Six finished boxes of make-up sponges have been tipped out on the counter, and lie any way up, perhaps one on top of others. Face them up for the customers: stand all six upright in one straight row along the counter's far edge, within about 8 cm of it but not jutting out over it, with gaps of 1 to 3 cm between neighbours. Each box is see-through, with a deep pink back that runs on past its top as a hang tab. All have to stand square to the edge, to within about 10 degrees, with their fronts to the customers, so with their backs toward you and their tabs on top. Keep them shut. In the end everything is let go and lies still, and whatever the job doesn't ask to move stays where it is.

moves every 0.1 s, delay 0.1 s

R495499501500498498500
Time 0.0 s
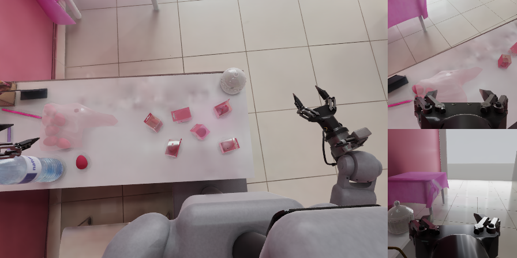C579 R600675324468525591594501533088e622689171 L384643281526584548590498456088e417577171

R490497501499496497500
R480493506496486488500e559466523
R472488510494477480500e588442543
R477492511493475476495
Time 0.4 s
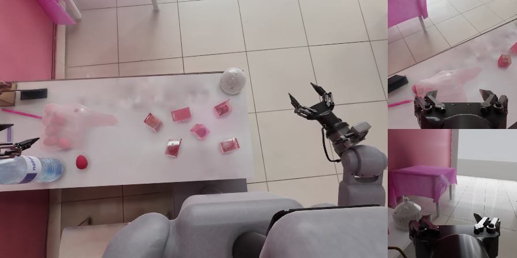C579 R593673325459532585588492546088e634681178 L384643281526584548590498456088e417577171

R481493511492476477495
R481492512492477477493e555415565
R480491511493478477495e541406567
R478495508493479479494
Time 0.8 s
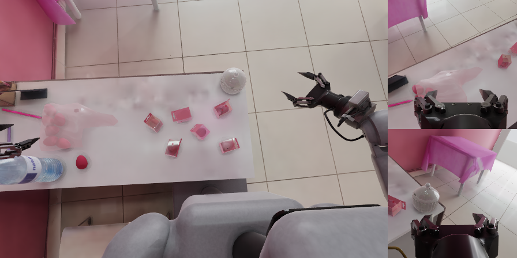C579 R583670329447557563560474575082e661650203 L384643281526584548590498456088e417577171

R477495506493481481500
R475496505493481481495
R472496504493481481500
R466499500492480479500
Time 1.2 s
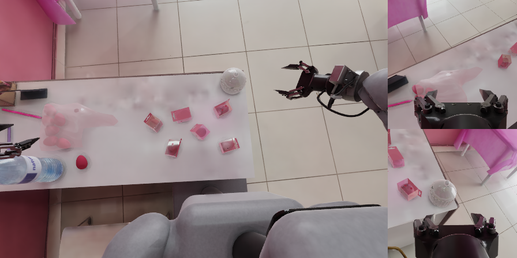C579 R572669330451577540527470591076e663616229 L384643281526584548590498456088e417577171

R461501497492479477500
R452505491492477476500e433416565
R445510486491476476500e415423562
R444518478492476475500
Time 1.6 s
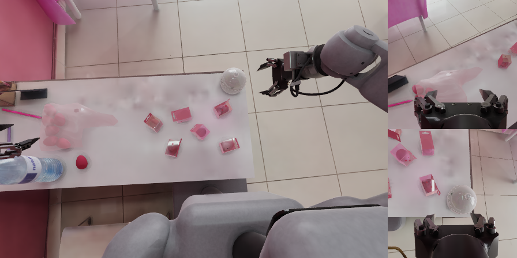C579 R554670326470594516487480597074e643584255 L384643281526584548590498456088e417577171

R443524473492477476500
R455537474494482483500
R467545481496488489500e434495530
R486537490497495494500e460498516
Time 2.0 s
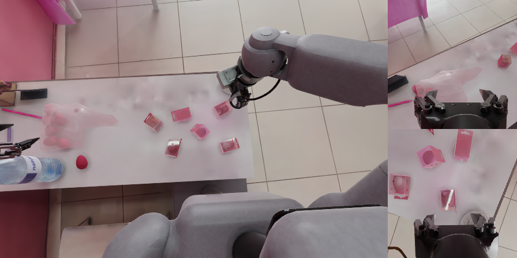C579 R534682316496600501456497590074e610569274 L384643281526584548590498456088e417577171

R496522497499498497500
R501509503
R499504501
hold
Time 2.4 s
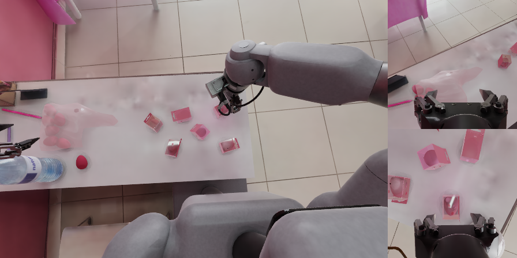C579 R532690314500600499453501589074e601569278 L384643281526584548590498456088e417577171

hold
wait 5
R500504499
R500509498
R499524494
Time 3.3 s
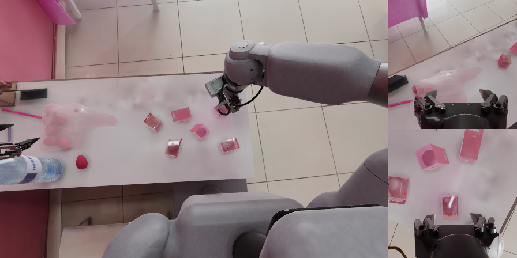C579 R531691315500600500454500589074e600570279 L384643281526584548590498456088e417577171

R498537489500500500500e490509511
R500536489499499500494e489508510
R502527492499499500494
R502516496499500500488
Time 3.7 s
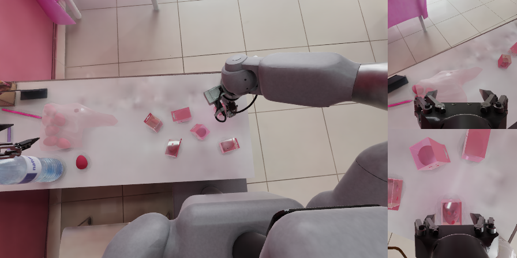C579 R531703314499600501453499589071e597573282 L384643281526584548590498456088e417577171

R502509495499500499488
R501504497500500499488
R500502498500500500488e493495498
R500501497499500500488e494495497
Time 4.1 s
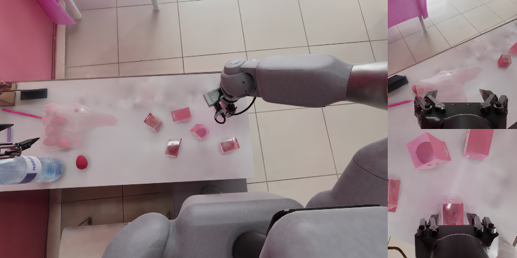C579 R531706313499600501454499589056e596575284 L384643281526584548590498456088e417577171

R501499498500500500488
R501497498500500500488
R501494498500500500488
R500485499500500500488
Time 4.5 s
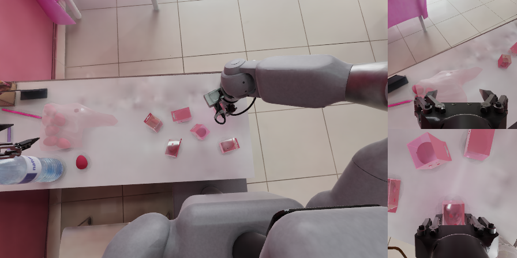C579 R531706313499600501454499589041e595573283 L384643281526584548590498456088e417577171

R500478499500500500488
R499479499500500500494
R499484499499500500494
R499491499499500501494
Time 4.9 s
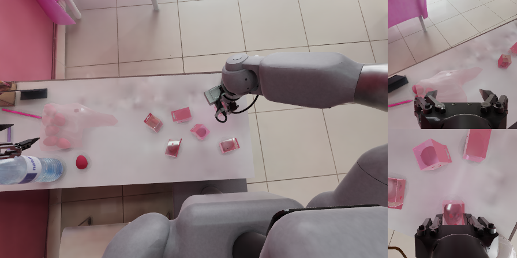C579 R531700312500600500454500589041e596570280 L384643281526584548590498456088e417577171

R499495502500500501504
R499498501e498496497
Re497496497
hold
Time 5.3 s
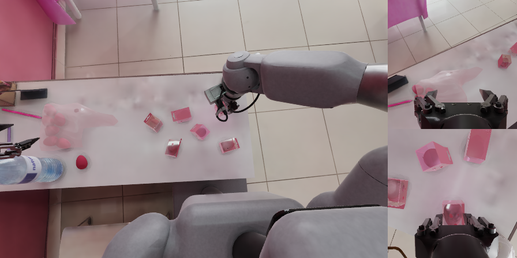C579 R531698312500600499453500588041e596569279 L384643281526584548590498456088e417577171

hold
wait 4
R503502497501502500500
R505504494501504500500
R514509481500512498500
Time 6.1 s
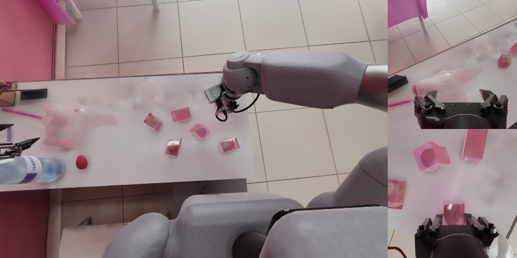C579 R531698313499600501455499589041e596569279 L384643281526584548590498456088e417577171

R521513474500519498500
R515517478499511499500e496493495
R506519488e481492498
R504513497
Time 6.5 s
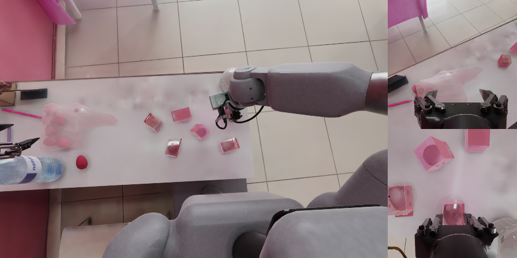C579 R536703306500600501472499596041e598568277 L384643281526584548590498456088e417577171

R503508497
R501505496e491497499
R501503495e491496499
R502501498500500499523
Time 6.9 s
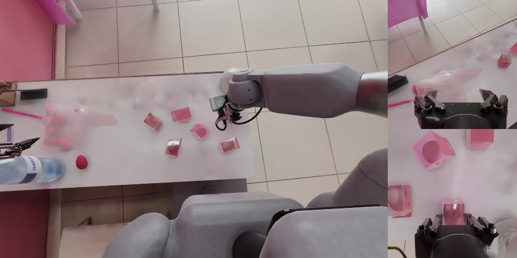C579 R536706306501600501472499596041e594567277 L384643281526584548590498456088e417577171

R501502497500500499523
R501502497499500499517
R500501497e495497498
Re495497498
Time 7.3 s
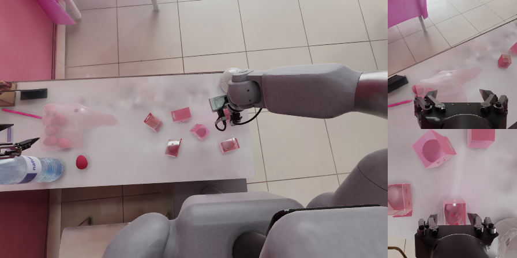C579 R537706305501600501472500596062e593566277 L384643281526584548590498456088e417577171

hold
hold
hold
R499500501499500506500
R499500501497500511500
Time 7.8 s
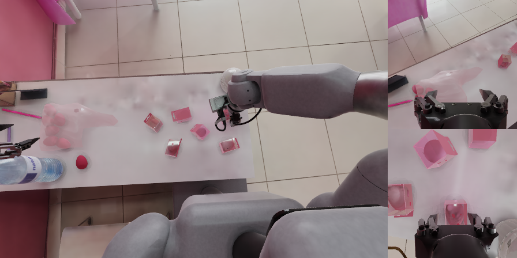C579 R536706305500600500471500596062e594566277 L384643281526584548590498456088e417577171

R502501499492500522500
R501503496489499531500
R506504497488500533494
R503503499488500533494
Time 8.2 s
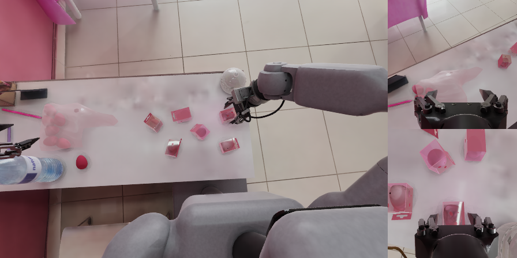C579 R535706306466593490470499595062e615575275 L384643281526584548590498456088e417577171

R503502502491501524494
R505503503494501515500
R501500501498500507488
R502502501499500502488
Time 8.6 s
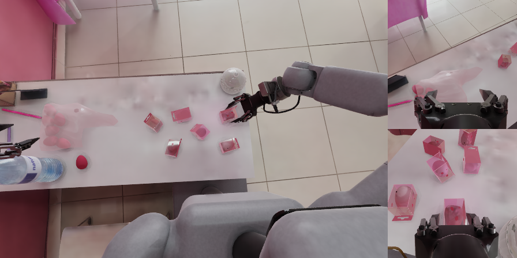C579 R536706306439577481470500595054e632588274 L384643281526584548590498456088e417577171

R500501500500500500488
R500501500500500500488
R500498499500500500488
R500495498500499500488
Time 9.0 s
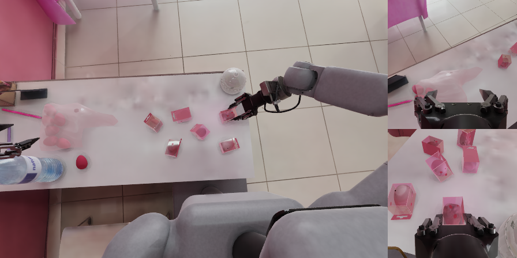C579 R536706306438576481470500595041e633589274 L384643281526584548590498456088e417577171

R500485498500499500494
R499478498499500500494e508495489
R498479499500500501494e508497490
R498484499500500501504
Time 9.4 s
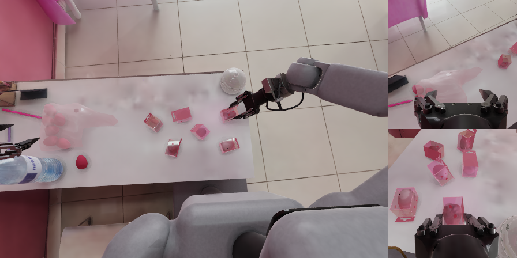C579 R536701306439577481470500595041e634588271 L384643281526584548590498456088e417577171

R499491498
R499496498
R499499497
R499499497
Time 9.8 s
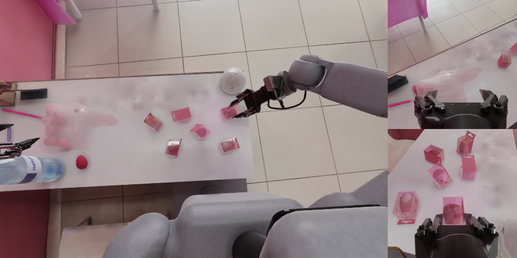C579 R536698306439576481470500595041e635587270 L384643281526584548590498456088e417577171

R499499498
R500499498
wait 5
R500496500
R500491500
R488482506509492501500
R475476511517483503500
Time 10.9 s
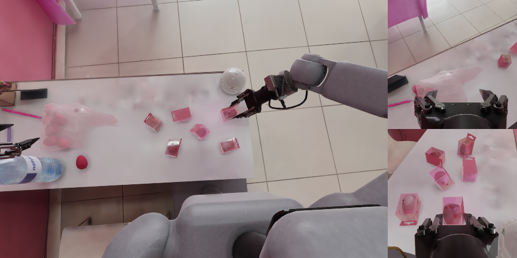C579 R536695306439577481468498595041e634585269 L384643281526584548590498456088e417577171

R464481515524476504500
R462491519527473505500
R460497519528472505500
R461499519528473505500
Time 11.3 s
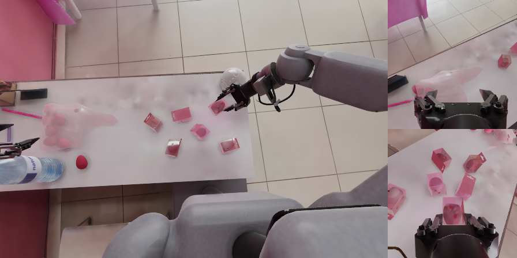C579 R522689312440579487439466571041e627582273 L384643281526584548590498456088e417577171

R461499517527473505500
R462500517527473505500
R463501517526473505500e484514519
R464501516525474505500e485517519
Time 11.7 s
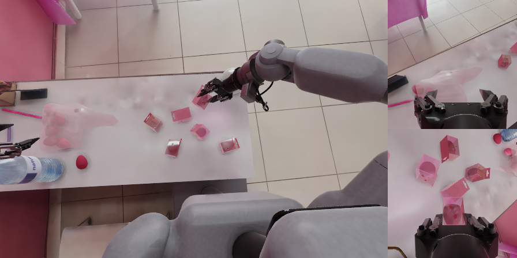C579 R507689319439579494422441523041e618583281 L384643281526584548590498456088e417577171

R464501516524476505500
R465501514524476504500
R466501514523476504500
R466501515523477505500
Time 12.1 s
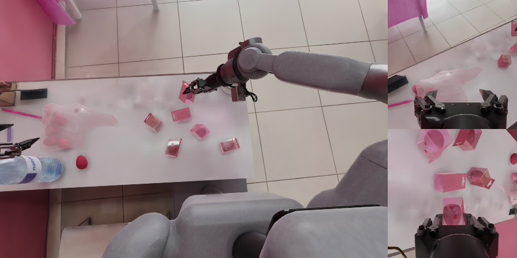C579 R493689325435576500427438471041e612589287 L384643281526584548590498456088e417577171

R467502516523477505500
R466503515523477504500
R464503517524476505500
R463503517525474505500
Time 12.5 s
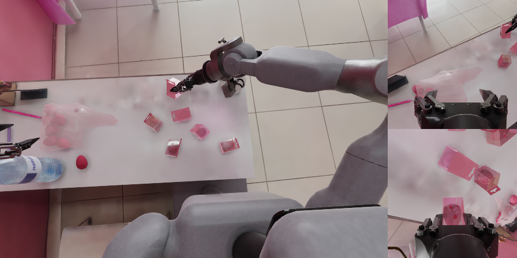C579 R480690331431572502449452429041e603594293 L384643281526584548590498456088e417577171

R463506519526474505500
R460508520527473505500
R463517519525475504500
R465522519524478504500e467532513
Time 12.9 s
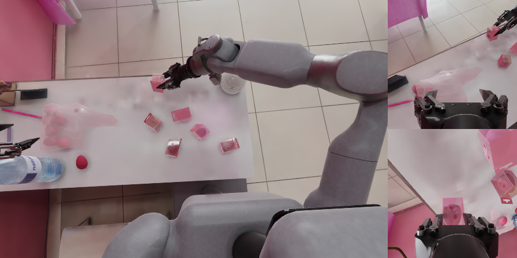C579 R464692337425566500486483402041e591599298 L384643281526584548590498456088e417577171

R481524513513488502500e485532510
R492521506503497501500
R498513504
R499509501
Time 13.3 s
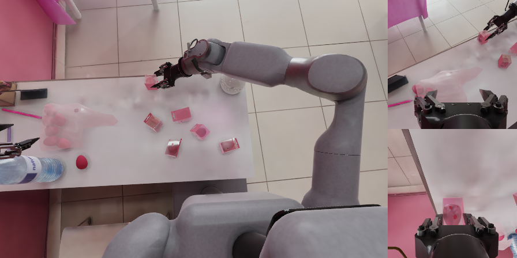C579 R457700341424565499501500400041e584608301 L384643281526584548590498456088e417577171

R500505502e505512502
R499503501e505511502
R499500502499501501523
R500500503500501500523
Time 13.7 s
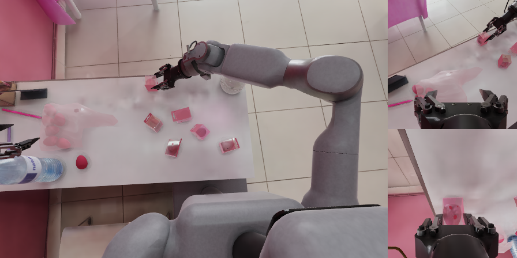C579 R457702340424565498502500400043e584612302 L384643281526584548590498456088e417577171

R501501503500501500517
R500501502e503506501
Re503506501
hold
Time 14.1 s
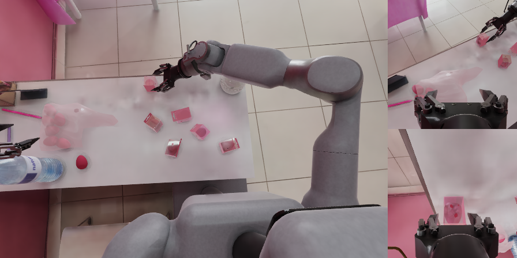C579 R457702341424564499501500400063e585612302 L384643281526584548590498456088e417577171

hold
hold
R503496500 L504502501
R505492500 L509504501500501500500
R516476498 L528510504500508498500
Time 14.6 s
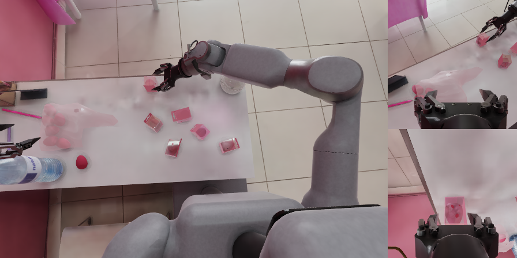C579 R458702342424564499500500400063e587612301 L385644281526584548589498455088e417577171

R525462494500498501500e532482492 L543516506501514497500e499498505
R542457488500496502500e549479487 L559523509501523495500e491502511
R552462480499495503500 L564528509500527495500
R559469475499494503500 L568528511501531494494
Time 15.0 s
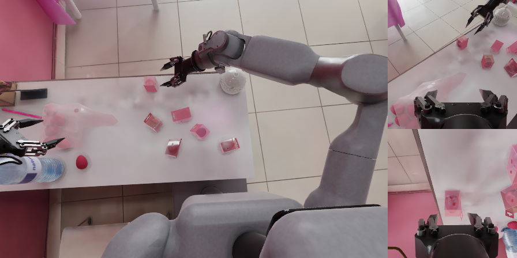C579 R471688340422563498503500400063e601606297 L403651283540582542576496435088e415578174

R560474473500493503500 L569526510501532493494
R562479472500493503505 L569525511501533493491
R564482473499493503505 L569525511501533493494e470525546
R565487473499493504505e547494465 L565523511502531494493e472528550
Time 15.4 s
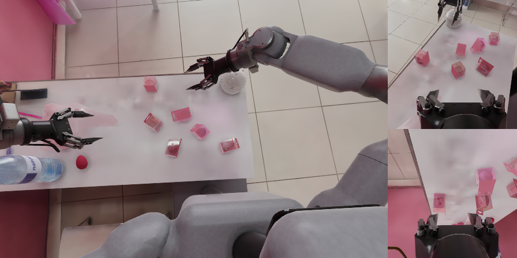C579 R497677331420559491511500401065e623600286 L430661287562576519539492408081e403588186

R565490474499493504500e543497463 L560522509501530495495
R566496474499493503500 L544514507501521495500
R566498475500493504500 L528507506501512496500e494508528
R566503475499493504500 L519506505501510498500e503486526
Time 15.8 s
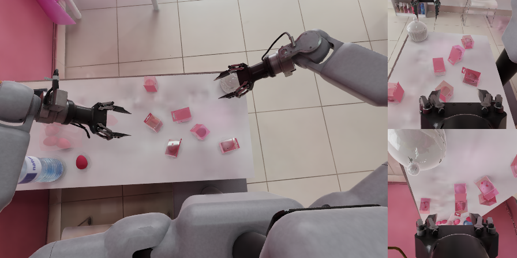C579 R524674321418555482521500402068e641601271 L451668290570572497505492400075e394601203

R565507476499494503500 L519508503500510499500
R561511481500495503500 L526511504499513498500
R557512484500496503500 L532512506500516497500e513475548
R538511490 L544517508500521496500e523468568
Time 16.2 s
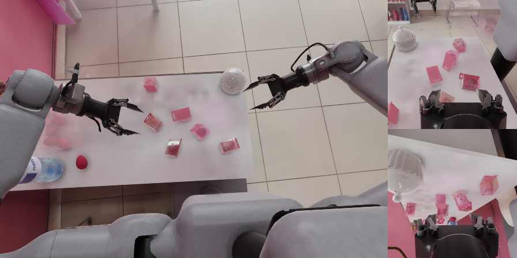C579 R550676312417550474530500405068e653606258 L460671292571569486487493401075e397595217

R521508495e505500491 L552522508500526496500
R507503497e500495497 L561526508500529495500
R503500499 L564528509500529495500
L560530507500526496500e547508579
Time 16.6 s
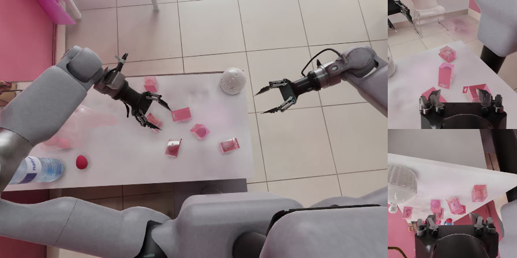C579 R558679310417550474530500405068e656608253 L481679295566565462452497412075e409587247

L555531506500522496500e545516567
L535524502500513497500
L518516500500505499500
L504507500
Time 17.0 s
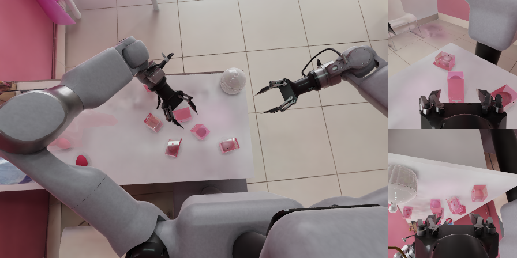C579 R558679310417550474530500405068e656608253 L499689296557562446431500427075e423592270

L502502500e497505501
Le496505499
hold
hold
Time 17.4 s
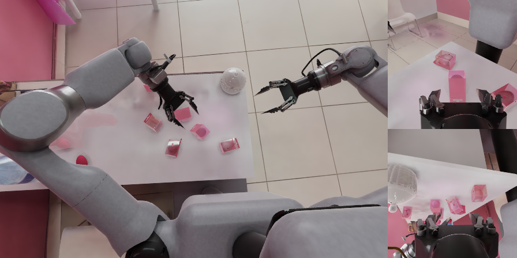C579 R558679310417550473531500405068e656608254 L500690296556563446431500428075e423593270

hold
L502503497
L505506495
L515514486500498500500
L522522479500496500500e493508498
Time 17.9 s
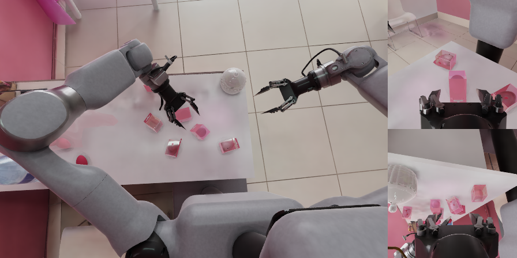C579 R558679310417550473531500405068e656608254 L502692295557563447432501427075e423594270

L519520476499498500494e493511500
L516515481499500499494
L511508490499501500488
L506505494499501500488
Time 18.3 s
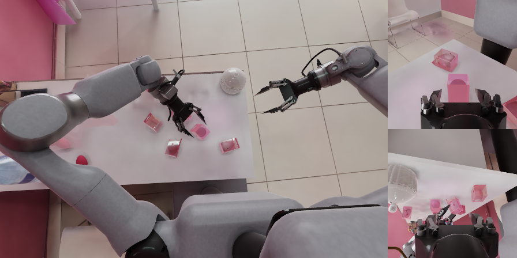C579 R558679310417550473531500405068e656608254 L508699288558563449434500425069e421596271

L504501498500500500488e494508499
L502501499500500500488e492509497
L502499499500500499488
L501500500500500499488
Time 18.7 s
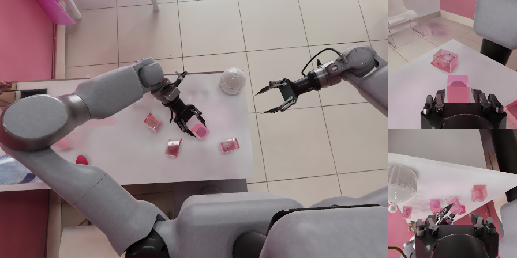C579 R558679310417550473531500405068e656608254 L509700287558563448433500426053e420598271

L500497500500500500488
L500494500500500500488
L501485500500500500488
L501478500500500500488
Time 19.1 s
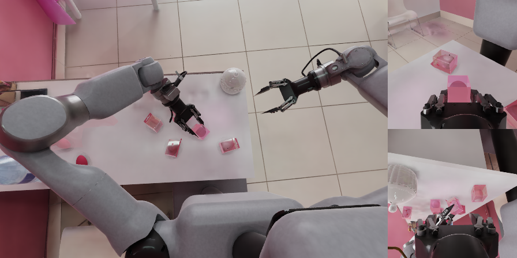C579 R558679310417550473531500405068e656608254 L509699287558563448433499426042e420598270

L501479501501500499494
L501484501501500499494
L501491500500500500494
L501496500500500500504
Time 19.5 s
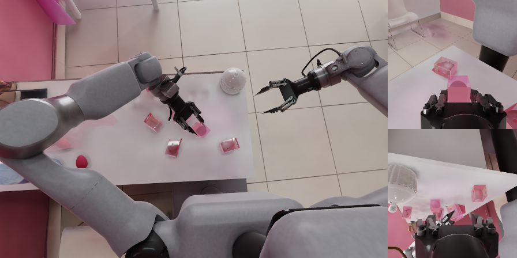C579 R558679310417550473531500405068e656608254 L509692287558563448433500425042e419595268

hold
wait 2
L498496501
L495492502500499501500
L481480508503496506500
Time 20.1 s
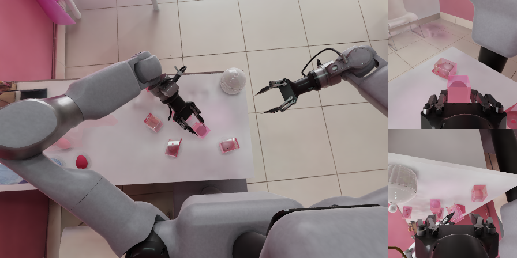C579 R558679310417550473531500405068e656608254 L509691287558563448433499425042e418594266

L469470512505493511500
L455463518508489519500
L446463520510486526500e504448453
L441470523512484530500e514445454
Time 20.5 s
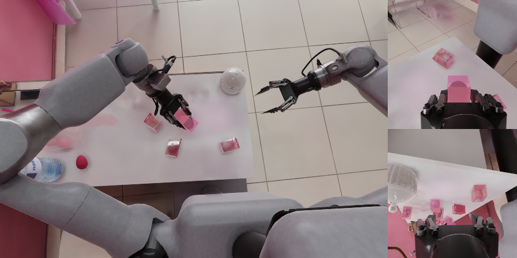C579 R558679310417550473531500405068e656608254 L495680293548578460444492417042e416583255

L436479523512483532500
L436493522512482532500
L436502522512482533500e535461481
L437516519511483532500e540467497
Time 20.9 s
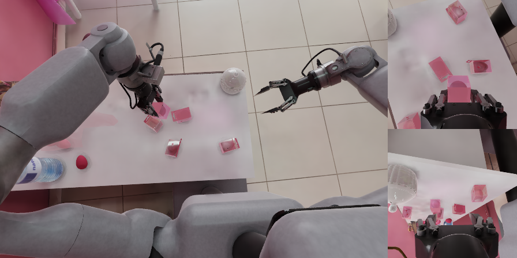C579 R558679310417550473531500405068e656608254 L470674303515597483472488405042e423566241

L436524519511483531500
L442538515508485527500
L448547513506487524500
L467553505503492514500e527509543
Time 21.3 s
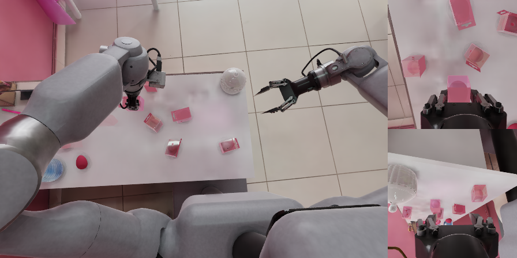C579 R558679310417550473531500405068e656608254 L446685312476597499499498400042e436559246

L484554500500497507500e524513540
L492539497499499503500
L497527496
L499514499e516501511
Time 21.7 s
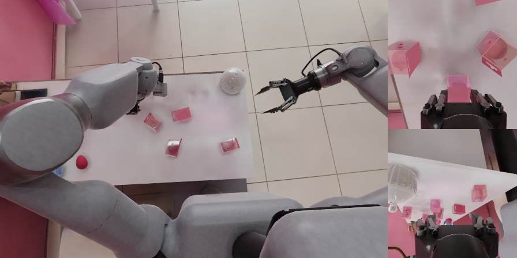C579 R558679310417550473531500405068e656608254 L439703313467594499504500400042e444563259

L500509499e521497509
L496502501
L497501500
L499500501500500501519
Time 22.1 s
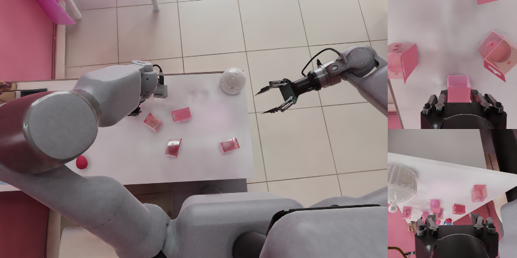C579 R558679310417550473531500405068e656608254 L439706313467595499505500400042e448563262

L500501501500500501519
L500501500500500500515
hold
Le505498501
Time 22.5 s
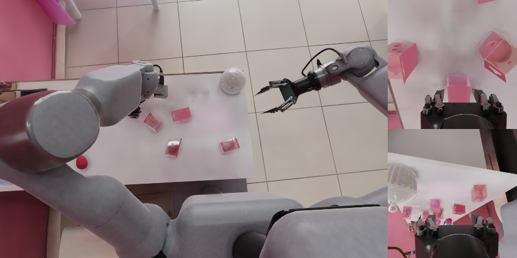C579 R558679310417550473531500405068e656608254 L439706313467594498505500400059e448563262

Le506498501
hold
hold
hold
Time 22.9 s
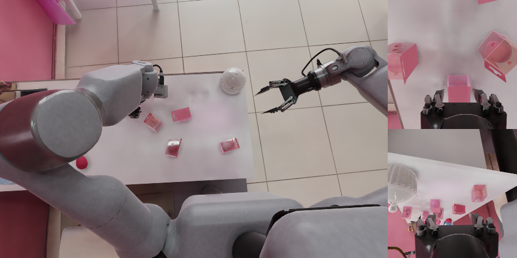C579 R558679310417550473531500405068e656608254 L439706313467594499505500400060e448563262

L500500500500500494500
L500500500501500488500
L497499501502499477500
L498500500502499467500
L494499501502498462500
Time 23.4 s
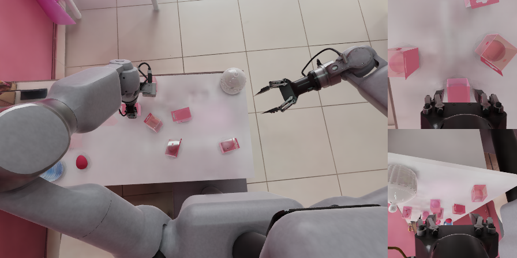C579 R558679310417550473531500405068e656608254 L441706313492600500503500400060e435565255

L495499501503498460500
L493499503503498462496
L493500503502498463500e454555485
L493501504502498473500
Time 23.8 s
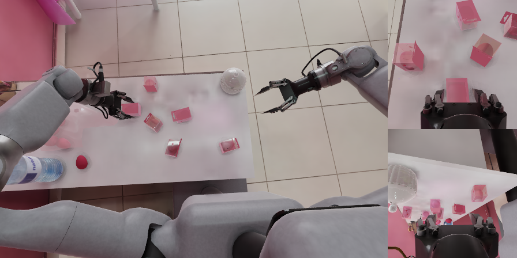C579 R558679310417550473531500405068e656608254 L441705312547588502503500400058e410581241

L491502504501498483500
L498499503501499492494
L498501502501499498494
L501500501500500500488
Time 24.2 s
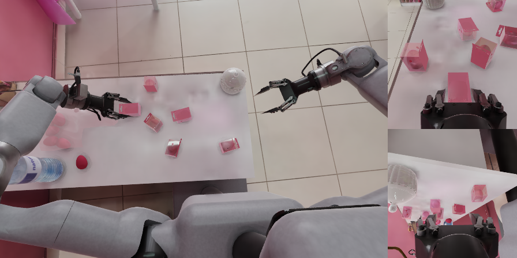C579 R558679310417550473531500405068e656608254 L439705313565576504505501400052e402593240

L501500500500500500488
L501497500500500500488e497503495
L501494501500501500488e496503493
L501485501500501500488
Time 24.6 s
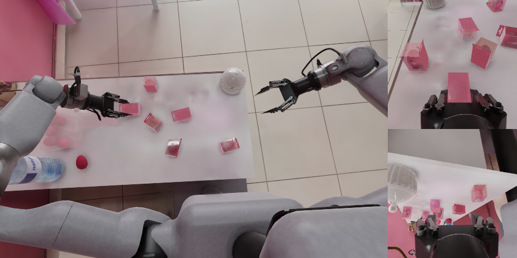C579 R558679310417550473531500405068e656608254 L439705313565576504505500400042e402593239

L500478502501500500494
L501479502501500500494
L501485500500500500494
L501492499500500500504
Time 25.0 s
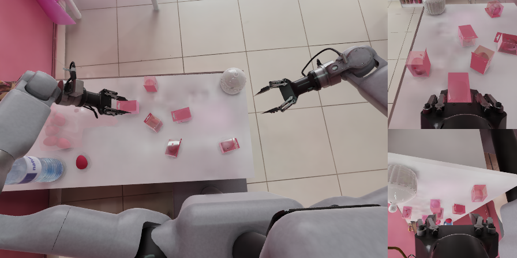C579 R558679310417550473531500405068e656608254 L439698313565576504505501400042e401592236

L500497500
hold
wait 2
L498501503502503502500
L497501507505505505500
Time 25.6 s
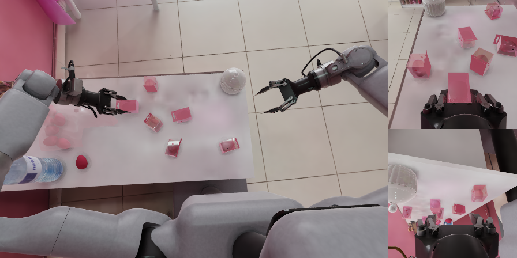C579 R558679310417550473531500405068e656608254 L439696313564576504504501400042e402590235

L495500514512512513500
L495499517518519519500
L496496517520521522500
L496497514520521522500
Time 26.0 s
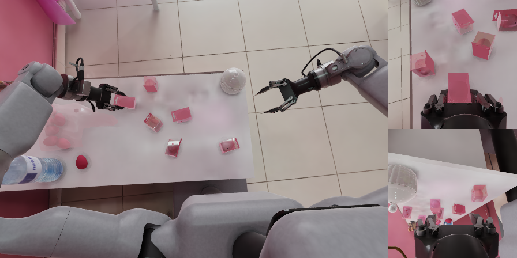C579 R558679310417550473531500405068e656608254 L435698319548587509483519403042e404586235

L498497513519522521500e501490484
L499498513518521521500e499495484
L501496515519520519500
L501495514519521519500
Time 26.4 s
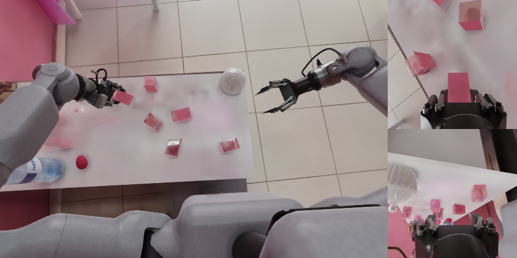C579 R558679310417550473531500405068e656608254 L432698325522594524447533422042e405581230

L499497512518520520500
L500498511518520519500
L500498511518520519500
L499499511517519519500
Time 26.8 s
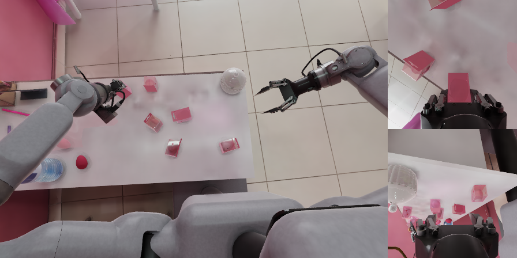C579 R558679310417550473531500405068e656608254 L429696332505588546418530451042e404581224

L499499511517519519500
L498500511517519519500
L498506510516518518500e501501509
L497512510515518518500e501503517
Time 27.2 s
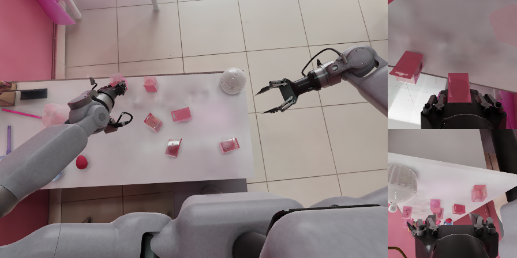C579 R558679310417550473531500405068e656608254 L427694339497573569402512483042e403582223

L497520503508510511500
L499525497501503503500
L500516499
L500508501
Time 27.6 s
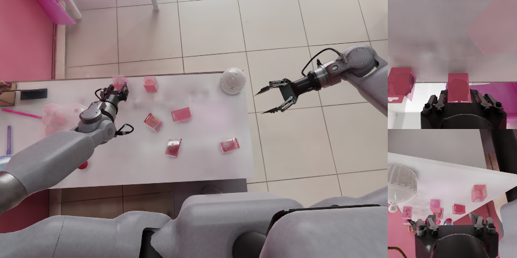C579 R558679310417550473531500405068e656608254 L426701341497565576400501496042e403585228

L501501502
hold
L500499501501500500519
L500500501501500500519
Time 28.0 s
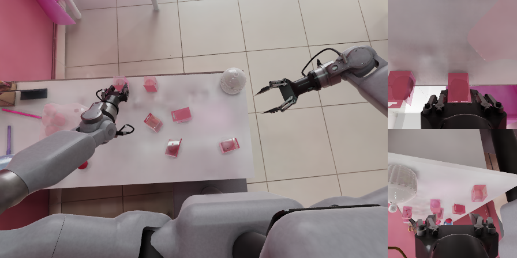C579 R558679310417550473531500405068e656608254 L426702341497565576400501496044e402586229

L500501500500500500515
hold
hold
hold
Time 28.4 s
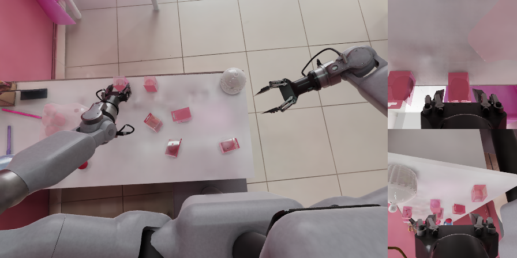C579 R558679310417550473531500405068e656608253 L426703341497565576400501496060e402586229

hold
R499502497 L500495498
R498504493 L500491495
R493512479 L503475486499503501500
R490518467 L504461479499506501500
R487523450 L507451480499516504500
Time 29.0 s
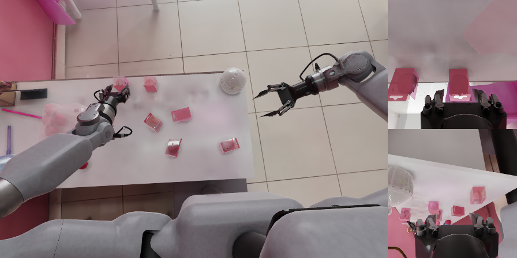C579 R556682305418550474530501405068e657609250 L427696337499565576400500499060e405581224

R485524441 L509452480497525507500
R483524443 L506457483496528510500
R482523451498499500500 L504462486496529510500
R487518470e501502497 L506469487496532510506
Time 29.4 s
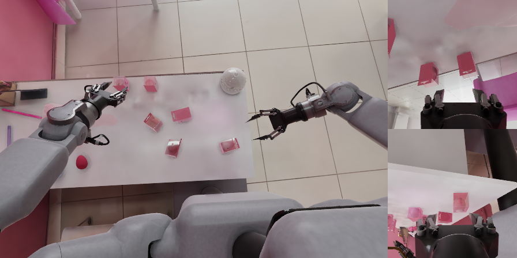C579 R551693286418551474530501405068e662615241 L433679329521570568407492536060e415566211

R491512485 L506472488496534510505
R496506496 L507477488496536510506
R498502497 L508481488496536511500
R499501497 L508489488495536511505e509494529
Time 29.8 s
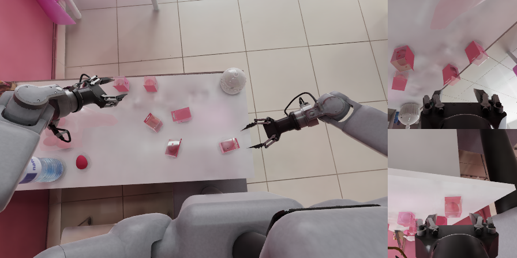C579 R548697280418550473531499405068e662615241 L438669323541578547439486578066e420561213

R499501498 L510492488495537511500e510495535
R499501498 L510500487495537511500
L511503487495538510500
L512510486494538510500
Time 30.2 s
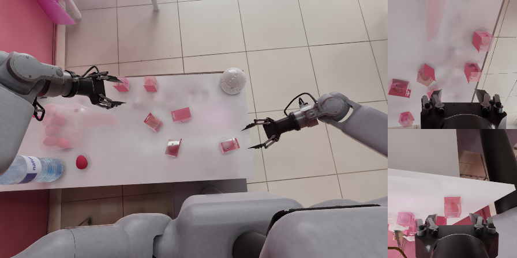C579 R548697280418550473531499405068e662615241 L443667316546587516491486599069e423560225

L513515486495537511500
L515524484495536510500
L515529482494534509500e501512531
L511525486495521506500e490516518
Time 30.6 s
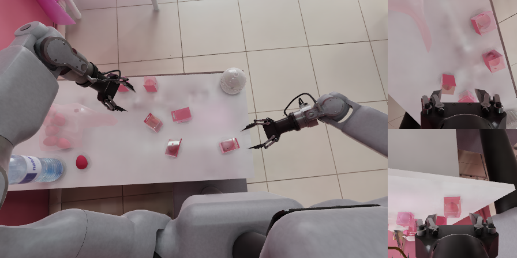C579 R548697280418550473531499405068e662615241 L447674310533594488544496590069e426562238

L511517492498510501500
L504508495499504500500
L502503497e495504499
Le495503498
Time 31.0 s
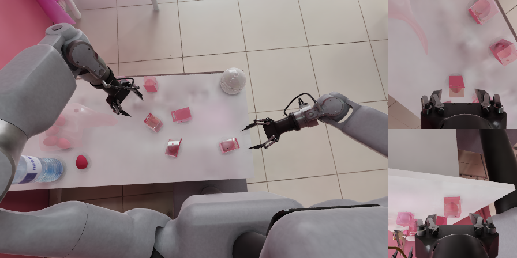C579 R548697280418550473531499405068e662615241 L450679307528594481557500582069e424565243

hold
hold
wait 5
R497502499
R493504498
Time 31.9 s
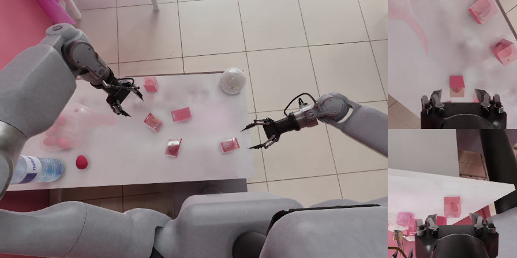C579 R548697280418550473531499405068e662615242 L450680307528594480557501582069e423566243

R481512493
R471518490501499501500
R473516488500499501494
R480512491500499500494
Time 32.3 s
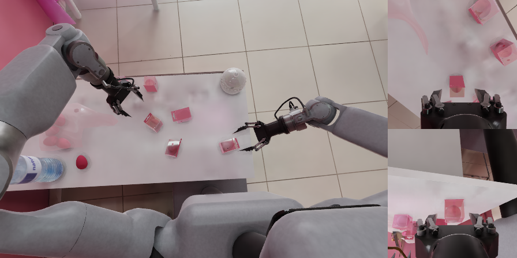C579 R540703278418550474531500405068e659613249 L450680307528594480557501582069e423566243

R488507495500499500488
R493503497500500500491
R497501500500500500488
R499500500500500500488
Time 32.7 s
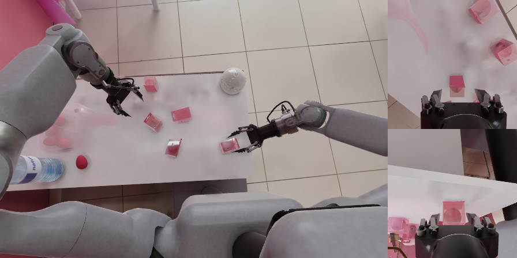C579 R535705276418550473531500405055e657613254 L450680307528594480557501582069e423566243

R500500501500500500488
R501500501500500500488
R501497501500500500488
R501494502500500500488
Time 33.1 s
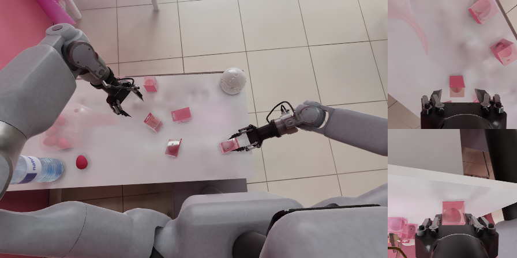C579 R535705275418550472532500405042e656613254 L450680307528594480557501582069e423566243

R500485503500501500494
R500477502500501500494
R499478501501500500494
R499483501501500501504
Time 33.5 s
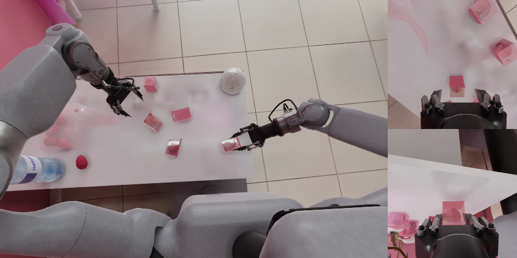C579 R535700276418550473531499405042e658612251 L450680307528594480557501582069e423566243

R499491500
R500496501
R500498501
R500498501
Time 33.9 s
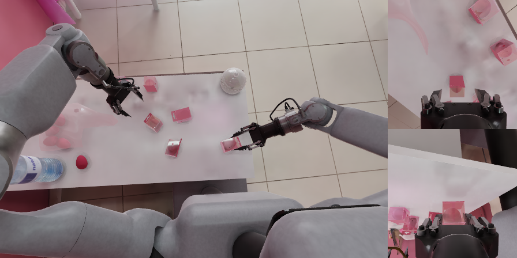C579 R535697276418550473531500405042e659612249 L450680307528594480557501582069e423566243

hold
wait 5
R500495500
R500490500
R497487505494507495500
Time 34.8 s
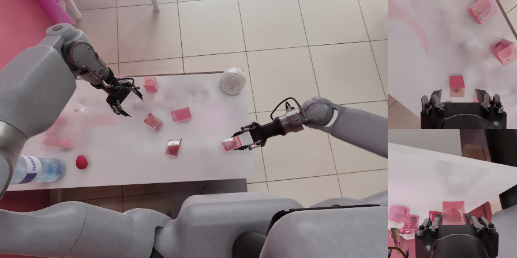C579 R535695276418550473531500405042e659612248 L450680307528594480557501582069e423566243

R495486510489514490500
R492491513485520486500
R490498514481524483500
R491503512480523482500
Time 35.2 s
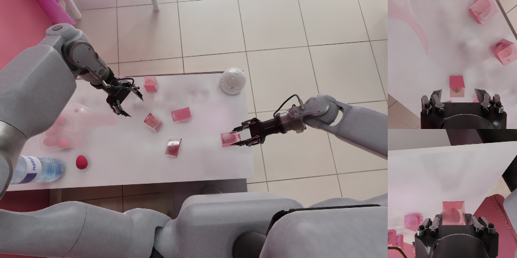C579 R533692281421559482505477403042e659609247 L450680307528594480557501582069e423566243

R492504512482521483500
R493504511484519485500
R494503510486518486500
R495503510487517487500e474466522
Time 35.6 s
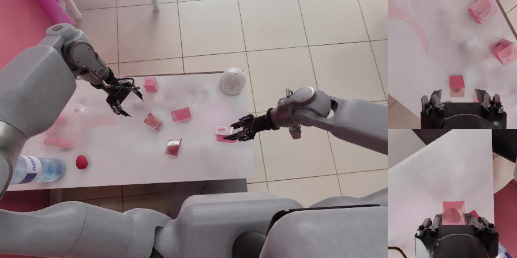C579 R530693286431572488467455417042e653601254 L450680307528594480557501582069e423566243

R495503509487515488500e468460523
R498505513488515487500
R499505515488516487500
R498503514488516488500
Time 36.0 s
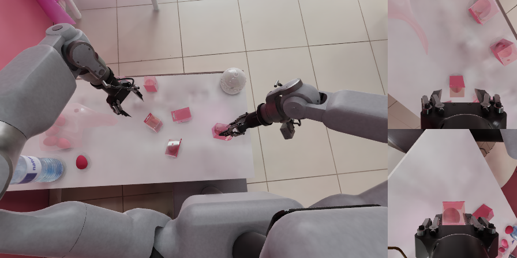C579 R527694288441580487442447438042e641587263 L450680307528594480557501582069e423566243

R498503515489516488500e453460515
R497503515488516487500e446458514
R499503517488517486500
R498502518488517486500
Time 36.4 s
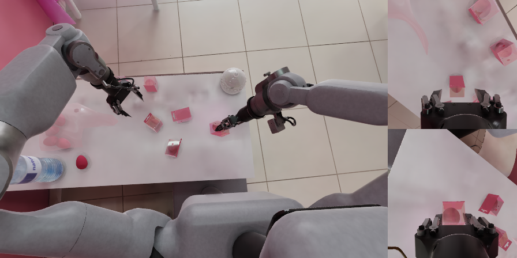C579 R525695291452586483421449465042e623574269 L450680307528594480557501582069e423566243

R498502518488517486500
R497501518488517487500
R497501518487517487500
R497501518487517486500e465501513
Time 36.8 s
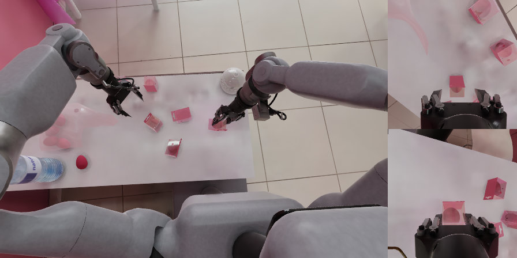C579 R524695295463589474408461497042e603566273 L450680307528594480557501582069e423566243

R497502519488517486500e474508515
R494502516488517488500
R495503516488517488500
R496509518487518487500e482523523
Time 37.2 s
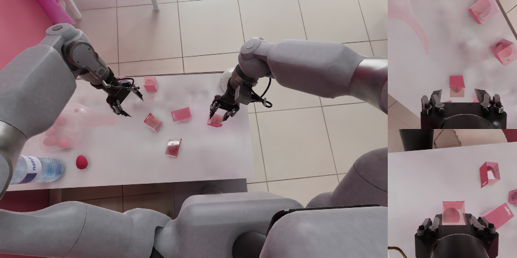C579 R521695299472589464405481526042e589567279 L450680307528594480557501582069e423566243

R495514519486519485500e493536530
R494517512491511492500
R496519508498503498500
R500514503e515519511
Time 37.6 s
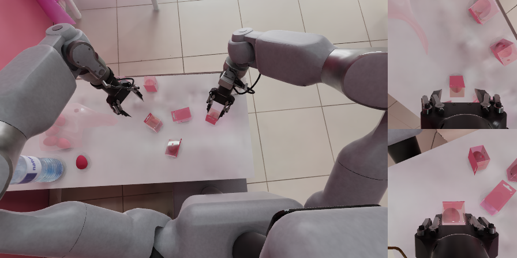C579 R520700303477586455411500546042e585577287 L450680307528594480557501582069e423566243

R501509502e522520510
R498503502
R499502501
R501501502500500500519
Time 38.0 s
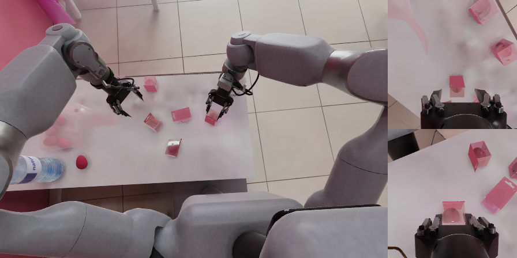C579 R520703304477586455411500546042e590582290 L450680307528594480557501582069e423566243

R501502502500500500519
R501502502500500500514e510509503
R501501502e510508503
hold
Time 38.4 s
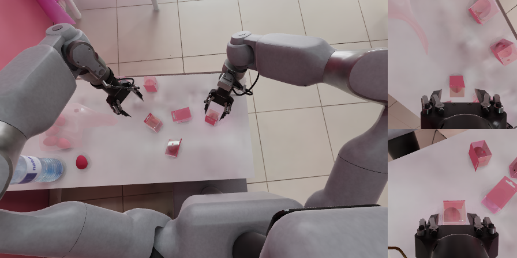C579 R520703304477586455411500546059e591583290 L450680307528594480557501582069e423566243

hold
hold
hold
hold
hold
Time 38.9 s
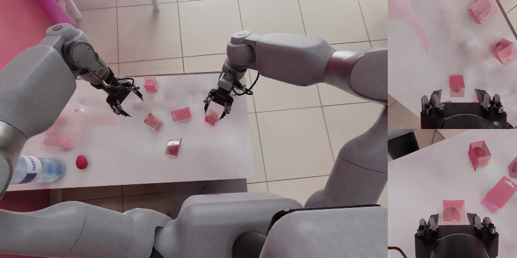C579 R520703304477586455411500546059e592584291 L450680307528594480557501582069e423566243

hold
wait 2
R500501500506500497500
R500501500512500494500
R500499495523499488500e493468480
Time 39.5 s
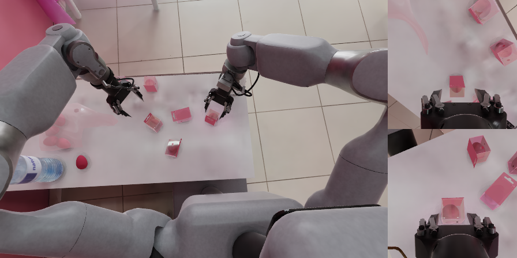C579 R520704306479590461412500547059e591581289 L450680307528594480557501582069e423566243

R501500494531499483500e485463475
R497497488530498484500
R500500488527498484500
R503501491518498489500e480492493
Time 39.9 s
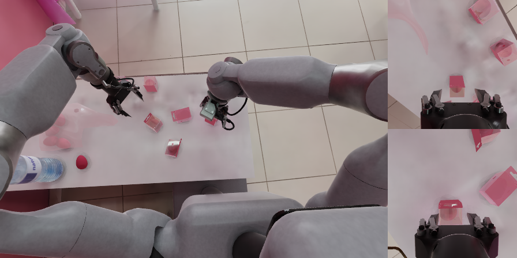C579 R520703307500600502413499548059e584569281 L450680307528594480557501582069e423566243

R502501491510498493500e499506506
R501502493503500498494
R499502494500498499494
R501502497499499500488e509509508
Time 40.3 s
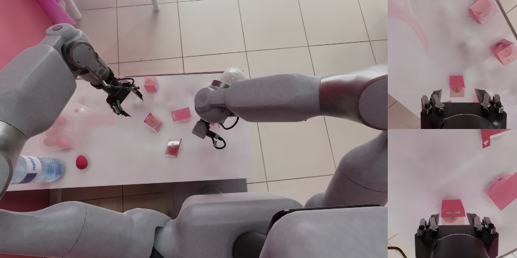C579 R520703305508598516412500547057e579568280 L450680307528594480557501582069e423566243

R501501497499500500488e509509507
R500498497499500500488
R500495498500499500488
R501486500500500500488e517506504
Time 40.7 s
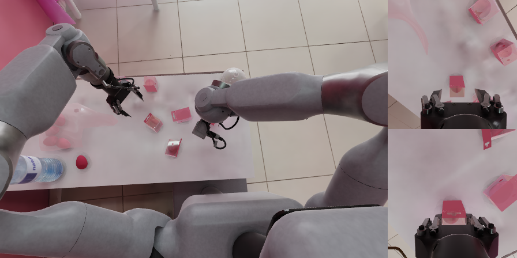C579 R520703305508599515412500547042e582569282 L450680307528594480557501582069e423566243

R501479499500500500488e523506504
R499482498500500501494
R499486499500500500494
R501492499500500500494
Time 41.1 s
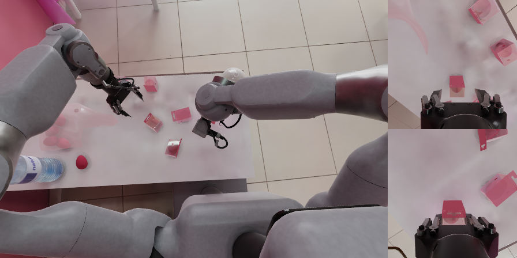C579 R520696305508599515412500547042e587570282 L450680307528594480557501582069e423566243

R500496500500500500504e507506504
Re507507505
hold
hold
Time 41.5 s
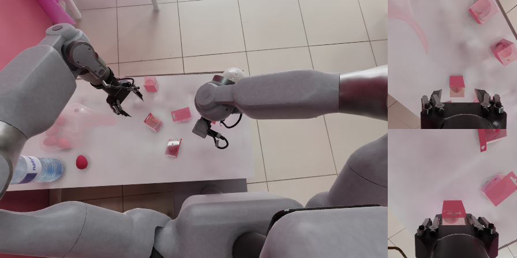C579 R520695304508599515411501546042e588570282 L450680307528594480557501582069e423566243

hold
hold
hold
hold
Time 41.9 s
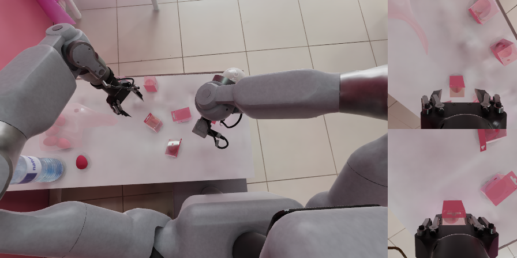C579 R521695304508599515412501547042e588571282 L450680307528594480557501582069e423566243

hold
R498501505500499500500
R496501510500498500500
R490503530501490500500
R485504547501482500500e497523518
R481501563502478499500e498530522
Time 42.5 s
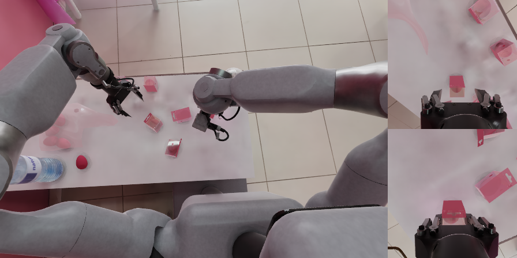C579 R518695313507598517407500536042e587573284 L450680307528594480557501582069e423566243

R476497568501475500500
R477502564502478501500
R480510557502483501500
R490518531501491500500e496533517
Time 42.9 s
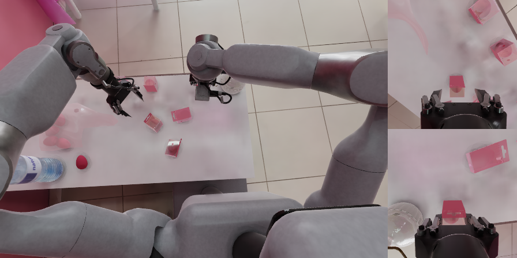C579 R509696338501598520400500503042e585584291 L450680307528594480557501582069e423566243

R496520512e504531515
R498516498
R499509498
R499503500
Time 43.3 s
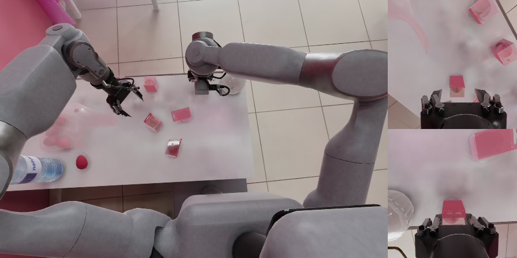C579 R508703343500598521400500498042e585593296 L450680307528594480557501582069e423566243

R499502499e503508503
R499501499499500500519e505511504
R499501499499500500519
R499501500500500500515
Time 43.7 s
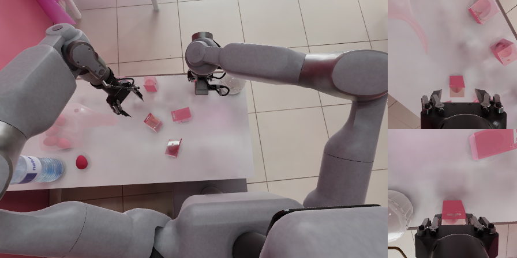C579 R508703343500598521400500498051e585595297 L450680307528594480557501582069e423566243

hold
hold
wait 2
R499495498 L502501499500495501500
R500490498 L504503497500490501500
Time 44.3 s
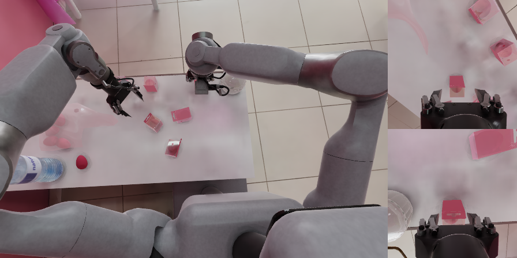C579 R508703344500598521400500499060e586595297 L451680307528594481556501583069e423566242

R502471494 L506504493500480502500e496496483
R506455490e517483491 L507504491499471504500e500491478
R516442482e529474484 L509504490499467504500
R524442472 L508504489499465505500
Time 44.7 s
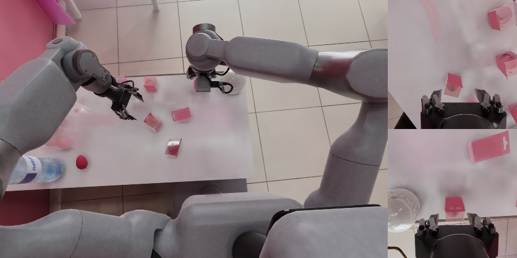C579 R510690340500598521400500499060e590590294 L453681305529595490525503597069e423563236

R532444466 L507504488498464505500
R535449463 L507504488498464505500e523478482
R540455459500499500507e540460456 L507504488498464505500e526478484
R542459457500499500507e539460448 L505504487498464506500
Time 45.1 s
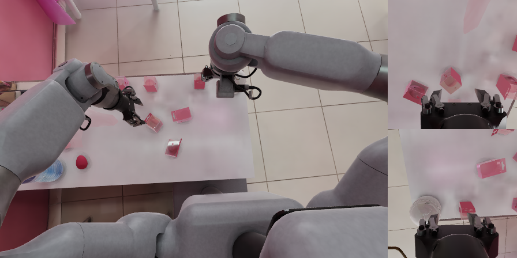C579 R522668327500598520400500499061e607578282 L456683302525597503471505596069e429556228

R548468455501499499508 L506504488499466505500
R550476452 L507503488499469505500
R551491448e548492445 L506504489498473504500e532483498
R550500448e547496441 L507505491499478503500e539482504
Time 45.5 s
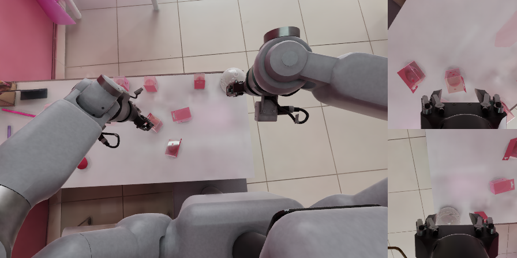C579 R541656309499598521400500499069e625570263 L459684298515598511429503570069e436551223

R548514451 L501508494499486504500
R543522456 L500509494499492502500
R528520470e524510470 L500505498499496501500
R515513482e509498476 L500502499e513496505
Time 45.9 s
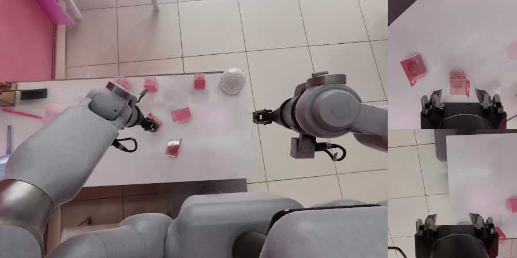C579 R558660291499598521400500498069e641573245 L460687296510599512417501555069e446547224

R507506493 Le512496503
R503503497
hold
hold
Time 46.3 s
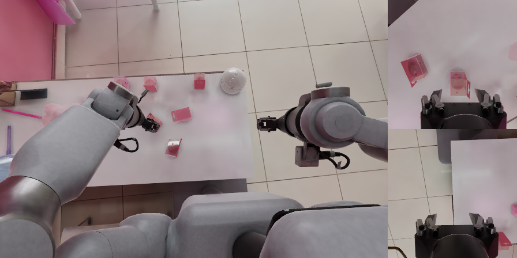C579 R561663288500598521400500498069e643572240 L460687296509599512416501555069e448546226

hold
L500504500
L500509501501501500500
L501524502501502500500
L502537501500503501500
L504536499499502500494
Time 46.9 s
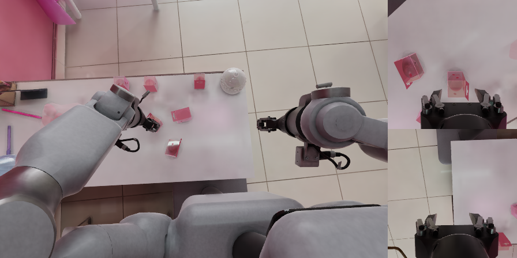C579 R561663288500598521400500498069e643572239 L460693297509599514417499556069e447548230

L505528499499501499494
L504516501500501500488
L503508501500501500490
L502503501500500500488
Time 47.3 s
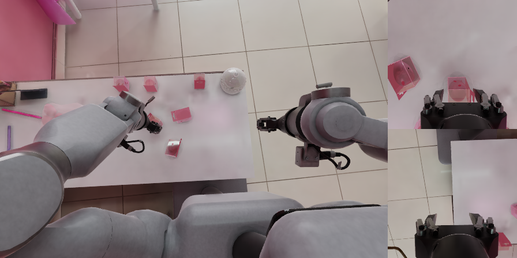C579 R561663288500598521400500498069e643572239 L461703297509599513418500557060e445551240

L501501500500500500488
L501500501500500500488
L501500501500500500488
L501497501500501500488
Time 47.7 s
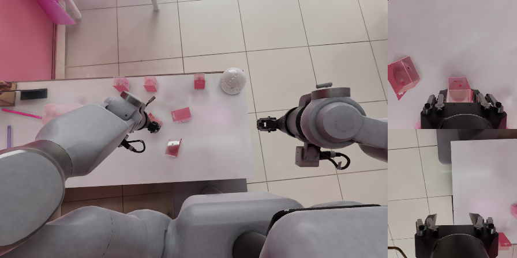C579 R561663288500598521400500498069e643572239 L461703297509599513418500557044e445552241

L501494500500501500488
L500485501501500500488
L500478501501500500494
L500479501501500500494
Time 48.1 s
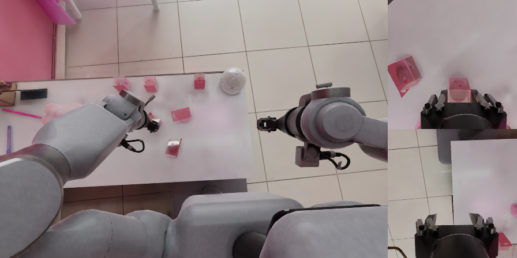C579 R561663288500598521400500498069e643572239 L461700297509599513418500557041e446550238

L499484502500500500494
L499492501500500500504
L499497502
hold
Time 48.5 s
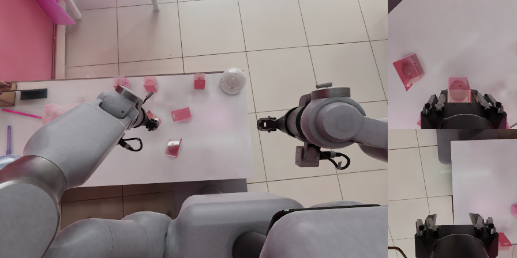C579 R561663288500598521400500498069e643572239 L461695297509599513418500557041e447548233

hold
L497500504500497500500
L495500507500493500500
L492501512500483501500
L491501516501476501500
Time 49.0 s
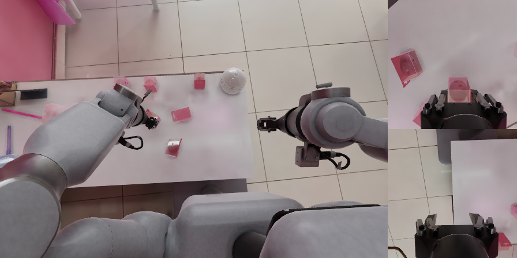C579 R561663288500598521400500498069e643572239 L460695300508599514411500546041e448548235

L491501516501473501500
L491501515500471500500e507501511
L491501514500471500500e504502511
L493501515501472500500
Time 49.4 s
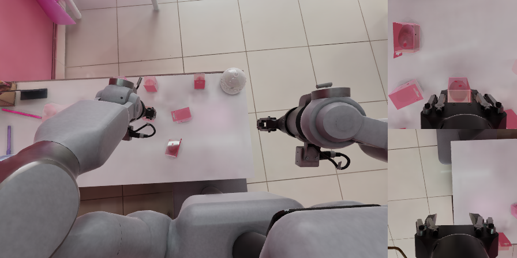C579 R561663288500598521400500498069e643572239 L456695305501599517401500510041e453548239

L493501514501472501500
L492500514500472501500e502504512
L492500514500472501500e491506510
L495500515501471499500
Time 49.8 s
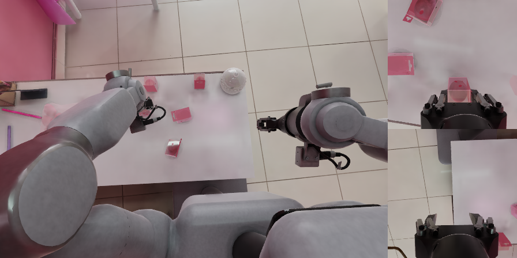C579 R561663288500598521400500498069e643572239 L453695310493598516405498468041e456549243

L494500514501471500500
L492500514501471501500e493508512
L492500515501470500500e484511512
L495500515501468498500
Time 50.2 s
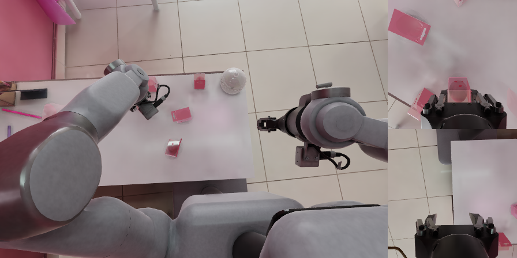C579 R561663288500598521400500498069e643572239 L450695315486598513428499430041e456551248

L492499518501466500500
L491499519501465501500e491514519
L490502524501464501500e485519522
L492505527502462499500
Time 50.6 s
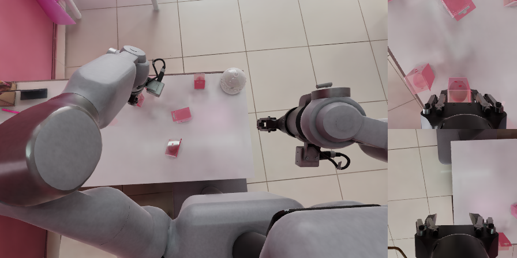C579 R561663288500598521400500498069e643572239 L446695322480598505472500404041e454556256

L494513537501476499500
L496520544501490500500
L499519535501497500500e493528528
L501513523e489521517
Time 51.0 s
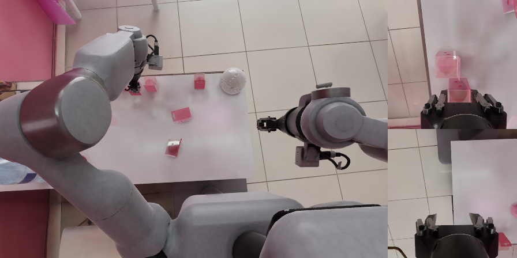C579 R561663288500598521400500498069e643572239 L443700335480598501501501400041e452565267

L502507512
L502505507
L500502503
hold
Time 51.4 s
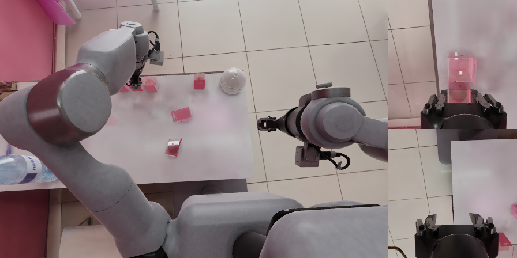C579 R561663288500598521400500498069e643572239 L444703340480598501502502400041e450570271

L501501501500500499523
L501501500499500499523
L501501500499500500517e492504500
Le492503499
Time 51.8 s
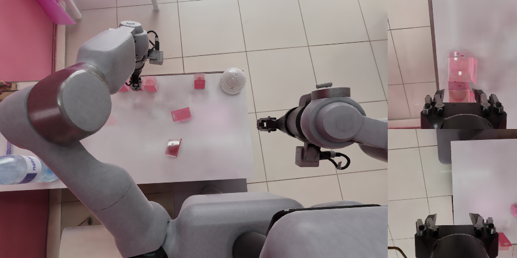C579 R561663288500598521400500498069e643572239 L443703340480598501502501400061e450571272

L502501500
hold
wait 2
L500495500
L501491500
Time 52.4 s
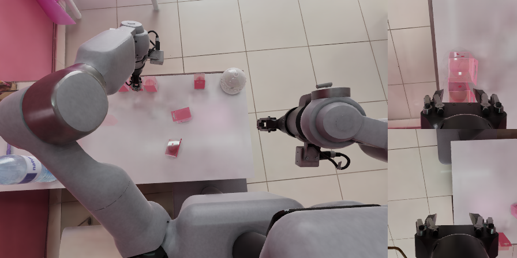C579 R561663288500598521400500498069e643572239 L444703340480598500502501400062e448571271

L506473498501499497500
L511458495502499495500
L525462480504496481500
L538475462505494468500
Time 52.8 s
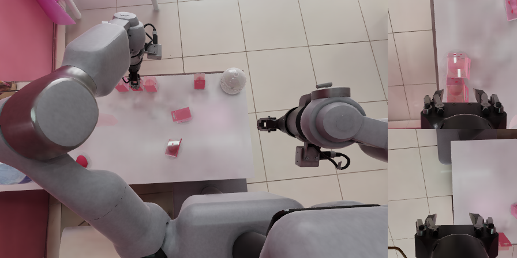C579 R561663288500598521400500498069e643572239 L447692338488599501504502400062e443567263

L537489452505492463509
L538494451505493462509
L538500450505493462507
L538502451505492462500
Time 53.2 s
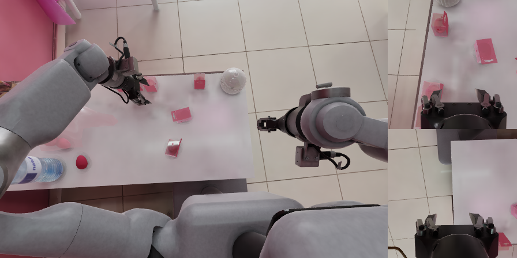C579 R561663288500598521400500498069e643572239 L462687321538592510515504401070e417572238

L538509454504493466500
L537516459504494470500
L526516475502497482500
L514514489500499493500
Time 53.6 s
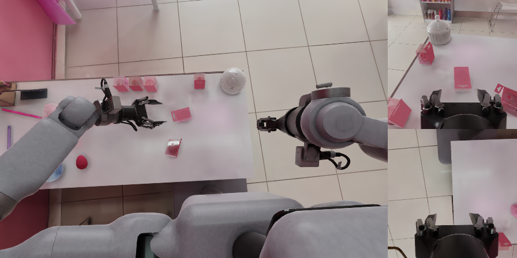C579 R561663288500598521400500498069e643572239 L476691305572566520526501403071e397592217

L505506500
L503502500
hold
hold
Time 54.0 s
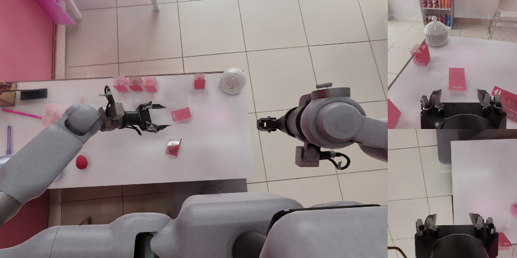C579 R561663288500598521400500498069e643572239 L478694303574564520526500404071e395597217

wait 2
L503503501
L507506502
L518515504500499500500
L527522506
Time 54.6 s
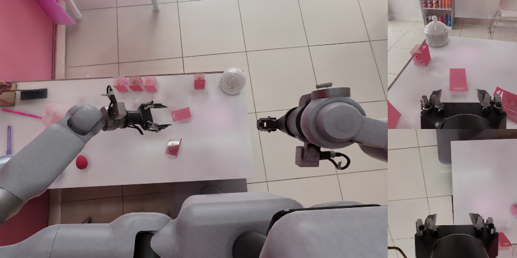C579 R561663288500598521400500498069e643572239 L480695305574564522527501404071e395598219

L527522502499501499494
L522517502499501499494
L512511501499500500488
L507506500500500500489
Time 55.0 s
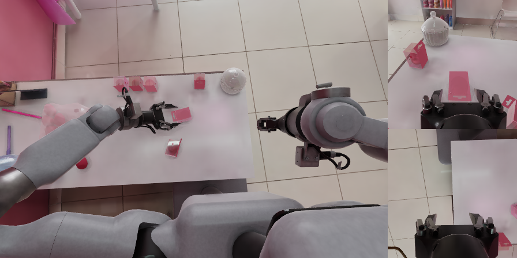C579 R561663288500598521400500498069e643572239 L489703307574563522528501404066e396599229

L504502500500500500488
L502501499500501500488
L501500500500501500488
L500500500500500500488
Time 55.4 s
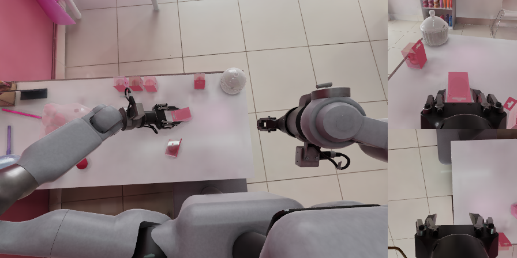C579 R561663288500598521400500498069e643572239 L490704307574563522528501404050e397599231

L500497500500500500488
L500494500500500500488
L500486499500500500488
L500479499500500500494
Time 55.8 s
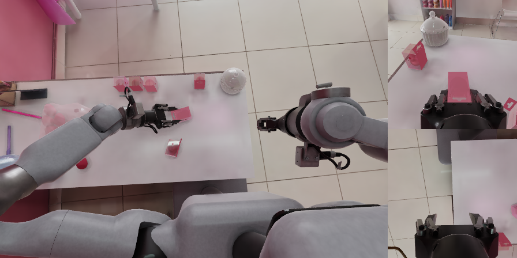C579 R561663288500598521400500498069e643572239 L490702307574563522527501404042e397598230

L501479500500500500494
L501484501500500500494
L501492500500500499504
L500497499
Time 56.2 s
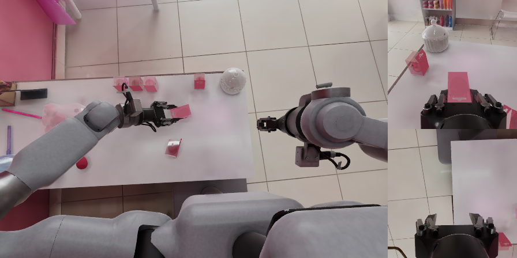C579 R561663288500598521400500498069e643572239 L490695307574563522527501404042e397597226

hold
hold
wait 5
L499498504502502503500
L497496508504505505500
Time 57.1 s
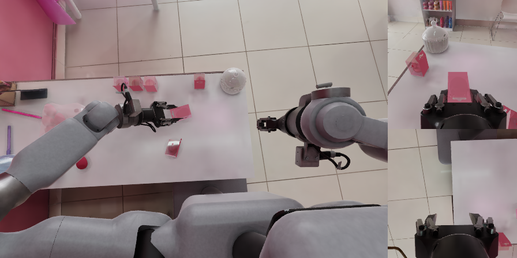C579 R561663288500598521400500498069e643572239 L490695307574563522527501404042e397596226

L494493515510512514500
L491492520514518521500
L493489523518522524500
L492491523519524525500
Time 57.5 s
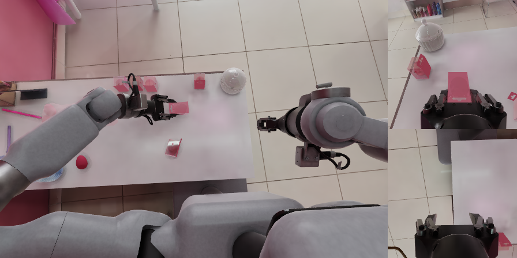C579 R561663288500598521400500498069e643572239 L487693312563575518506519402042e403587232

L493493522519524526500
L493493523519523526500
L495493520518523525500
L495495519518524525500
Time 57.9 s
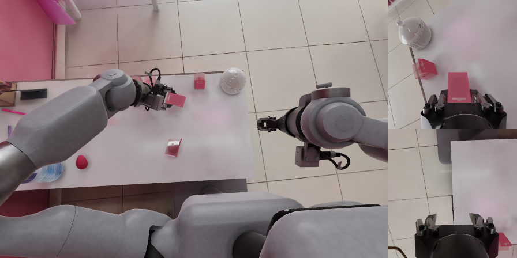C579 R561663288500598521400500498069e643572239 L483691320539589524462539416042e414574239

L495496520519524526500
L495497519518523526500
L496498518518524525500
L495500518518524525500
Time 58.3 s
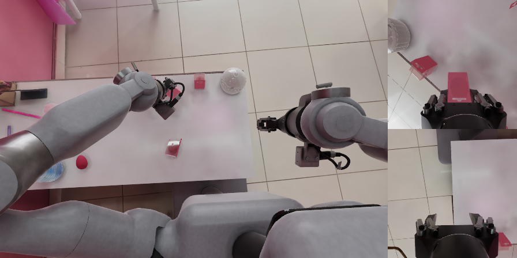C579 R561663288500598521400500498069e643572239 L480690329515591539424536446042e427564244

L493504517517523526500e541482518
L493507517517523526500e546486523
L493517515515521524500
L493527513513519522500
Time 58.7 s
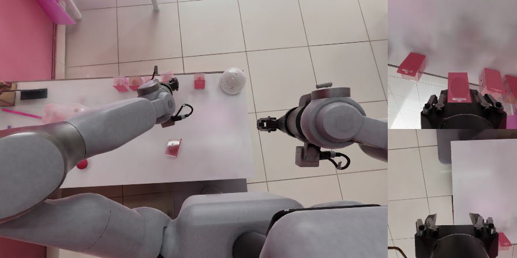C579 R561663288500598521400500498069e643572239 L476690339500579561402513483042e442558251

L496529505506511513500
L499527497500504504500e496519523
L500515499e483516511
L502509500
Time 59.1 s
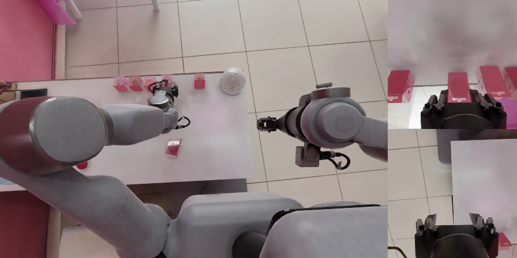C579 R561663288500598521400500498069e643572239 L474700341497573568400498497042e450562262

L503503501
L502501501
L501501501500500500514
L502501501500500500511
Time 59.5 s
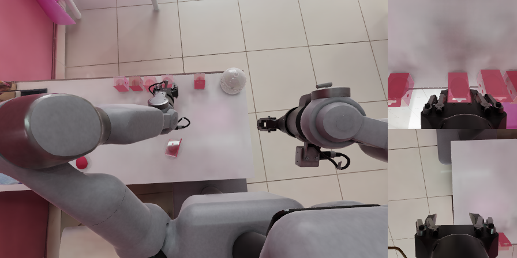C579 R561663288500598521400500498069e643572239 L474701341497573568400499497043e447564264

L501500500500500500508e491504500
L501500500e491504499
hold
hold
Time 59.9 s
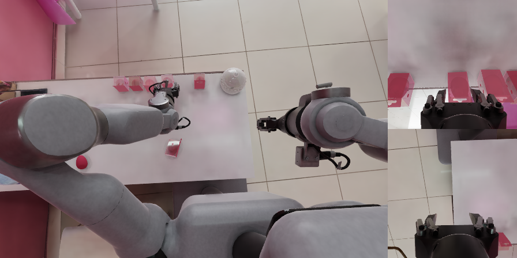C579 R561663288500598521400500498069e643572239 L475701341497573568400499497052e446565264

hold
hold
hold
hold
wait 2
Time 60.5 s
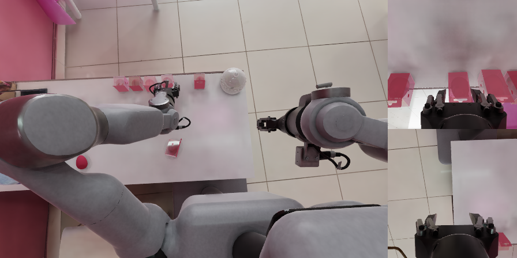C579 R561663288500598521400500498069e643572239 L475701341497573568400499497052e445565263

hold
L500495498
L500490496
L501474481498501500500
L502463466495501500500
L503469447488504501508
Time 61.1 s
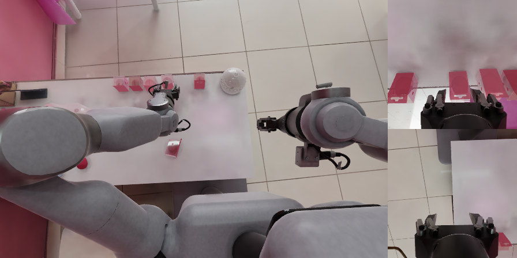C579 R561663288500598521400500498069e643572239 L475696335498576565400499498052e444561256

L505483433480507502508
L505488429477507502515
L505487432478507501511
L506486431477508501511
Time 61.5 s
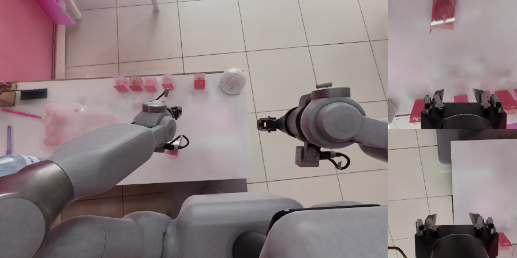C579 R561663288500598521400500498069e643572239 L477689307500592540400497509064e442551233

L506484429476508502505
L506487435479507502500
L506492439481507501500
L504502461488504501500
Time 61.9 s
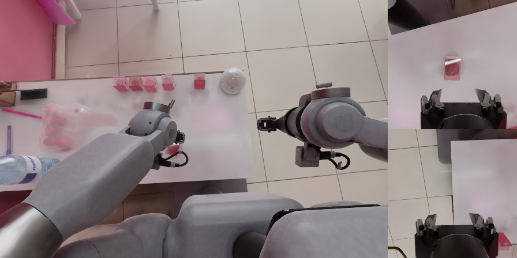C579 R561663288500598521400500498069e643572239 L479685278500600506402499520071e443547219

L502509485496501500500
L500508495
L500504497
hold
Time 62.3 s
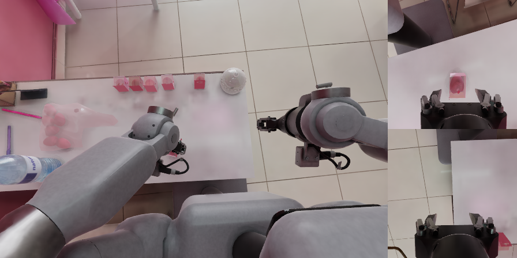C579 R561663288500598521400500498069e643572239 L480687271500600499403500523071e444547219

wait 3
L499500500499495500500
L498500501498489499500
L495500503496477498500
L494500504494468496500
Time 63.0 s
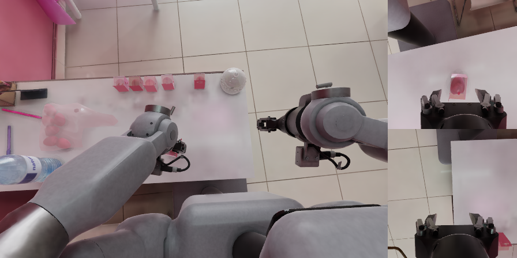C579 R561663288500598521400500498069e643572239 L480687270503600496401503511071e446546220

L492500505492464496500e509498508
L492500505492462496500e500501509
L494500505492461496500
L493500505492461496500
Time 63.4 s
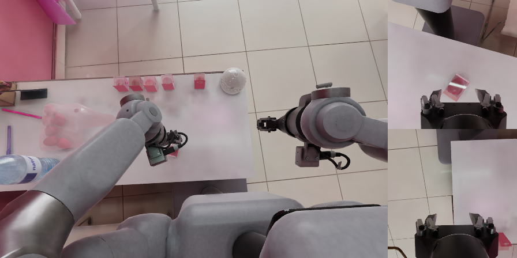C579 R561663288500598521400500498069e643572239 L479687271514598489409508459071e450545223

L491500505492461496500e486505502
L491500504492461496500e474508497
L496499503492463494500
L494500504493465496500
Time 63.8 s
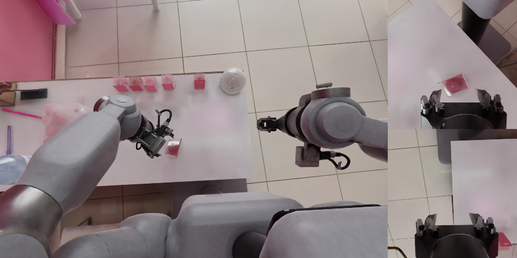C579 R561663288500598521400500498069e643572239 L478687273527596489446505416071e447546223

L495502503495474497500
L496503501496484498500e494502499
L498502500498492499500e494502499
hold
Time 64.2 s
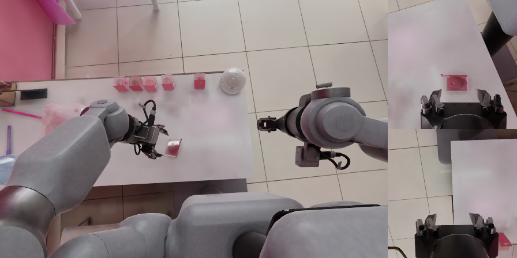C579 R561663288500598521400500498069e643572239 L476688274534594492476500403071e446546223

hold
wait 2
L501498501501505500500
L503498501501511501500
L505497501502522502500
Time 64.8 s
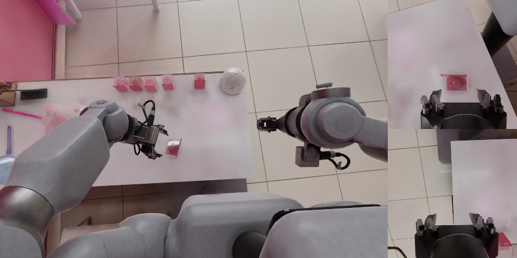C579 R561663288500598521400500498069e643572239 L476687274533594491473501404071e446547224

L505497501503531502500
L505496503504535502500
L506496503504537502500e479511510
L507495503504538502500e472515511
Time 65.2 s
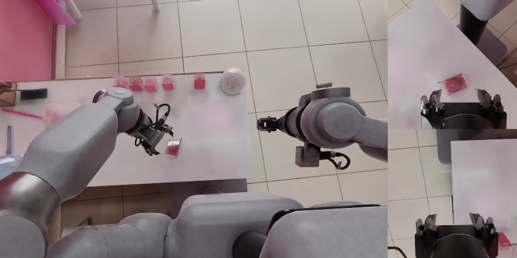C579 R561663288500598521400500498069e643572239 L477686274524595483434503424071e444548227

L510495504504538501500
L509495504504539501500
L508495503504539502500e475519515
L508495503503535502500e471522515
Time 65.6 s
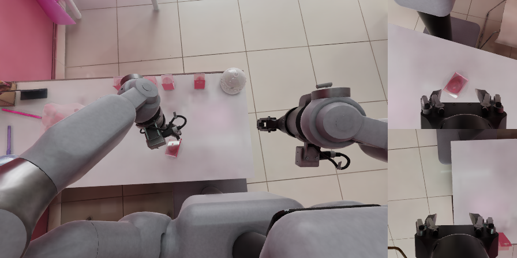C579 R561663288500598521400500498069e643572239 L478685274509597478404503471071e436553232

L510495503503532500500
L507497503503527500500
L507498502502522500500
L508508500501516499500
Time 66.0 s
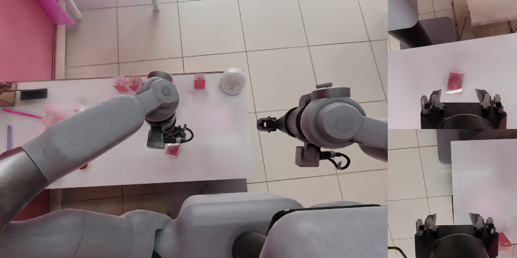C579 R561663288500598521400500498069e643572239 L479683276497598481401500513071e423565238

L509516500501512498500
L504517498500507500500
L502515498
L501508499
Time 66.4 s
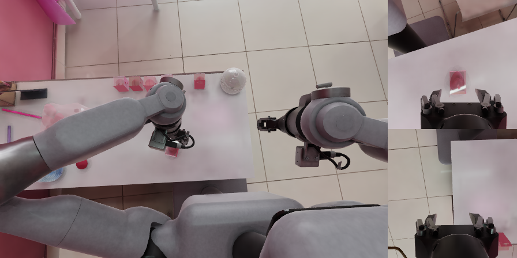C579 R561663288500598521400500498069e643572239 L481688276496598482404500526071e414579246

L501503499
hold
hold
L500504500
L499509499
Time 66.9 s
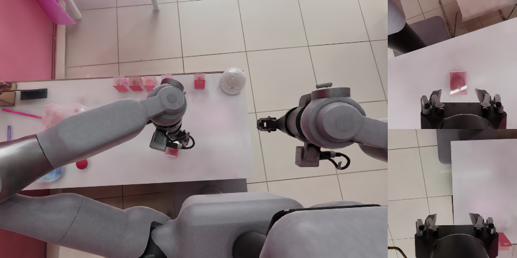C579 R561663288500598521400500498069e643572239 L481690276495598482404500527071e413581248

L497524495
L496536492500499500500
L497534488499499500494
L499526490498500500494
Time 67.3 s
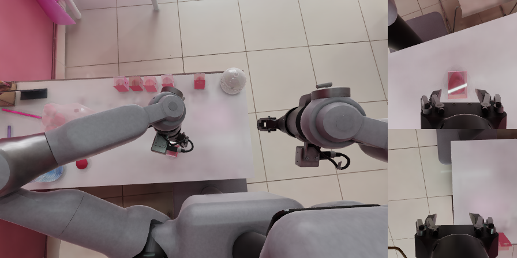C579 R561663288500598521400500498069e643572239 L480700275495599483403500526071e412585251

L500516494499500500488
L499509496499500500488e496510503
L499504498500500500488e496507500
L500501500500500500488
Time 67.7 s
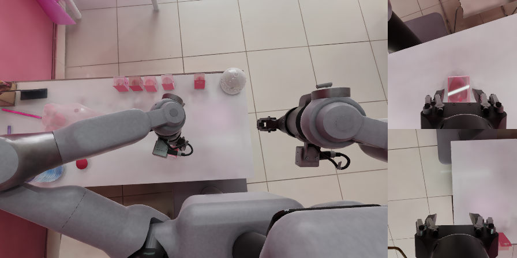C579 R561663288500598521400500498069e643572239 L480706273496598482403500526057e411589253

L500500500500500500488
L500500500500500500488
L500497501500500500488
L500495501500500500488
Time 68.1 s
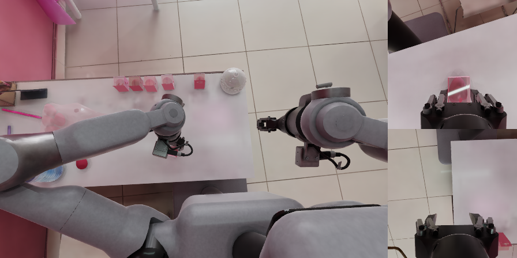C579 R561663288500598521400500498069e643572239 L480705272496598482403500526041e411589253

L500486501500500500488
L500478501500500500494
L500479503501500500494
L500484504502500500494
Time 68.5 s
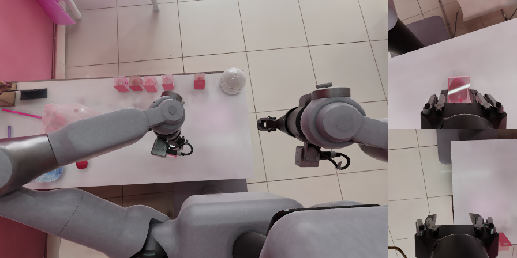C579 R561663288500598521400500498069e643572239 L480700272496598481403501526041e411587251

L500492502501500500504
L500497501
hold
hold
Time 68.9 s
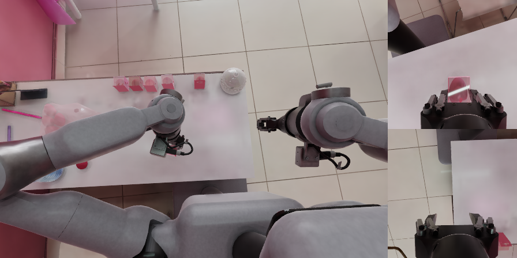C579 R561663288500598521400500498069e643572239 L480697273496598482403500526041e411585249

hold
L504500500500496500500
L508501500500493500500
L514502499501482500500
L520503498501472500500
L522503497500467501500
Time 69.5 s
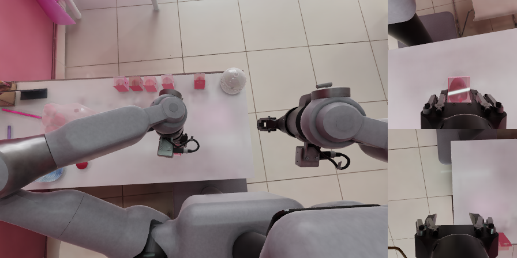C579 R561663288500598521400500498069e643572239 L485697273500598483400501506041e413583250

L522503497500465501500
L522502498501464501500
L521501497501465501500
L522500497500466501500e514487505
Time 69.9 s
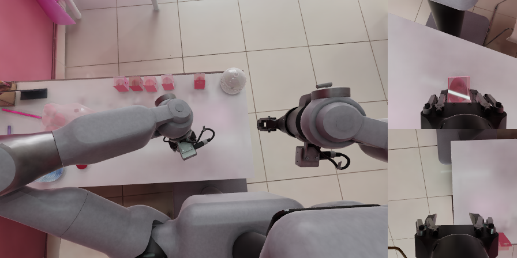C579 R561663288500598521400500498069e643572239 L495698272508599485411500454041e417580253

L523500498501466501500e515487506
L520506499501467502500
L521510497501470501500
L513515496500484500500e520493515
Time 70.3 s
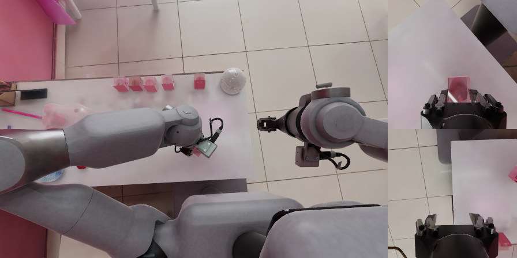C579 R561663288500598521400500498069e643572239 L504699272513599492445500416041e422576256

L505518496500497500500e523486511
L496514499
L497508498
L499504499e511492501
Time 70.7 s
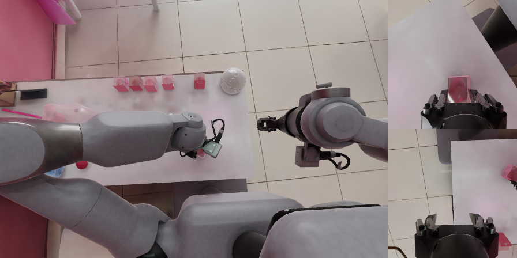C579 R561663288500598521400500498069e643572239 L507704271513599493452500412041e428574260

L499502499e510491500
L498501501500500501523
L499501500500500501523
L500501500500500500518e509492499
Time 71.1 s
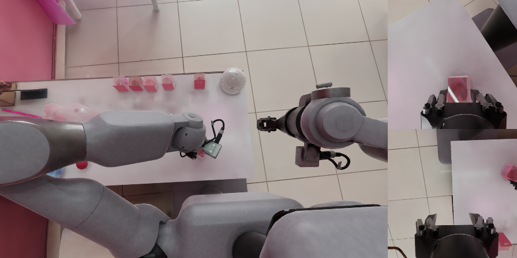C579 R561663288500598521400500498069e643572239 L507705271513599493452500412052e430572260

L500500500500500500505e509491499
L498501501
hold
hold
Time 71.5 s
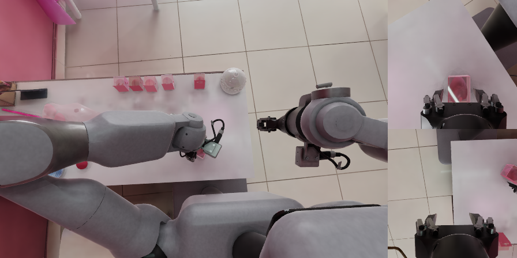C579 R561663288500598521400500498069e643572239 L506705271513599493452500412063e432571259

hold
hold
hold
hold
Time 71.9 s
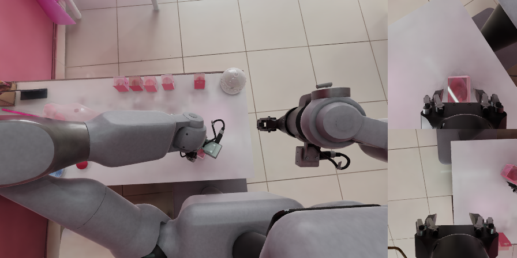C579 R561663288500598521400500498069e643572239 L507705270513599493452500412063e431571259

hold
L500500500498500496500
L500500500496500492500
L499500501491499484500
L500500500487499477500e454531480
L497501502485498473500e453540481
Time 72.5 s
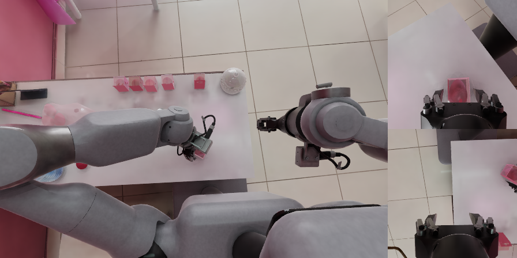C579 R561663288500598521400500498069e643572239 L508705270530594483450500413063e422577256

L496502502484498472500
L496503503484497472500
L496504503484498472500
L496503503484498473494
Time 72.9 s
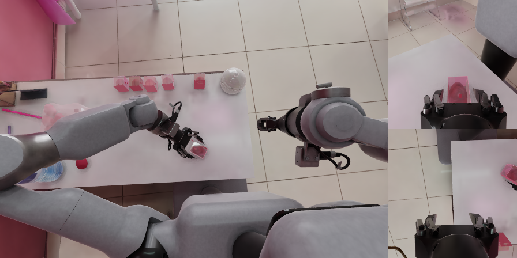C579 R561663288500598521400500498069e643572239 L508703269564568465451501413063e408594252

L496504504485498474494
L496505504490499481493
L496507502493499488500e493536503
L499502501497500495488e491527494
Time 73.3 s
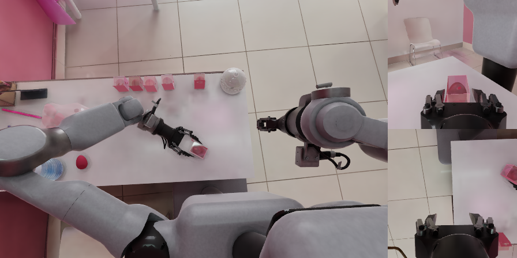C579 R561663288500598521400500498069e643572239 L507704270582537456452501412057e405609257

L500501502499499498488
L501499502500500499488
L500500500500500500488e497505497
L500497499500500500488e495506492
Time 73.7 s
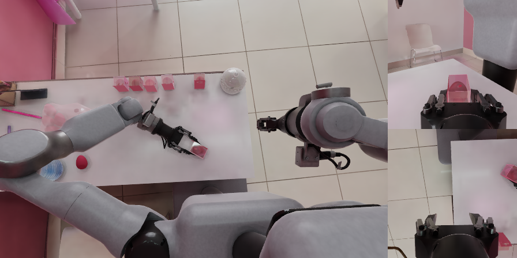C579 R561663288500598521400500498069e643572239 L507704271583533455452501412043e403615255

L500494499500500500488
L500486499500500500494
L500479500500500500494
L501479501501500499494e491502484
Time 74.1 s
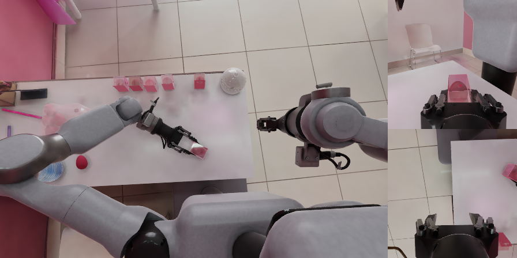C579 R561663288500598521400500498069e643572239 L507701270583533455453500412041e401616252

L501484501501500500504e492505486
L501491500
L500497499
hold
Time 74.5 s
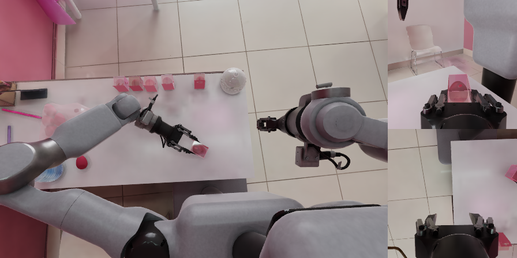C579 R561663288500598521400500498069e643572239 L507695270583534456453501412041e399616248

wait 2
L499499504501501502500
L498498509502501503500
L496496522511500513500
L493496531518500523500
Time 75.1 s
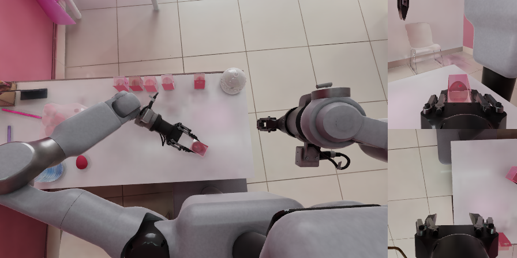C579 R561663288500598521400500498069e643572239 L506696273581540456452501412041e399614248

L495489534526503525500
L495490531529505525500
L496491528532507523500
L497493526533509521500
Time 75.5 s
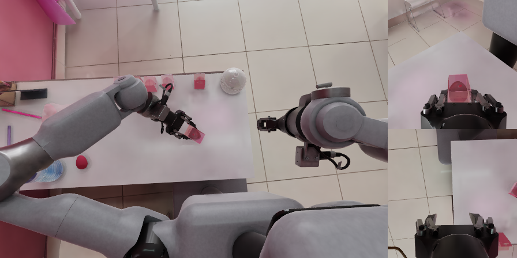C579 R561663288500598521400500498069e643572239 L502695286558578476447514416041e401602245

L498494523533512518500
L498494522533515516500e511471495
L497496521531517514500e510475494
L495498519530519513500
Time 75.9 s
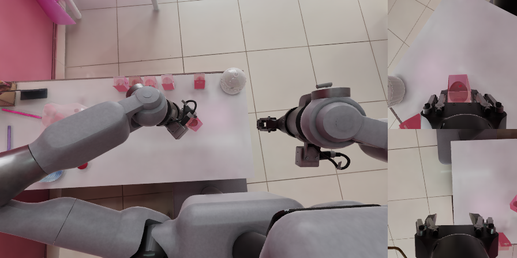C579 R561663288500598521400500498069e643572239 L500693298535593512428534440041e404592242

L496500517528520510500
L498500514525521509500
L498502513521521508500e497499491
L498502513519522507500
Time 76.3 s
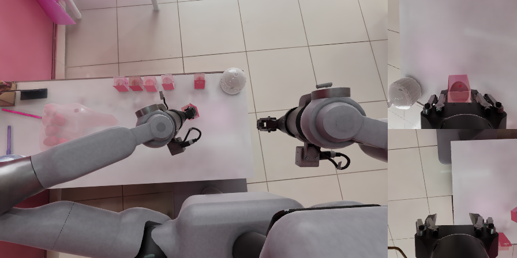C579 R561663288500598521400500498069e643572239 L498693307529587540410539480041e404589239

L495502513516522506500
L495503513515522506500
L494502515514523506500
L495503515512524506500
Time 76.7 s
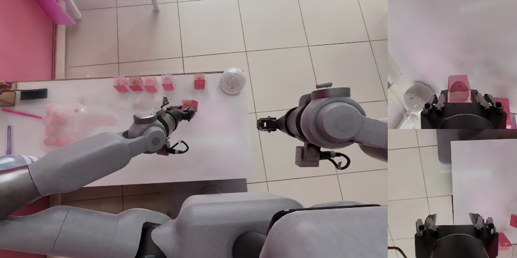C579 R561663288500598521400500498069e643572239 L498693313537578550407530522041e401592235

L493503519511525507500e500498497
L492504519510527508500e505492504
L490504520508528510500
L490504521506528511500
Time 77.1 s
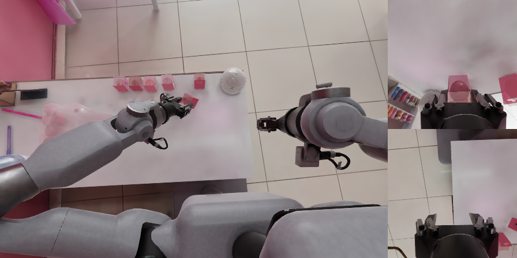C579 R561663288500598521400500498069e643572239 L497694319549575545422515561041e401591235

L491504523504529512500
L492504524503530513500
L492505527501531515500
L492506529499532517500e553473553
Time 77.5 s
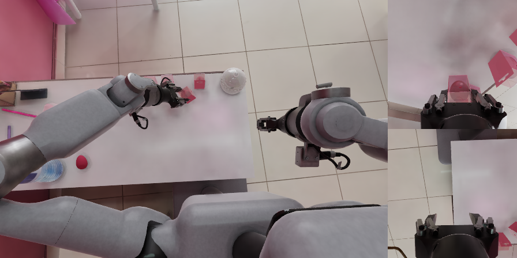C579 R561663288500598521400500498069e643572239 L494696326551582525455501590041e411584247

L492509534497530518500e564479559
L490514537496528520500
L493515532498515512500
L499512525500504504500
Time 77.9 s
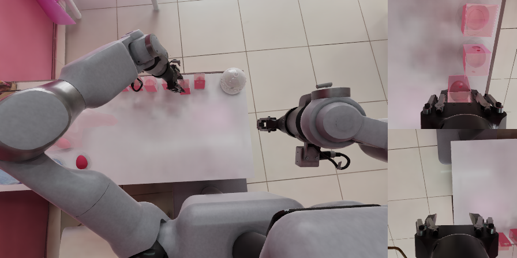C579 R561663288500598521400500498069e643572239 L492700337536593502495499600041e432578267

L498509512
L500505506
L501502503
hold
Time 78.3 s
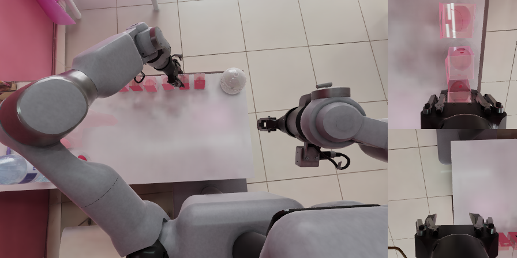C579 R561663288500598521400500498069e643572239 L491703343534594502497499600041e436580272

L501501500500501500523
L501500500500501500523
L501500500500501500518
hold
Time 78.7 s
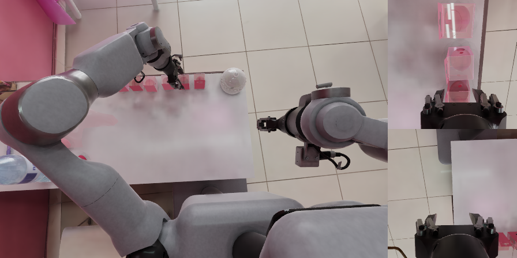C579 R561663288500598521400500498069e643572239 L491703343534594502497499600061e437581273

hold
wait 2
L500496500
L499493500
L495477500
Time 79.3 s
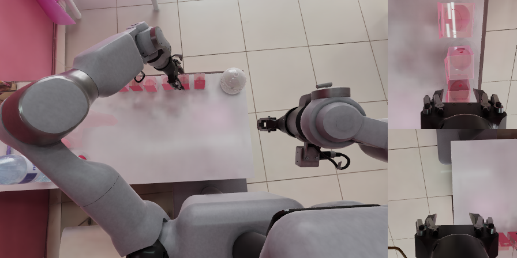C579 R561663288500598521400500498069e643572239 L491702342534594501498500600063e437580272

L492463500
L489453503501499500507
L488452502501499500507e505476480
L491466503501499500505e506481486
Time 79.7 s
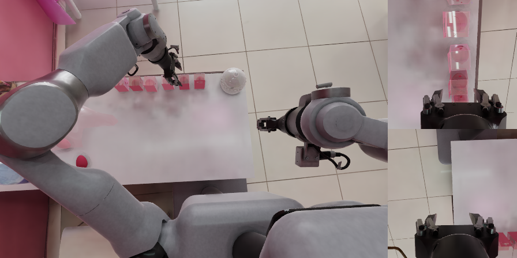C579 R561663288500598521400500498069e643572239 L489688342534594500498500600067e436575267

L493481503
L497494500
L498497500
hold
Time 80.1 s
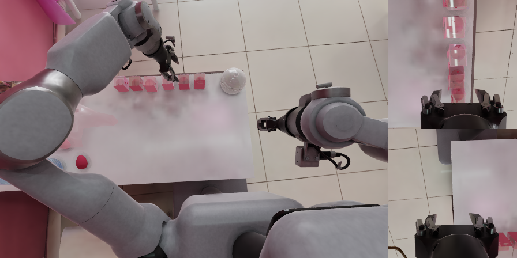C579 R561663288500598521400500498069e643572239 L487681342534594501498499600069e437570264

hold
hold
hold
hold
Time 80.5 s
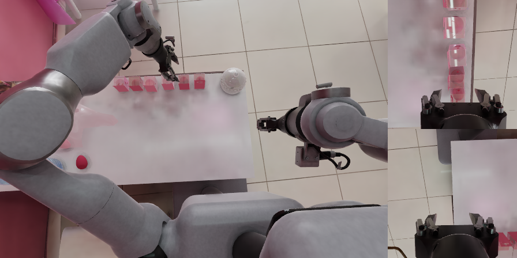C579 R561663288500598521400500498069e643572239 L487681342534594502498499600069e437570264

hold
hold
hold
hold
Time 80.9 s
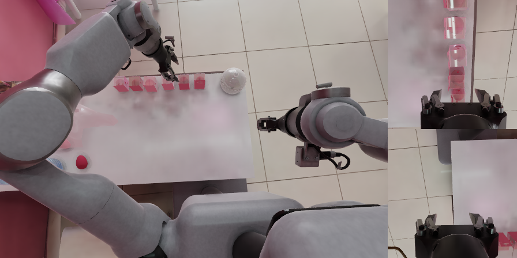C579 R561663288500598521400500498069e643572239 L487681342534594502498499600069e437570264

hold
hold
hold
hold
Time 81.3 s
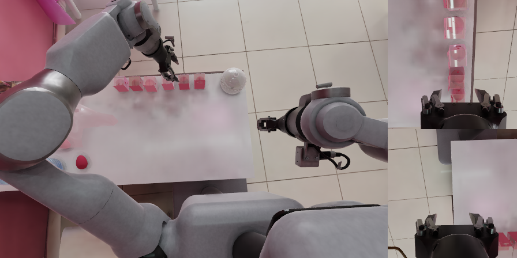C579 R561663288500598521400500498069e643572239 L487681342534594502498499600069e437570264

done
